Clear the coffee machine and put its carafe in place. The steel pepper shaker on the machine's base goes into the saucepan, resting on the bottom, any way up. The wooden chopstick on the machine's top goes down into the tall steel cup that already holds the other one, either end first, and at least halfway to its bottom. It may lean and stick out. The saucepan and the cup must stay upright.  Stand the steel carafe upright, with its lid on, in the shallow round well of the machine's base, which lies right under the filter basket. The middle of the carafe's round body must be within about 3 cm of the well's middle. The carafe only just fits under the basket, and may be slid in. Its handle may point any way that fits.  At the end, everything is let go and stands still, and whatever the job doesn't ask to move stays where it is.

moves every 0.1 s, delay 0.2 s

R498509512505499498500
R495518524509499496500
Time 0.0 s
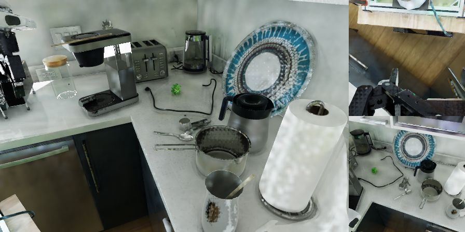C532 R393565383505596471420521556087e349508292

R492526534513498495500
R491523526511499495500
R490524526512499495500
R490524529514499494500
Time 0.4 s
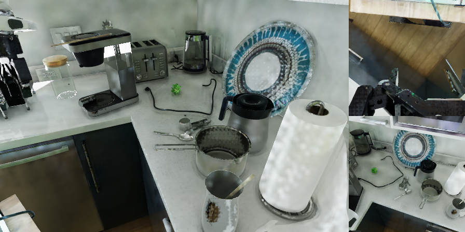C532 R392571391509598480419519556087e348508292

R489527533516499494500
R490521524512500495500
R491522524512500495500
R492522529514500495500
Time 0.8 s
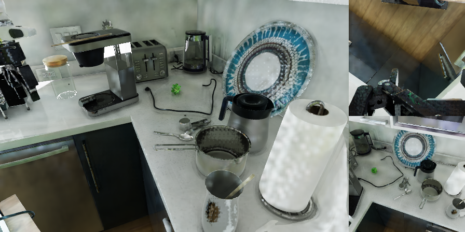C532 R390578402516599494419516556087e347509291

R491525535516499494500
R492520525512500495500
R492520526512500495500
R493520531513500495500
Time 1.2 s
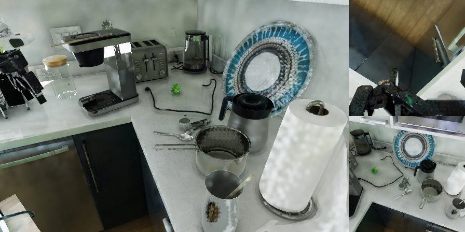C532 R389584411520598506419514557087e346509291

R492522537515499495500
R493519528511500497500
R495519530511500497500
R497519535512500496500
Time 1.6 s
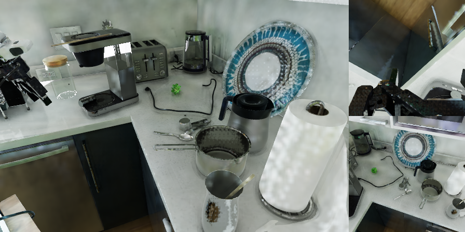C532 R387590421526595520418510557087e345509293

R498520542514499495500
R499517532510500496500
R502516534510500495500
R504513538511500495500
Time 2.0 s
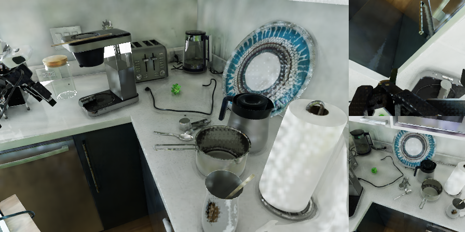C532 R385595430528591531418506557087e345507298

R504513545513499494500
R504512535509500496500
R504511537509500496500
R505507541510499496500
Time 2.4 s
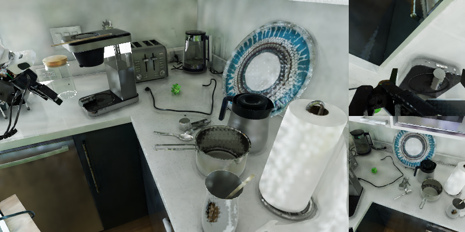C532 R386599442533585542417504556087e345506307

R504505547511499495500
R503503540508499497500
R503503537507500498500
R502500533507500498500
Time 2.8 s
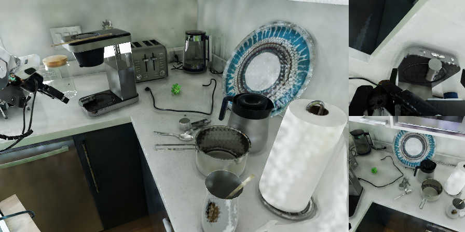C532 R387601452536579550417503555087e344505316

R502500531507500498500
R502499527506500498500
R502499523505500498500
R501498520504500498500
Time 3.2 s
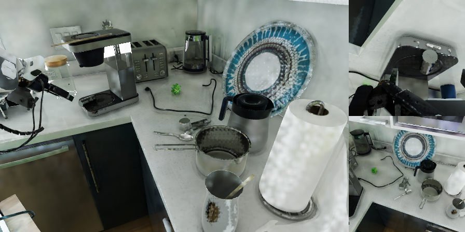C532 R388603460537575555416501555087e343506325

R501498518504500498500
R501497516504500498500
R502497515504500498500
R503497515504500498500
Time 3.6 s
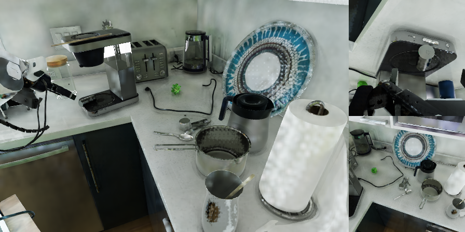C532 R388603464537573558416500554087e342507330

R503496512503500498500
R502496509502501498500
R502495507
R501495506
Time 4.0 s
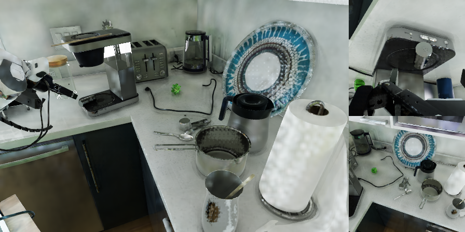C532 R388604466537572559416499554087e342508332

R501495505
R502495505
R502496504
R502497502
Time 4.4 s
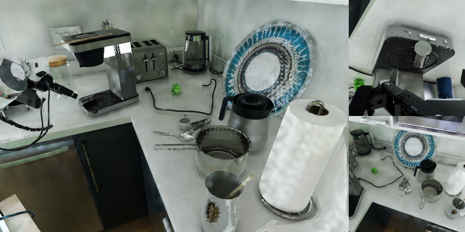C532 R388603467537571559416499554087e341508332

R501499501
hold
hold
hold
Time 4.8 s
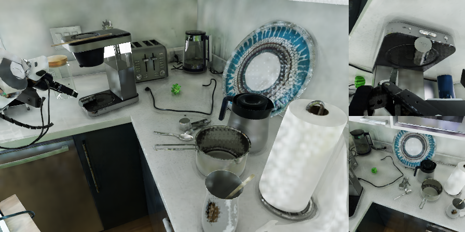C532 R388602468539570560416500555087e340509333

hold
hold
hold
R506511508500499500485
R511522517500499500485
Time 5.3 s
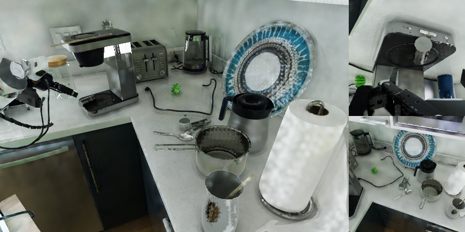C532 R389602468539570560416500555087e340509334

R514527523500498500487
R516527526501498501486
R513522526501498501488
R510517524502498501488
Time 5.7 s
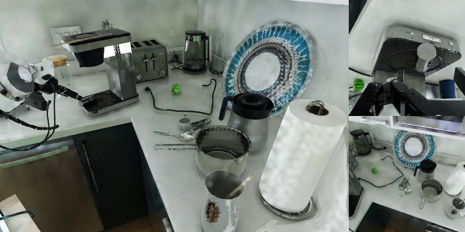C532 R392610472539571558416501554072e341511342

R506512522
R503507518
R502505516
R501503515
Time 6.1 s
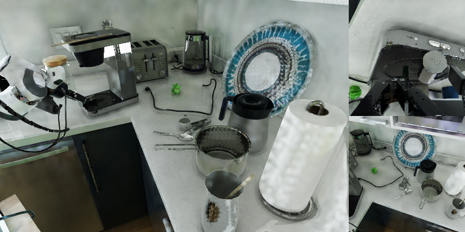C532 R396617477538572558416501554060e343514351

R501501514503499499500
R502500514503499500500
R502500513503499500500
R502500513503499500500
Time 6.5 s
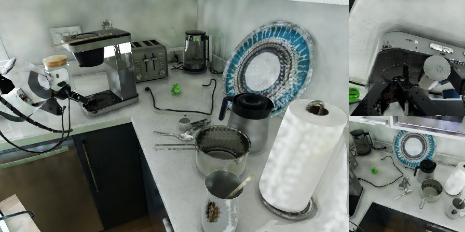C532 R397620479538572558416501554060e344516355

R501499512503499500500
R499496511503499500500
R498495509503498500500
R497495508503498500500
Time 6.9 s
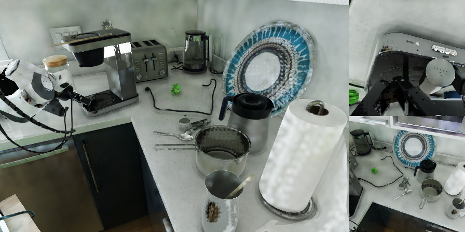C532 R398621481538572558416501554060e344516357

R497495507503498500500
R497494506
R497494506
R498495505
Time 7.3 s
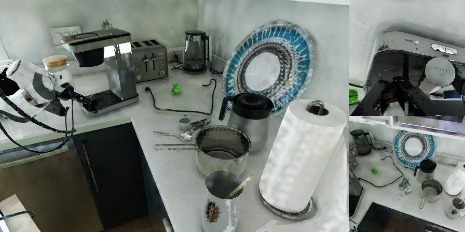C532 R398621481537572559416500554060e345517357

R499496504
R500497502
R501498501
hold
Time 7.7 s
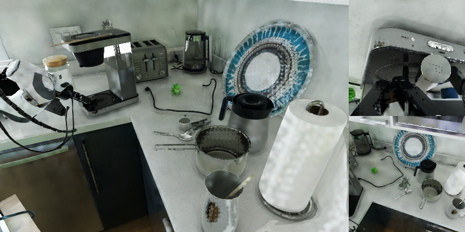C532 R397620482537571560415499553060e344517357

hold
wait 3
R500500500500500500460
R500500500500500500460
R500500500500500500460
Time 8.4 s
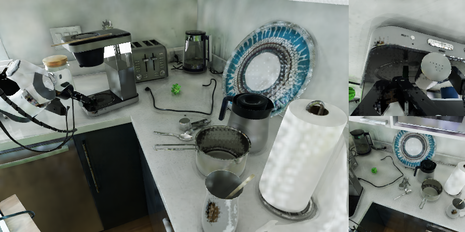C532 R397620482537570561415499553052e344517358

R500500500500500500460
R500500500500500500463
R500500500500500500467
R500500500500500500467
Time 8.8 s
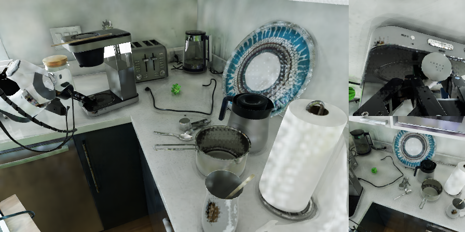C532 R397620482537570561415499553032e344517357

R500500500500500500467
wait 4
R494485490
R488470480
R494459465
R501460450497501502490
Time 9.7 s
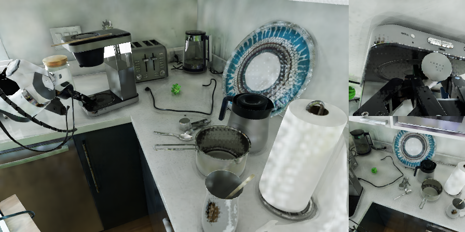C532 R398616482538569562415500552032e344516354

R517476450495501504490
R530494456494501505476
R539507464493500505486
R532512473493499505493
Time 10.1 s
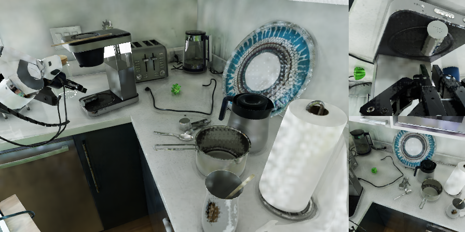C532 R401601473540566563416500554007e344510342

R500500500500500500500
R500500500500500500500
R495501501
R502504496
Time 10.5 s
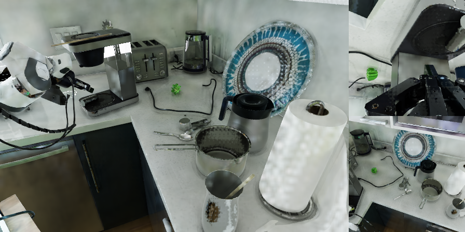C532 R409599471539567562416499554000e349507340

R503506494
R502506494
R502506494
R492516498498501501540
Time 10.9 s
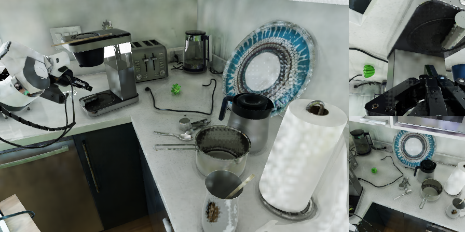C532 R409599471540567563416500554000e348507340

R481527502497500502540
R475532505496499502540
R472535510497498502540
R474532513498498501538
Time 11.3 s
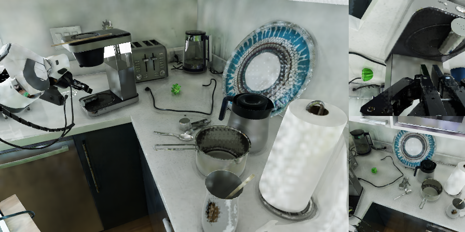C532 R405604472539569561415500553021e348508342

R478528514498499501529
R488524516499499500519
R495520518500500500510
R500516518
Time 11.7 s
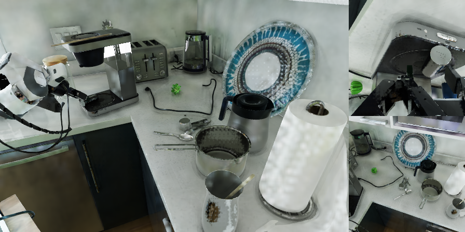C532 R397614474536572560414501551059e346511348

R502511515
R502507514
R501505514
R500504513
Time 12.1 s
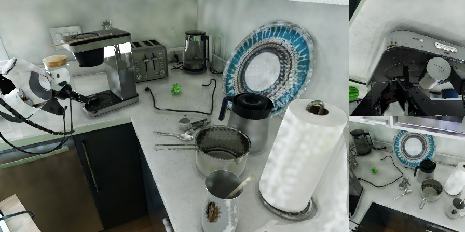C532 R398619478537572559414501552060e345514354

R500504513
R500503513
R500503513
R499502512
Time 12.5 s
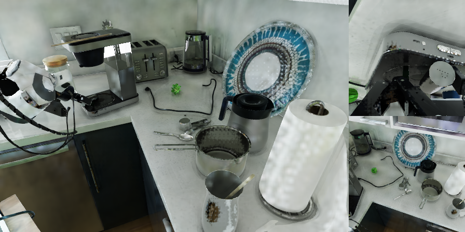C532 R400621480537572559414501552060e346516357

R498501509
R497501506
R496501505
R496501504
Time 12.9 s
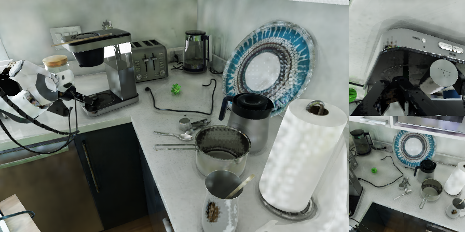C532 R400621481537571560414501552060e346517358

R496501504
R496501503
R497501502
R498501501
hold
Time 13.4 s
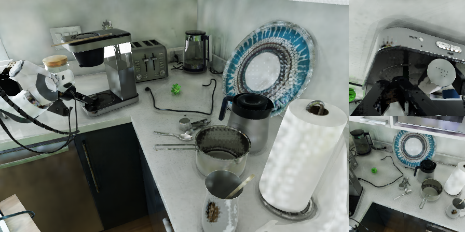C532 R399621482537571560414500552060e346517358

hold
hold
hold
R500501499500500500460
R500501499500500500460
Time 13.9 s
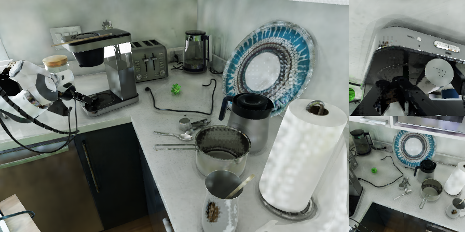C532 R399621482536571560414500552060e346517359

R501502499499500500460
R503503497499500500460
R506504495498501500463
R506504495498501500467
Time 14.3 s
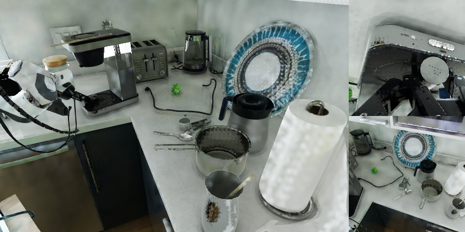C532 R398621483536570562414499551033e346517359

R505504495498501500467
R503504495498500500467
R501504495
R501504495
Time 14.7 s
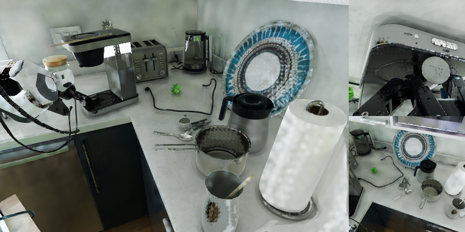C532 R399621483536570561414499551033e346517358

R501504495
R501504495
R495489486
R489474476
R494462461
R497453451499500502490
R512464454498499505490
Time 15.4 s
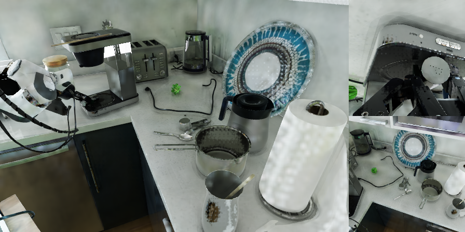C532 R399616480539570560415502553033e345515354

R525480460497499506490
R534494468496498507490
R528500478496498506490
R527500481496497505490
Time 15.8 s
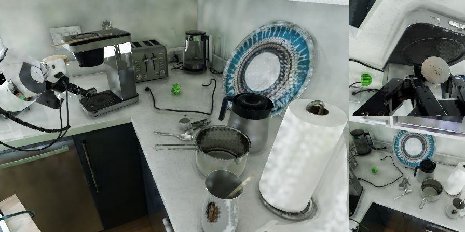C532 R408605468540570559417501556033e348508341

R527499483497497505490
R532497482497497504490
R525500485497497504490
R526501485497497504490
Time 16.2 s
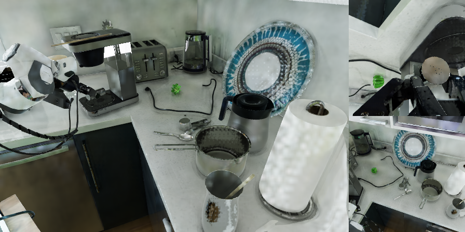C532 R420602463539572557417500556033e356504338

R527502485496498504490
R533502483496498504490
R525504486496498504490
R527505486496498504490
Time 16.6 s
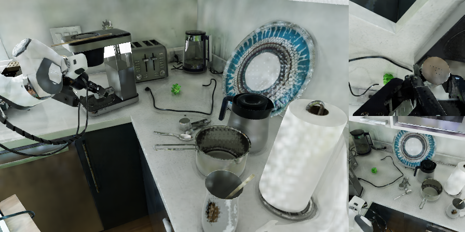C532 R429600459539573556418500557032e363502335

R528505487496498504490
R534503486496498504490
R527505489497498504490
R528507489496498504490
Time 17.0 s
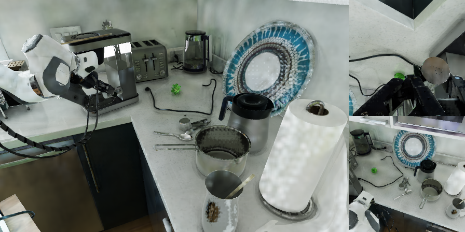C532 R441597454539574555419499559032e369501331

R529508488495498504490
R535508486495498504490
R528509489495498504490
R529510488495498504490
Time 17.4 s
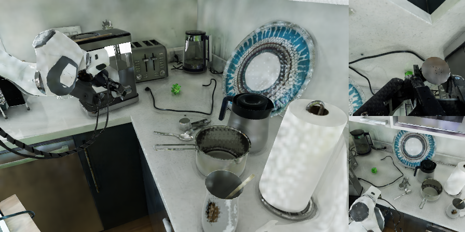C532 R452594449538576553420498560032e373501329

R530510487495498504490
R535510484495498505490
R529511487495498504490
R530512486494499504490
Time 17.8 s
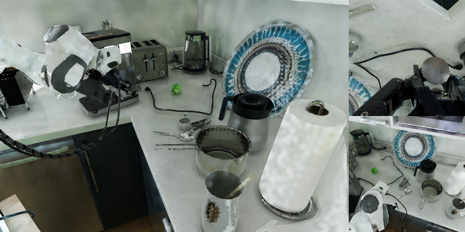C532 R462592444537577551421497561032e376500328

R531513485494499505490
R535512482494500506490
R530513485495499505490
R532513484494499505490
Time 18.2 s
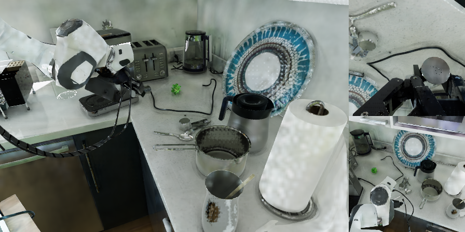C532 R471591440536580549422497563032e378500328

R533514482494500506490
R538514478493501506490
R532514481494500505490
R533515480493500506490
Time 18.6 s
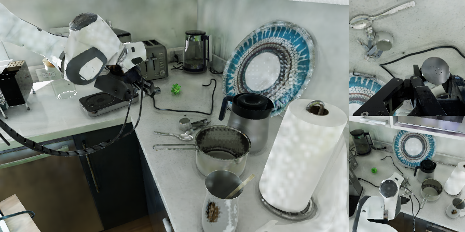C532 R482589433535582545425496566032e381501328

R534516478493501506490
R538516474492501507490
R532516479493501506490
R533517477492501506490
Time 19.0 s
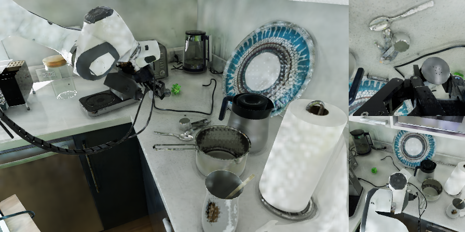C532 R491588426533585540428495569032e384501328

R534518475492501506490
R538518471491502507490
R532518475492501506490
R534519473491501506490
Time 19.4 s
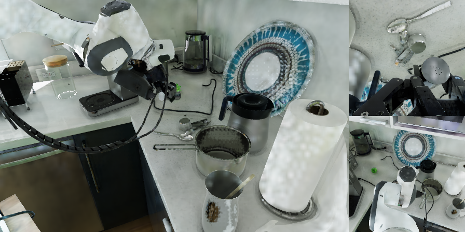C532 R498587420531588536430495572032e387502329

R534520472491502507490
R538520468490502508490
R532519474491502507490
R534519473491502507490
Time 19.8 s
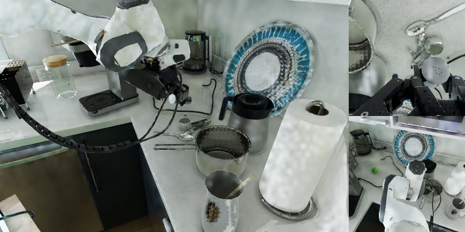C532 R507587412527591531434495575032e392503330

R535520472491503507490
R538520468490504508490
R532520473491503507490
R534520473491504508490
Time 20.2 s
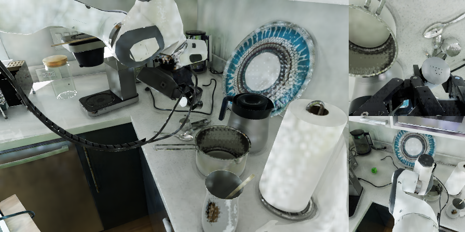C532 R516587404524594525437495577032e398504331

R535520472491504508490
R539520468490505508490
R534520473491504507490
R534528473491504507490
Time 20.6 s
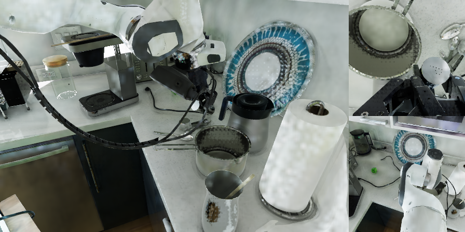C532 R526586395519596519441496581032e405508332

R534536474491504507490
R536542471490505508490
R529553477491504507490
R522562484493502505490
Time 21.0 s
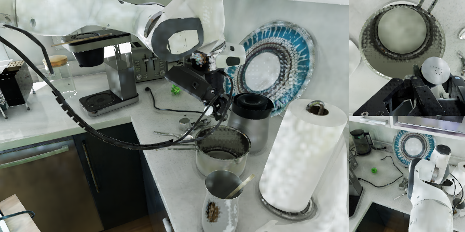C532 R534590388515598514445497584032e413512334

R513567490494501504490
R508558494494500503490
R506553495495500502490
R504547495495500501490
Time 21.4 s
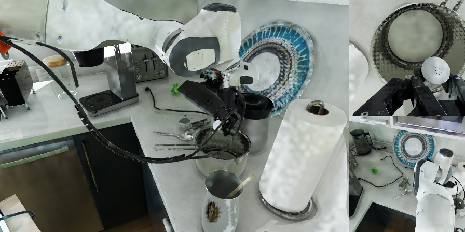C532 R538601386512599512447497585032e419516335

R502544495496499500490
R501542494496499500490
R499540494496499501490
R498537494496499501490
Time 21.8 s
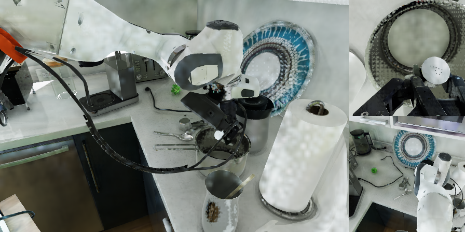C532 R539608386512599511447497585032e422518336

R497535494496499501490
R497534494496499501490
R497534494496499501490
R497534494496499501490
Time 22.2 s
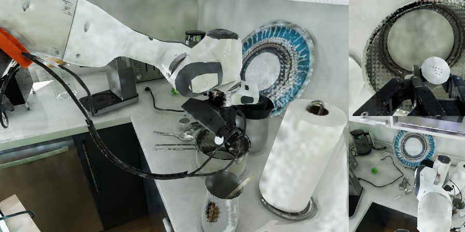C532 R539612386512599511447497585032e423519337

R497532494496499501490
R497529494496499501490
R497526494496499501490
R497524494496499500490
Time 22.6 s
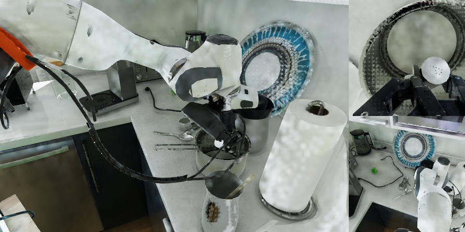C532 R539615386512599511447497585032e424520337

R497521495496499500490
R498514497497499500490
R499506498
hold
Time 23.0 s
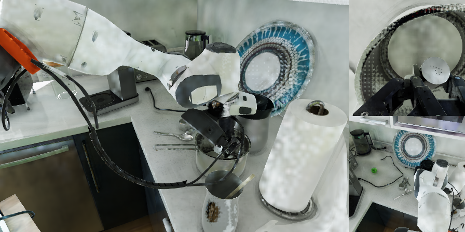C532 R539621384511599508446499584032e424520338

R501497499
R500496499
R500497500
R500497500
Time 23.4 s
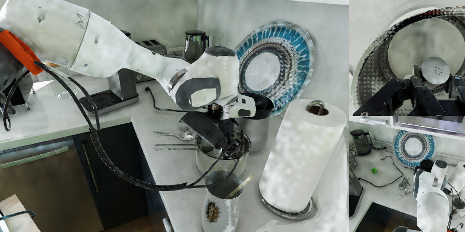C532 R539622384511599507446500584032e425521338

R499497501
R499497500
R499498500
hold
hold
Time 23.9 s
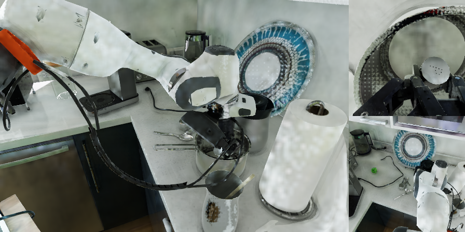C532 R539621384512599508446500584032e425521338

hold
hold
R499501500500500501514
R499501500500500501510
R499501500500500501510
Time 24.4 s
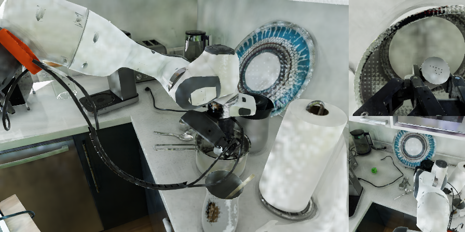C532 R539621384512599508446500584032e424521338

R499501500500500501505
hold
hold
hold
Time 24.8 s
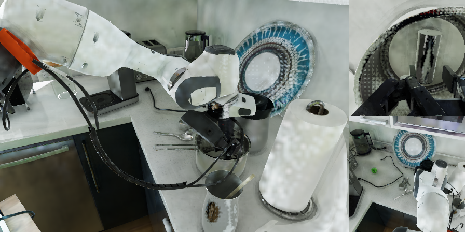C532 R538621384511599507446500584043e424521338

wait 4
R501476501
R501453501
R503433508500504497500
R504422513500508494500
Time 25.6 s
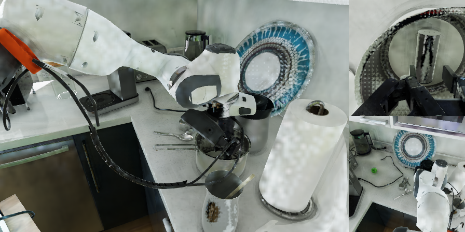C532 R539617384510599507446499584043e423520338

R505431524500514491512
R506443532500518489512
R508458537499521488518
R511466538499522487508
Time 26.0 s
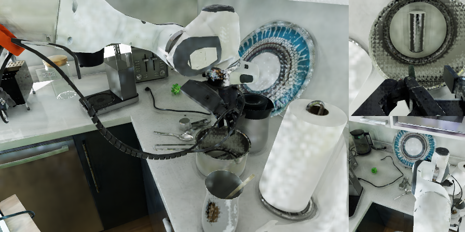C532 R541594390519598507457502590055e419517338

R512472538499523487514
R514475538500523486506
R515481538500524485509
R515486538500524485500
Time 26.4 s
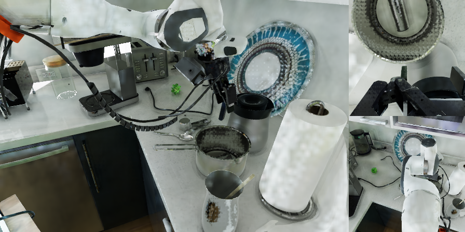C532 R541583402532595501479506598069e416516343

R513494538500523485506
R512499537500523485500
R509506536499523485500
R506510535499523486500
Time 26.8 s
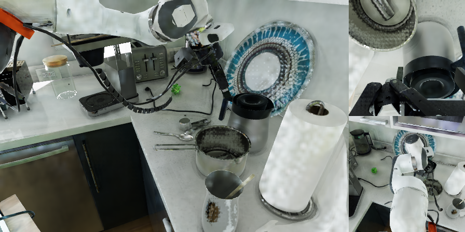C532 R543579412544590492505507600076e416519350

R504513533499522486500
R504514529499519488500
R504512525499516489500
R506508516499510492500
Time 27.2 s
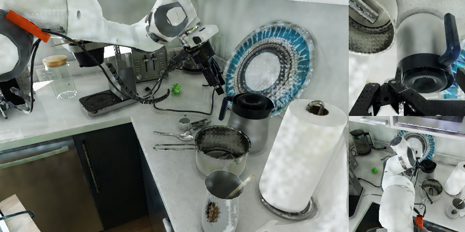C532 R542582423552583480531504595076e416525358

R506506513499508493500
R505505511499507494500
R504505511498507495500
R503506512498506495500
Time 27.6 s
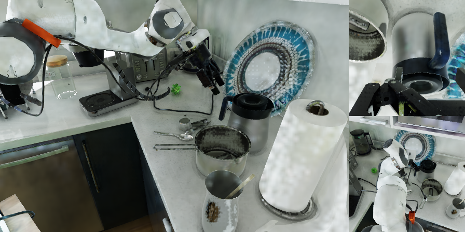C532 R542584426555580475539502592076e416529363

R502507513498506495500
R502507513498505495500
R502507512498505495500
R503506509498503496500
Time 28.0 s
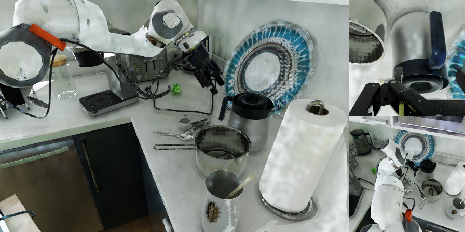C532 R542585429556578470547500588076e417533366

R503504507498501497500
R504503505
R503502503
R502502503
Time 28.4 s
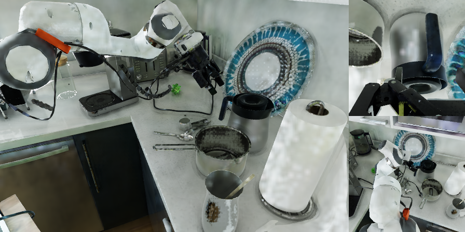C532 R542586430557576469549499587076e417535368

R502503503
R501503503
R501503502
hold
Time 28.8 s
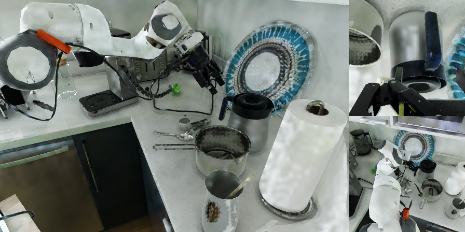C532 R542586431557576468549500587076e417536369

hold
hold
hold
hold
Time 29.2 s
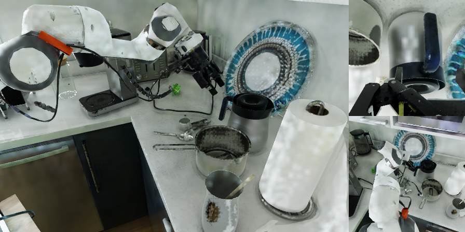C532 R543587431558575468549500587076e418536369

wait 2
R506512495500501501500
R511522492
R512524491
R514527491
R514525494
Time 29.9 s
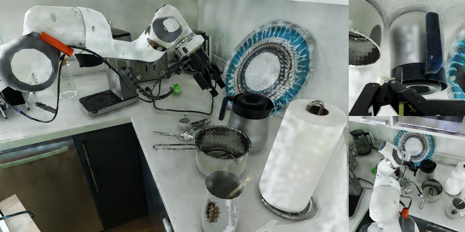C532 R545591428557575466550502587076e419538370

R513523495503501500500
R511520496
R509516498503501500500
R509513499503501499500
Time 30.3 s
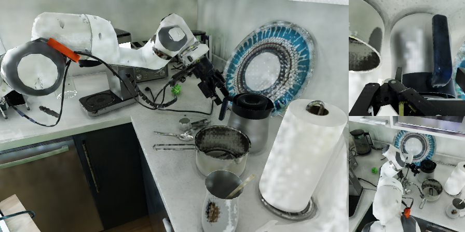C532 R547596426556575465550503587076e421540370

R509510500504500499500
R510508500504500499500
R511508499504501499500
R511508498504501500500
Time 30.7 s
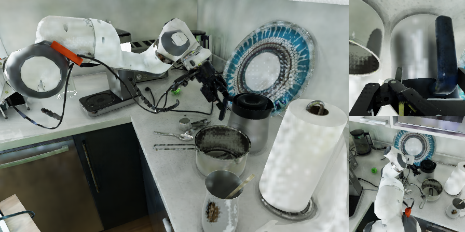C532 R549599425556575465550503586076e422541370

R510508499504500500500
R508506502504500500500
R506505504504500500500
R504504505504500500500
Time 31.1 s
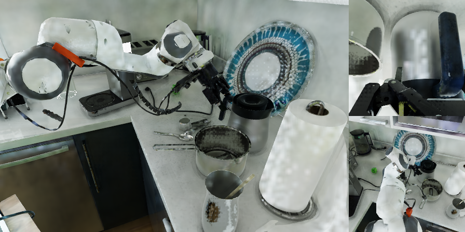C532 R551600423556575464551503586076e423542369

R503504506504500500500
R503504505504500500500
R503504504503500500500
R502503502
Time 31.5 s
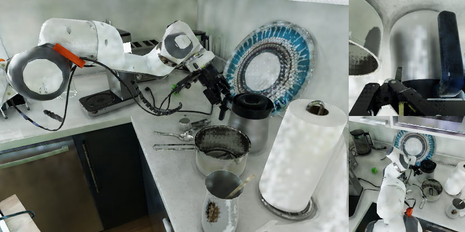C532 R552600424556575465551502586076e423542369

R501502502
hold
hold
hold
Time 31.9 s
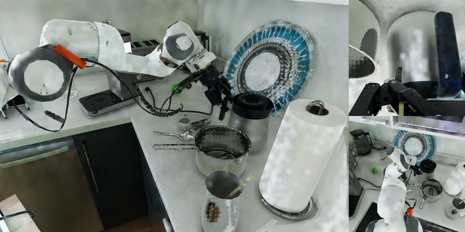C532 R552601424556576467551500586076e423543369

hold
hold
hold
hold
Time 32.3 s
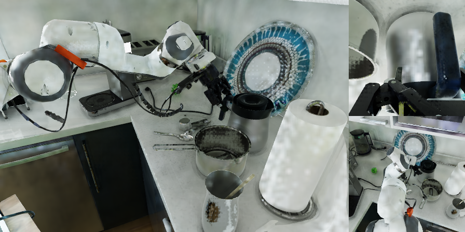C532 R552601425556576467551500586076e423543369

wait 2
R500500498500500500460
R500500499500500500460
R500500499500500500460
R499500499500500500460
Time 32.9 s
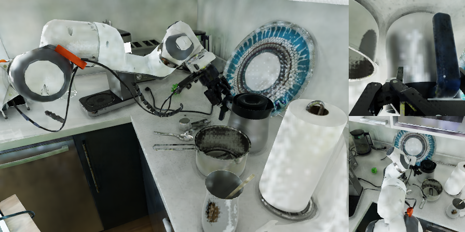C532 R552601425556576467551500586063e423543369

R499500499500500500460
R500500498500500500460
R500500498499500500466
R500500498499500500472
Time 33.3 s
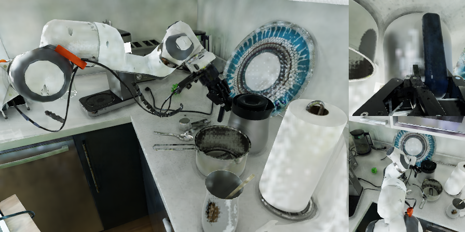C532 R552601425556576467551500586028e423543369

R499500498499500500472
R500500498499500500472
R499500498
R499500498
R499500498
R499500498
R507476501499499497490
R514453503499498493490
R500440516499492492490
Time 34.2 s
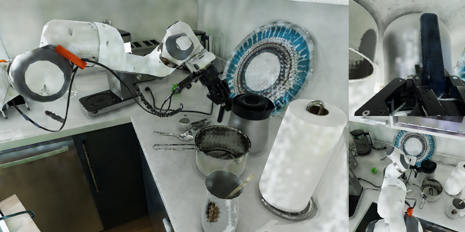C532 R553600425557575467551499586027e423542369

R484433528499486492490
R469442536500483494490
R459450536500481495490
R455459532500481497490
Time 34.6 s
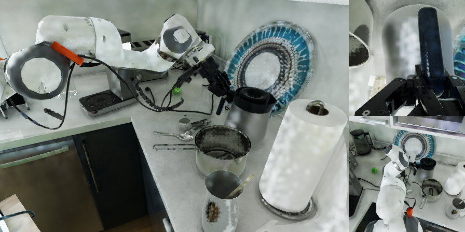C532 R551590430563573472544497590027e420539369

R464467520499485498490
R464470514499485498490
R464470513500485497490
R460469515500483497490
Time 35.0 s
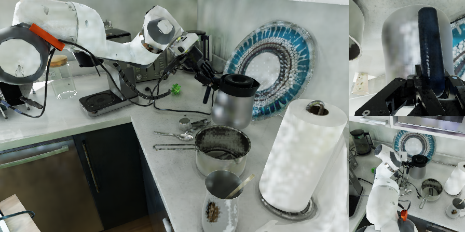C532 R538586441566572482529498596027e412528366

R466470512501486497490
R462470510501486497490
R459471508501486497490
R455471508501485497490
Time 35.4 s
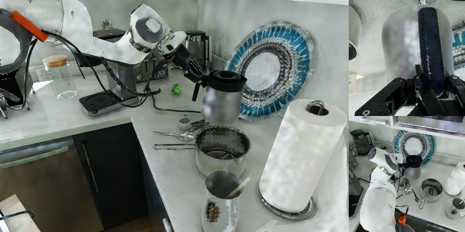C532 R527584445568572490517498599027e406521362

R462472506501487497490
R460472505502487497490
R459473503502487497490
R456473503502487497490
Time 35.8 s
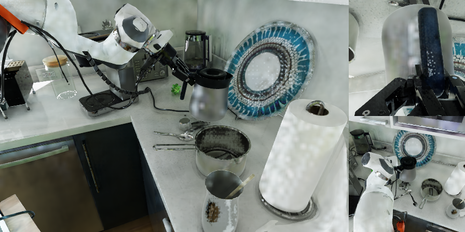C532 R516584448569573496507498600027e400515357

R463473502502489497490
R461474501503489497490
R460474501504489497490
R456475501504488496490
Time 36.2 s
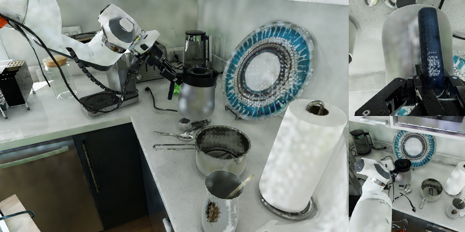C532 R504584449568573503496499600027e395510351

R464474500504491497490
R462474500504491497490
R461474499504490497490
R457474500505489497490
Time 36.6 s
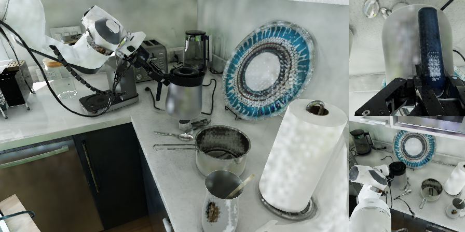C532 R492584449567573510486500599027e391506344

R465474500505491497490
R463474499505492497490
R462474499505492497490
R458475499505491497490
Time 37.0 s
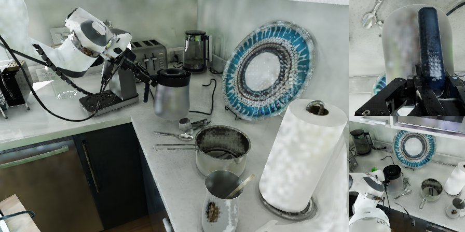C532 R478585449566573516476500597027e386503337

R465474500505492497490
R464474499505492497490
R463474499506492497490
R459474499506492497490
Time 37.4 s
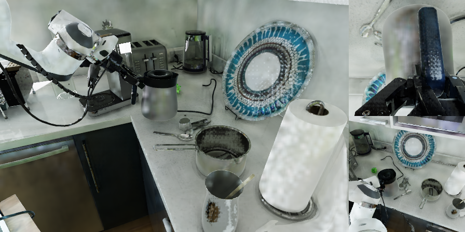C532 R467586448564574521469500595027e383501332

R466474500506494497490
R465474499506494497490
R464474499506494497490
R460474498506494498490
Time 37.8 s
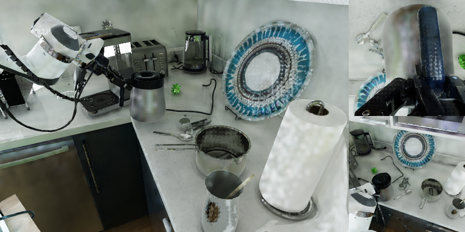C532 R453587447563573526462500592027e379500325

R467473499506495498490
R465473498506495498490
R464474497506496497490
R460475496505496497490
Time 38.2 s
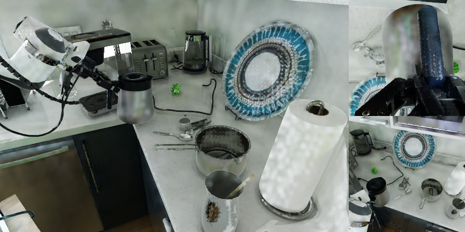C532 R441589445561574530456499590027e376500319

R468474498505497497490
R467475496505499497490
R466475494505500497490
R462476492505500497490
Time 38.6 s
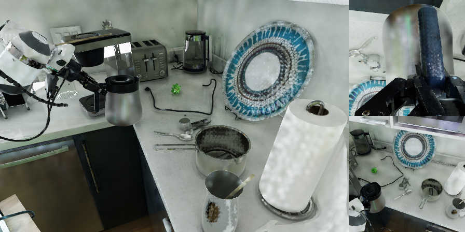C532 R429590443559574533453499588027e374500315

R469474494505500498490
R467475493506501498490
R466475491506502498490
R462477490505502499490
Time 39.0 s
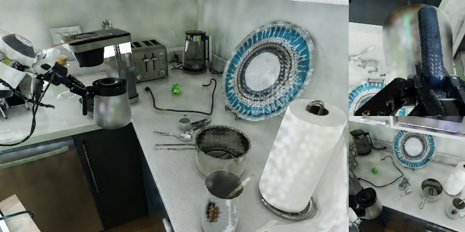C532 R418592441560573534451500587027e371500310

R467476492505502499490
R470475494505502499490
R476475496505502499490
R479475497505502499490
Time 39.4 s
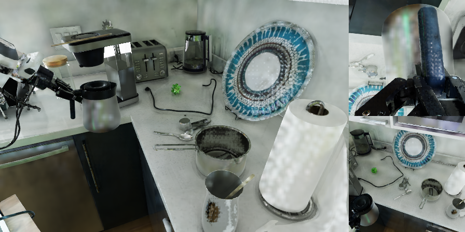C532 R407594437560573534451500587027e370500307

R481475498505502499490
R484474499505502499490
R487473501505502499490
R489473502505501499490
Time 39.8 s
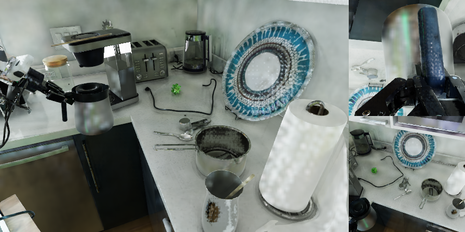C532 R402594435560573534452500587027e369501305

R490473502505501499490
R490473502505502499490
R490473502505502499490
R492473503505502499490
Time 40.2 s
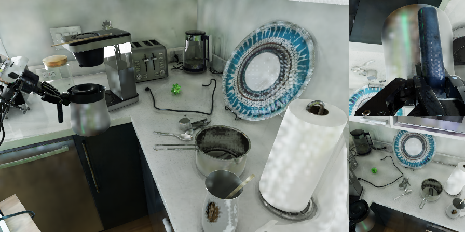C532 R399595434560572534451500587027e368501304

R494473504505501499490
R497472504505502499490
R499472505505502500490
R499472505505502500490
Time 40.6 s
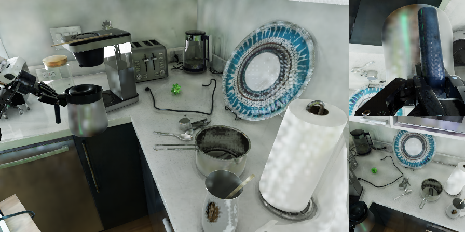C532 R397595434560572534451500587027e368501303

R499472505505501499490
R499474505504501499490
R499480505
R499489504
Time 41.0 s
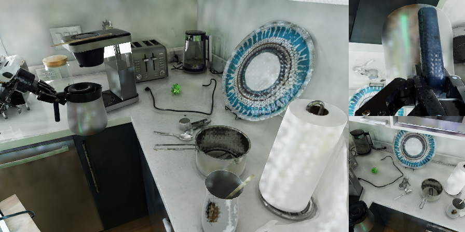C532 R397591434561571535452497588027e368501301

R500498504
R501503503
R501505502
R501505502
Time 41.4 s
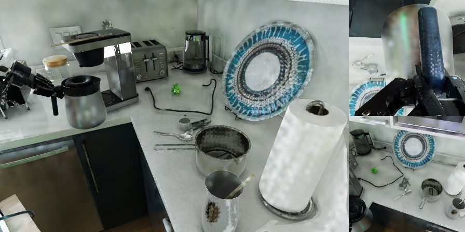C532 R396587434562570537453495588027e368502299

R501504502
R501503502
R501501502
R501499502
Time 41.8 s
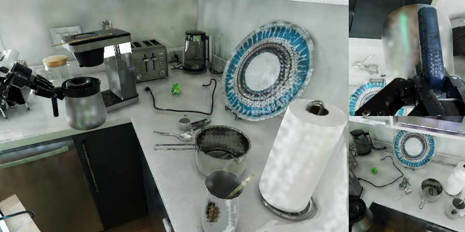C532 R396588434561570536453496588027e368502300

R501498502
hold
hold
hold
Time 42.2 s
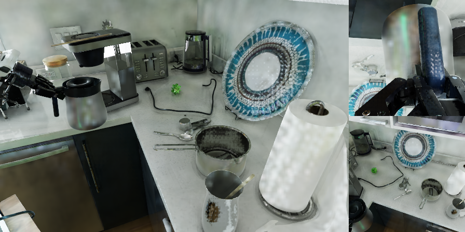C532 R397588435561571536453496588027e368501301

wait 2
R499502512502500498490
R498503525504500495490
R497504535505500494490
R496505541505500495490
R495506543504500497490
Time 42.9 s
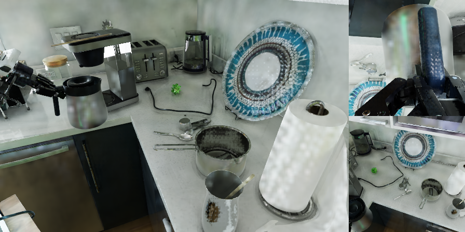C532 R397588438563568537452497588027e368501305

R495506543503500498490
R496504543
R496504543
R496503543
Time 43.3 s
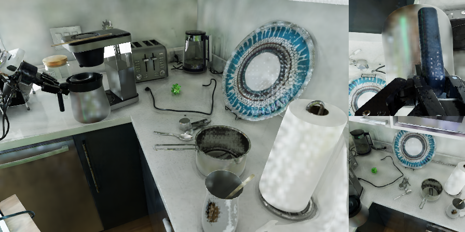C532 R395589451564567539451496587027e369500317

R496503543
R496503543
R495503543
R495503543
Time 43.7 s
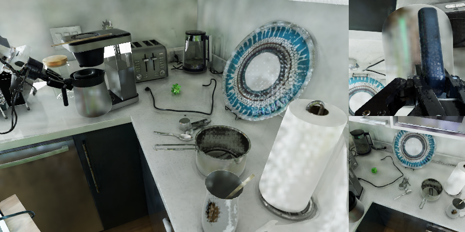C532 R395589462564567539451496587027e371501328

R495503542
R496504532
R497503529
R497503525
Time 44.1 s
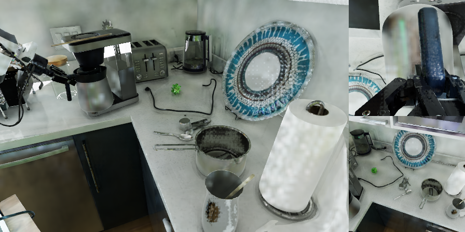C532 R394589471564567539451496587027e372502336

R497503522
R496503520
R496503514
R496504512
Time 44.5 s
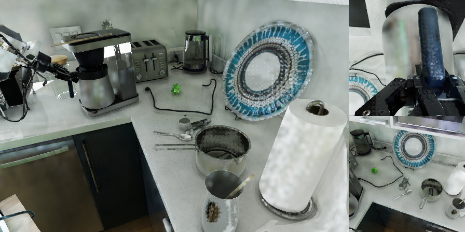C532 R394589478564567539452495588027e374504343

R496504511
R496505511
R496505511
R496506512
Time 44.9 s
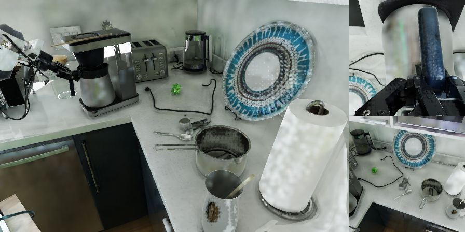C532 R393589481564566539452495588027e374505346

R496506509
R496506506
R496506504
R496506502
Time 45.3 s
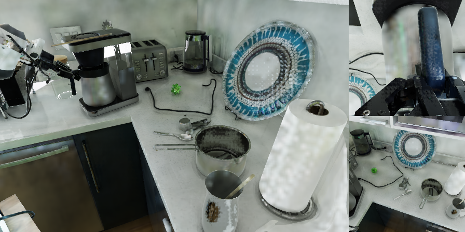C532 R394589483564566539452495588027e374506348

R496505501
R498504500
R499503500
R499503500
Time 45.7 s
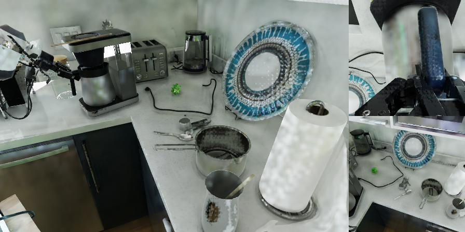C532 R393590484565565539452496587027e375506349

R499503499
R499503499
R499503499
R499503499
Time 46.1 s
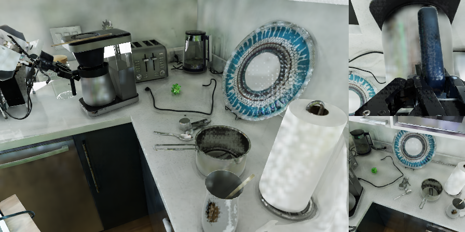C532 R393590484565565539452495588027e375506349

R499503499
R499503499
R499503499
R499503499
R499503499500500501514
R499503499500500501513
R499503499500500501513
R499503499499500501506
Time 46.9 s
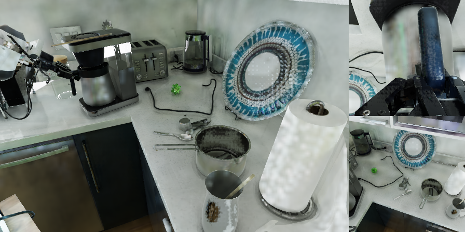C532 R393590484565565539453495588033e375506349

R500503499
R500503499
R500503499
R500503499
R500502499
hold
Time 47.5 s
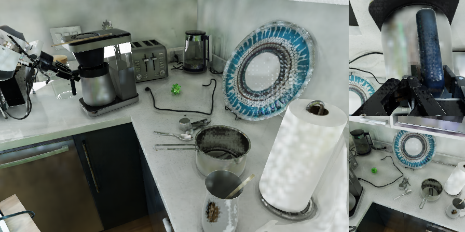C532 R392590484565565539453495588039e374506349

hold
R483487489
R466473479
R460452472500499499500
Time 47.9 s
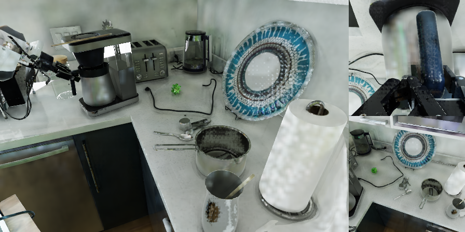C532 R391590483564566539453494588039e373506347

R462435465499498498500
R479423465499497498500
R497418467499497498500
R512419467498495498495
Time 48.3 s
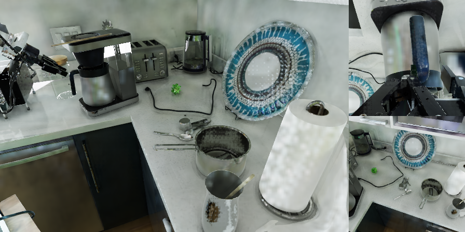C532 R379577478562567540450494587039e371503340

R518421467497494498495
R523425465497493498495
R525427463496492498500
R527431459496490499500
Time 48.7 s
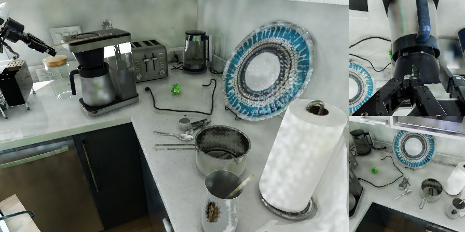C532 R382550470559568544443495582034e369500324

R528434456496488499500
R524457460496489499500
R518480466497491499500
R511500474497493499500
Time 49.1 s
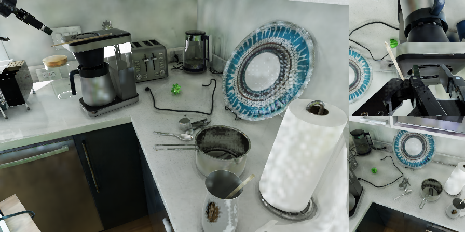C532 R390531461554569548436497577034e368500312

R507511480498494499500
R505512484498495500500
R505510485499496500500
R504507485499497500500
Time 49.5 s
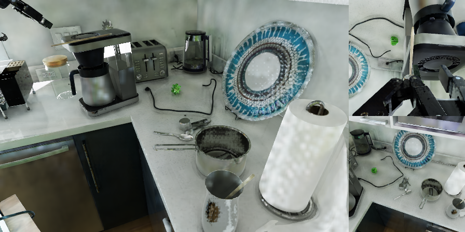C532 R393531455551570550431499572034e368501305

R504505485499497499500
R504505485499496499500
R502504488499497499500
R501504490
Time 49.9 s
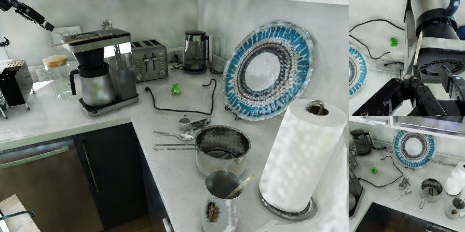C532 R395532453549571550429499571034e369501302

R500503492
R499503494
R499503495
R499503495
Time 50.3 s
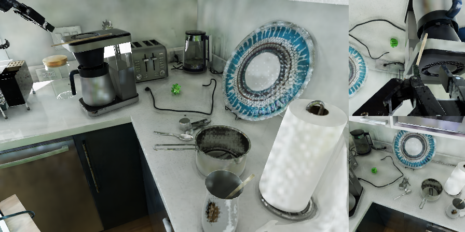C532 R395532452549571551428500570034e369501300

R499502495
R500501496
R500500498
hold
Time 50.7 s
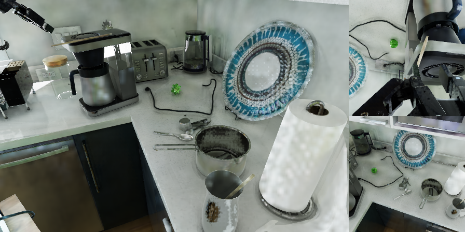C532 R395533450549571551428500569034e369502299

hold
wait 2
R506511507
R510519512
R513524515500501500500
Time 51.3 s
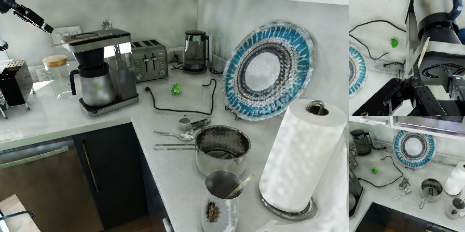C532 R395534451548571551428500569034e369502299

R514525516
R513521515
R512516513501503499500
R510512510501503499500
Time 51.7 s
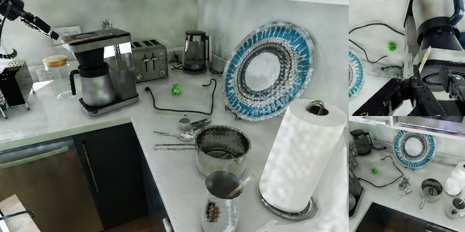C532 R397540454547572551427500568034e369501301

R509509508502503498500
R509508507502503498500
R509508506502503498500
R508509506501503499500
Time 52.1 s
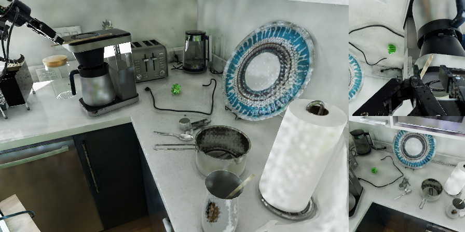C532 R399544455547572551427500568034e369501303

R508508506501503499500
R507505506501503499500
R507502505502503499500
R506500504502503498500
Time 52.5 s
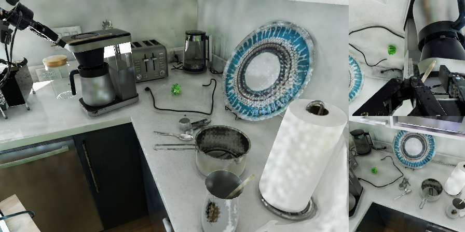C532 R399547456547572550427500568034e369501304

R506500504502503498500
R506500503502503498500
R505500503501503499500
R504500503
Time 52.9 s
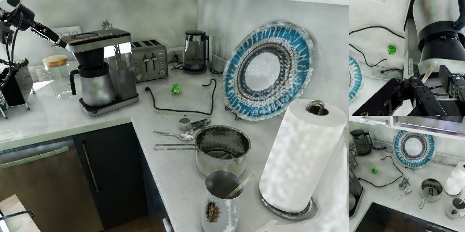C532 R400547456548572551427500569034e369501304

R502500503
R500499503
R499498502
R499497502
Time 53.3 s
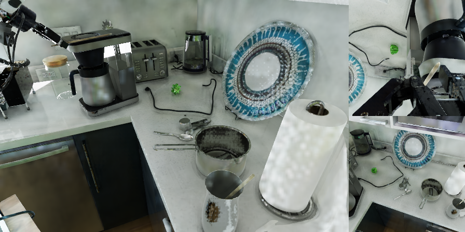C532 R401547457549571550429500570034e369501305

R500497502
R501498501
hold
hold
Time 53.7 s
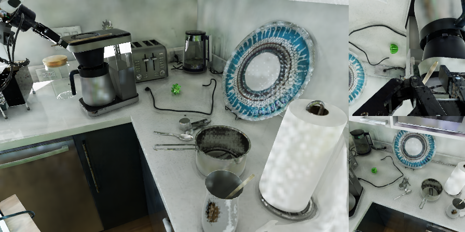C532 R401547457549571550429499570034e369500305

hold
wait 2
R500500499500500500466
R500500499500500500466
R500500499500500500469
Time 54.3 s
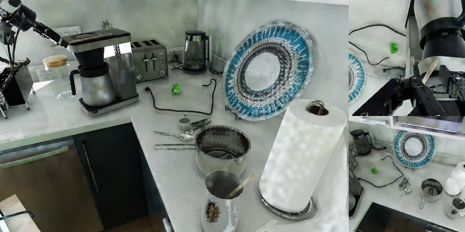C532 R401547457549571550429499570025e369500306

R500500499500500500479
R500500499500500500489
R500500499500500500495
R500500499500500500495
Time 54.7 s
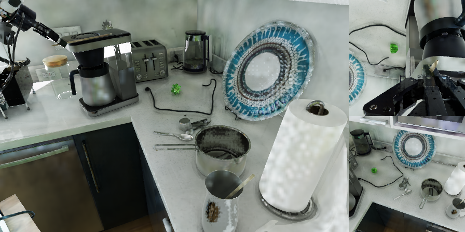C532 R401547457549571550429499570005e369500306

R500500499500500500495
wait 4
R506479501
R511459504
R524460510
R534471516
R542487521
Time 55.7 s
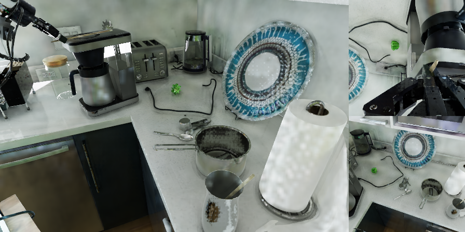C532 R404539458551570551430500571005e369500306

R532499520
R532502524
R532501527500497501495
R538499528500497501495
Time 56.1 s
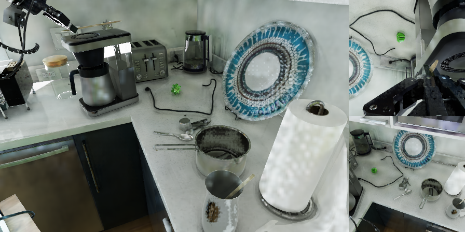C532 R415535460552570549431501572005e371500310

R530499524500497501495
R532499523500497502495
R534498524500497502495
R540497524500497502495
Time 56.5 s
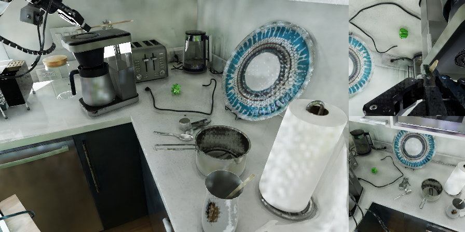C532 R427535465551571548430501572005e374500317

R532497521
R535498516498497502495
R537498511497497503495
R543497507495497503495
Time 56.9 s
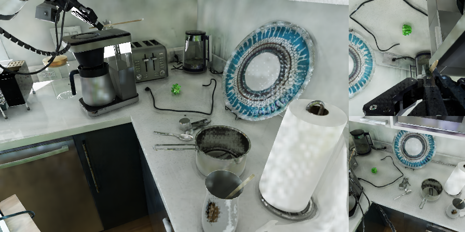C532 R438535468550572548430502571005e377500322

R534498506496497502495
R532498497494497503495
R530499490491496504495
R534499482489496505495
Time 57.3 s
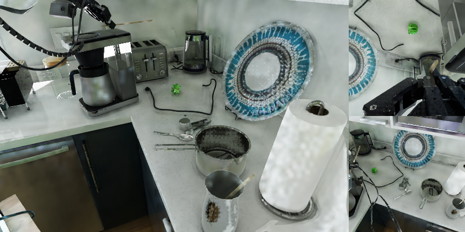C532 R448534468548575545429503570005e379500326

R527498487492497504495
R525498482491497505495
R522500477489496505495
R524500471487495506495
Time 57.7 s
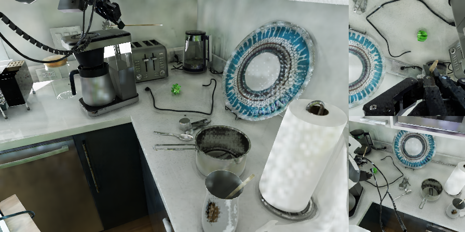C532 R457534460544582537427508568005e380500327

R519499479491496505495
R518499476490496505495
R516500472489496505495
R517500467487496506495
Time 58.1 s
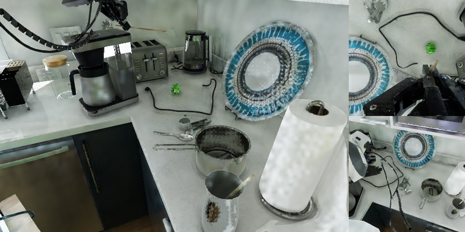C532 R463534451540587530426512566005e381501327

R513499476491496505495
R514499475490496506495
R514500471489496506495
R516500466487496507495
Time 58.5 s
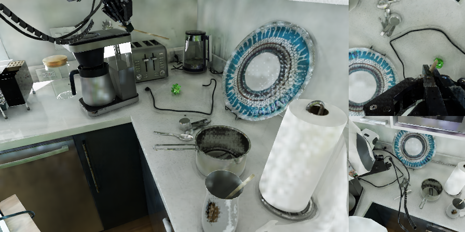C532 R467533439535592518423517562005e383501327

R514500476491496505495
R514499475491496505495
R515500472489496506495
R516500465487496507495
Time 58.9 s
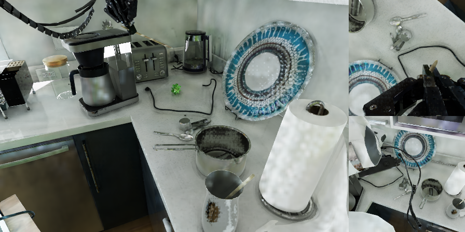C532 R471533429531595510421520558005e384501328

R515499475490496505495
R516499474490496505495
R516499472489496505495
R519499465487496506495
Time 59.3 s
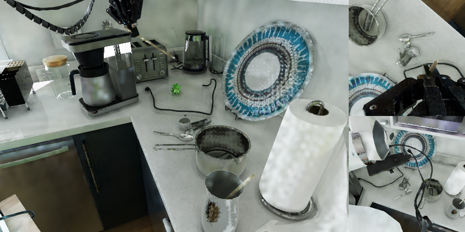C532 R474533417525597497418522553005e386501330

R517498474490497504495
R519498472489497504495
R519498469488496504495
R521498463486496504495
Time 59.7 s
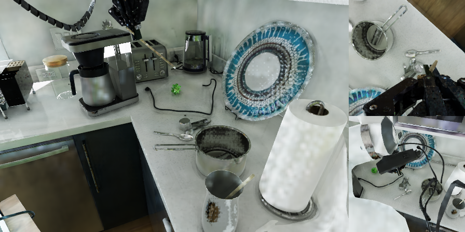C532 R477533408520597489416523549005e388502332

R519498473490497503495
R519498471489497503495
R520497468488496503495
R521497462486496504495
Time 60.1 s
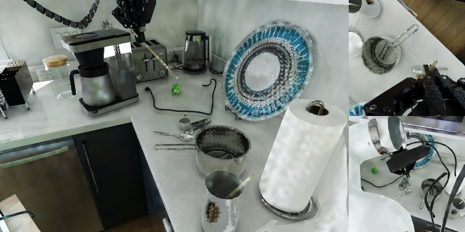C532 R481533397516596478414525544005e390503334

R518498472490497503495
R519498471490497504495
R520497468489496504495
R522497462487496504495
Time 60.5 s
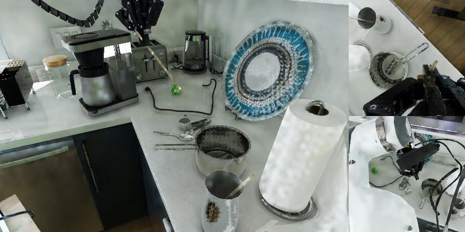C532 R485533386513594467412526539005e392504335

R519498472490497503495
R519498471490497503495
R519497468489496504495
R521497462487496504495
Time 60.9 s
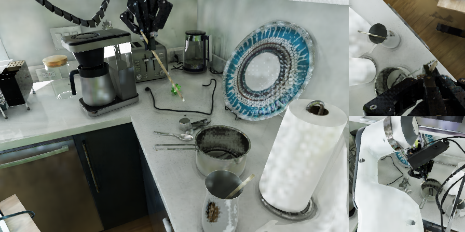C532 R490532374509589456410526534005e395505336

R518497471490497503495
R519498470490497504495
R520497467490497504495
R522497461488496504495
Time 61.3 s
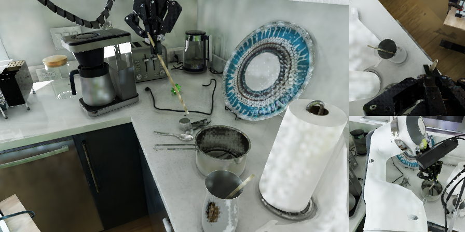C532 R494531363507584447408526529005e397505337

R519498471491497503495
R518498469490497504495
R519499467489497504495
R520498463489496504495
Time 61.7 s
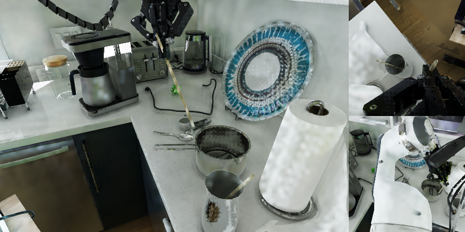C532 R499530352505579439406525524005e399506337

R518500470491497504495
R516501473492497504495
R515501477493497503495
R515501480493496502495
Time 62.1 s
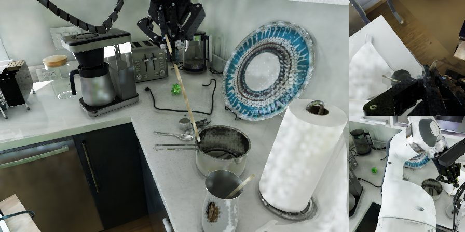C532 R503529343503574432405524521005e400507337

R514502482494496502495
R513502485495496501495
R513503488496496501495
R513503490497497500495
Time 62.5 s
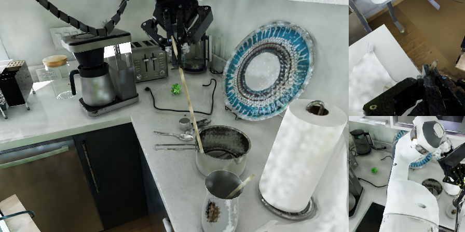C532 R505529337502569428404522519005e401507337

R513503491497497500495
R513503491497497500495
R513503491497496500495
R512503493498496500495
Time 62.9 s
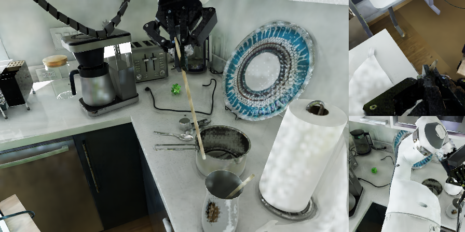C532 R506529334501567426404522518005e402507337

R511503496498496500495
R509503498499497500495
R509503499499497499495
R509503500499497499495
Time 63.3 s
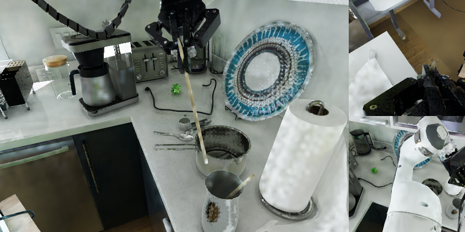C532 R507529333501566425404521518005e402507337

R509503500499497499495
R507503500
R504502499
R502501500
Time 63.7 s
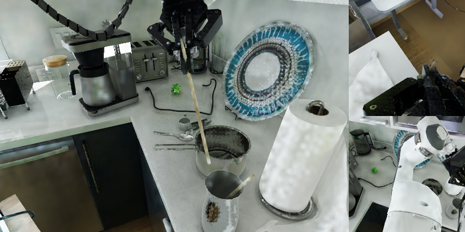C532 R508529333503566425404522515005e402507337

hold
hold
hold
hold
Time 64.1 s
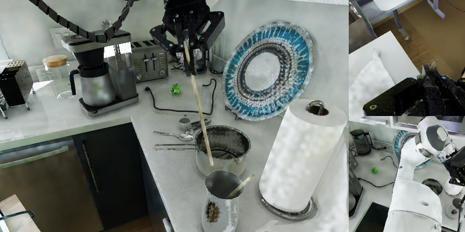C532 R509530332503566425404522515005e402507337

R503513499500500501495
R506528498
R507533497
R508541496
R508546497
R508548497502503500495
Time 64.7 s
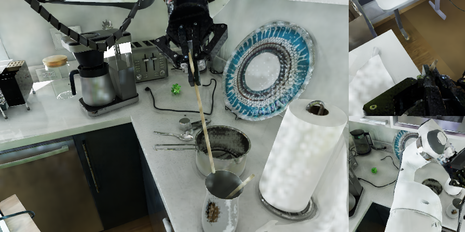C532 R511536332504564423403521512005e402507337

R507551497503503500495
R507552497503503500495
R507551497503503499495
R507551497503503499495
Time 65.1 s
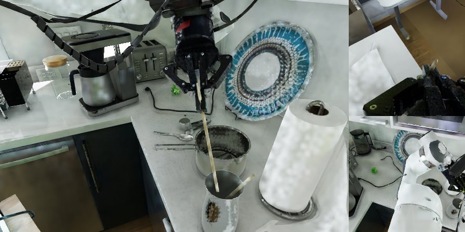C532 R515552330503564423403520512005e403508337

R507551497503503499495
R507548497503503499495
R504537498503504498495
R503532499503504498495
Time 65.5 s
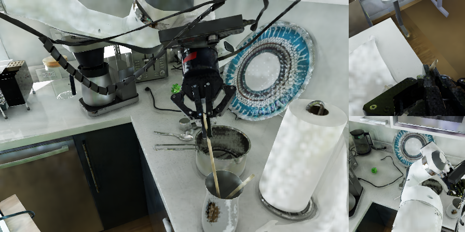C532 R518564329504564423403519511005e405509338

R502527500503504498495
R502525500503503499495
R502523500503503499495
R502521500503504499495
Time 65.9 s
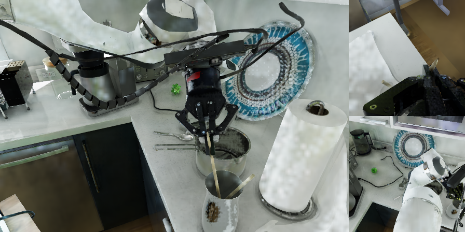C532 R519572329504563423403520511005e406510339

R501518500503504498495
R501516500503504498495
R500515500503504499495
R500515500503504499495
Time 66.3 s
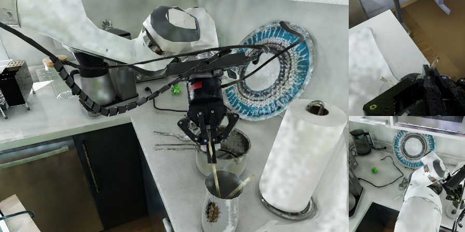C532 R520576328504563423403520511005e408510340

R500515500503504499495
R500512500503504498495
R499509501503504498495
R499507501503504499495
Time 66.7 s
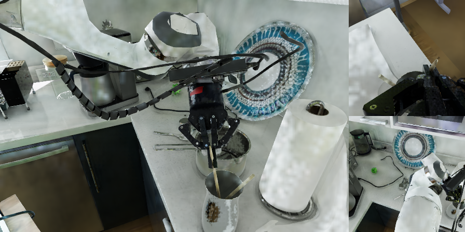C532 R520579328504563423403519511005e408511340

R498506501503503499495
R498505501503503499495
R498505501503503499495
R499505501503503499495
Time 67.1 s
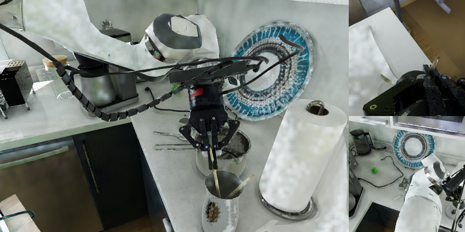C532 R520579328503564423403520512005e408511340

R499503501502502499495
hold
hold
hold
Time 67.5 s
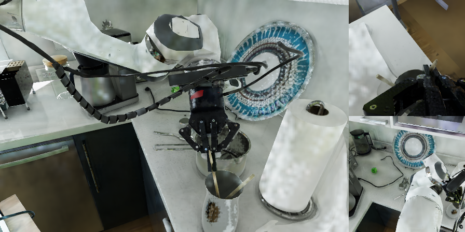C532 R520580328502565424403520515005e409511340

hold
hold
hold
hold
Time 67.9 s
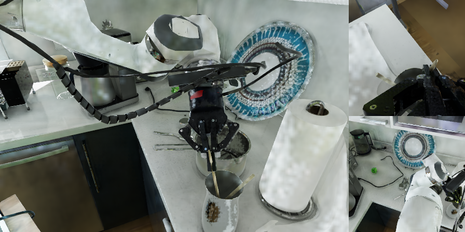C532 R520581328502566425403520515005e409511340

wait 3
R500499500500500500525
R500499500500500500525
R500499500500500500524
R500499500500500500514
hold
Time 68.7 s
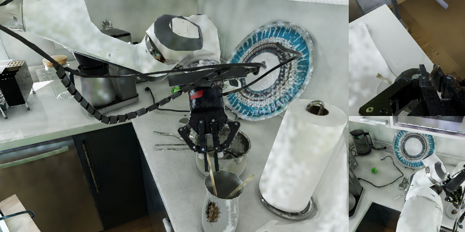C532 R520581329502566425403520515025e409511340

hold
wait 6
R499486511
R499473522
R493462538
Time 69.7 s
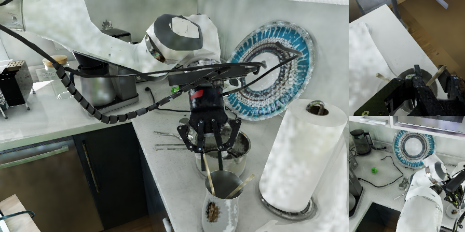C532 R520580329503566425403521515030e408511340

R488457550
R487465548
R489475540
R493486528
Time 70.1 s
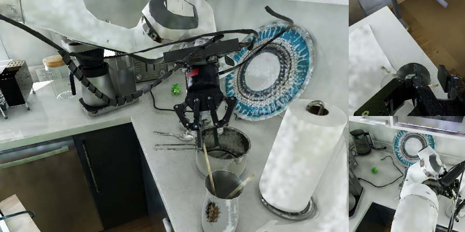C532 R517567342504567426404522515030e408511342

R497492519498501503500
R498496514498501503500
R499497513498500502500
R499497512
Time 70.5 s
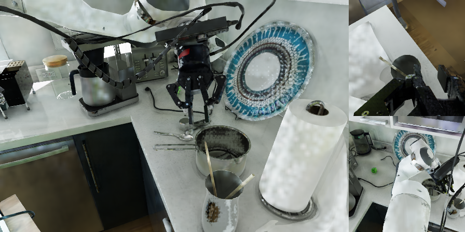C532 R515563348503567426404522515030e407512344

R498496512
R497496512
R497496512
R498498510
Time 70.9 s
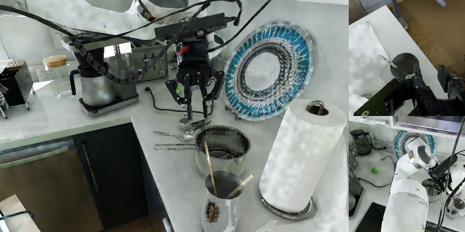C532 R514562350504567426404522515030e408512345

R500500507
R500501505
R501502504
R501502504
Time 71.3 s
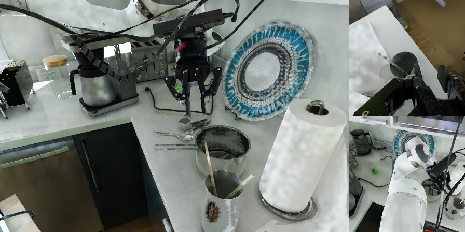C532 R514561351504567426404522515030e408513345

R500502504
R501502503
R501501502
hold
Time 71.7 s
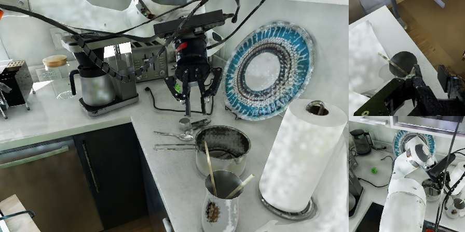C532 R514562352503566425403521515030e408513346

hold
R500498499
hold
hold
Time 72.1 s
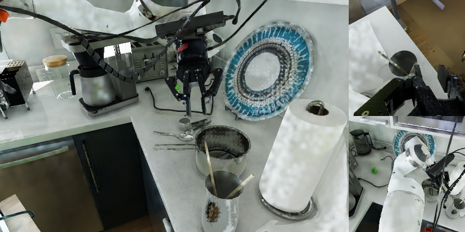C532 R514562353503565424403521515030e409514347

hold
hold
hold
hold
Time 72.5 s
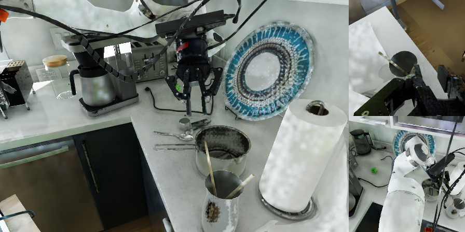C532 R514561353503566425403521515030e409514347

hold
hold
hold
hold
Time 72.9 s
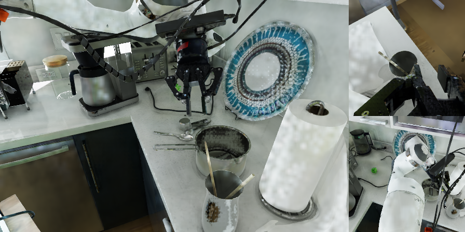C532 R514561353503566425403521515030e409514347

hold
hold
hold
hold
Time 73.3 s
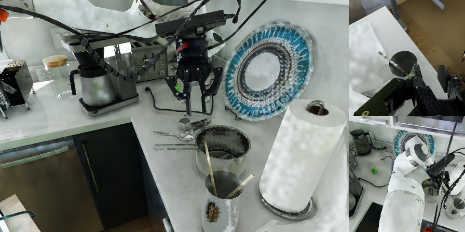C532 R514561353503566425403521515030e409514347

hold
hold
hold
hold
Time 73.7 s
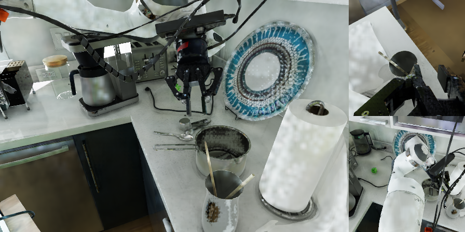C532 R514561353503566425403521515030e409514347

done
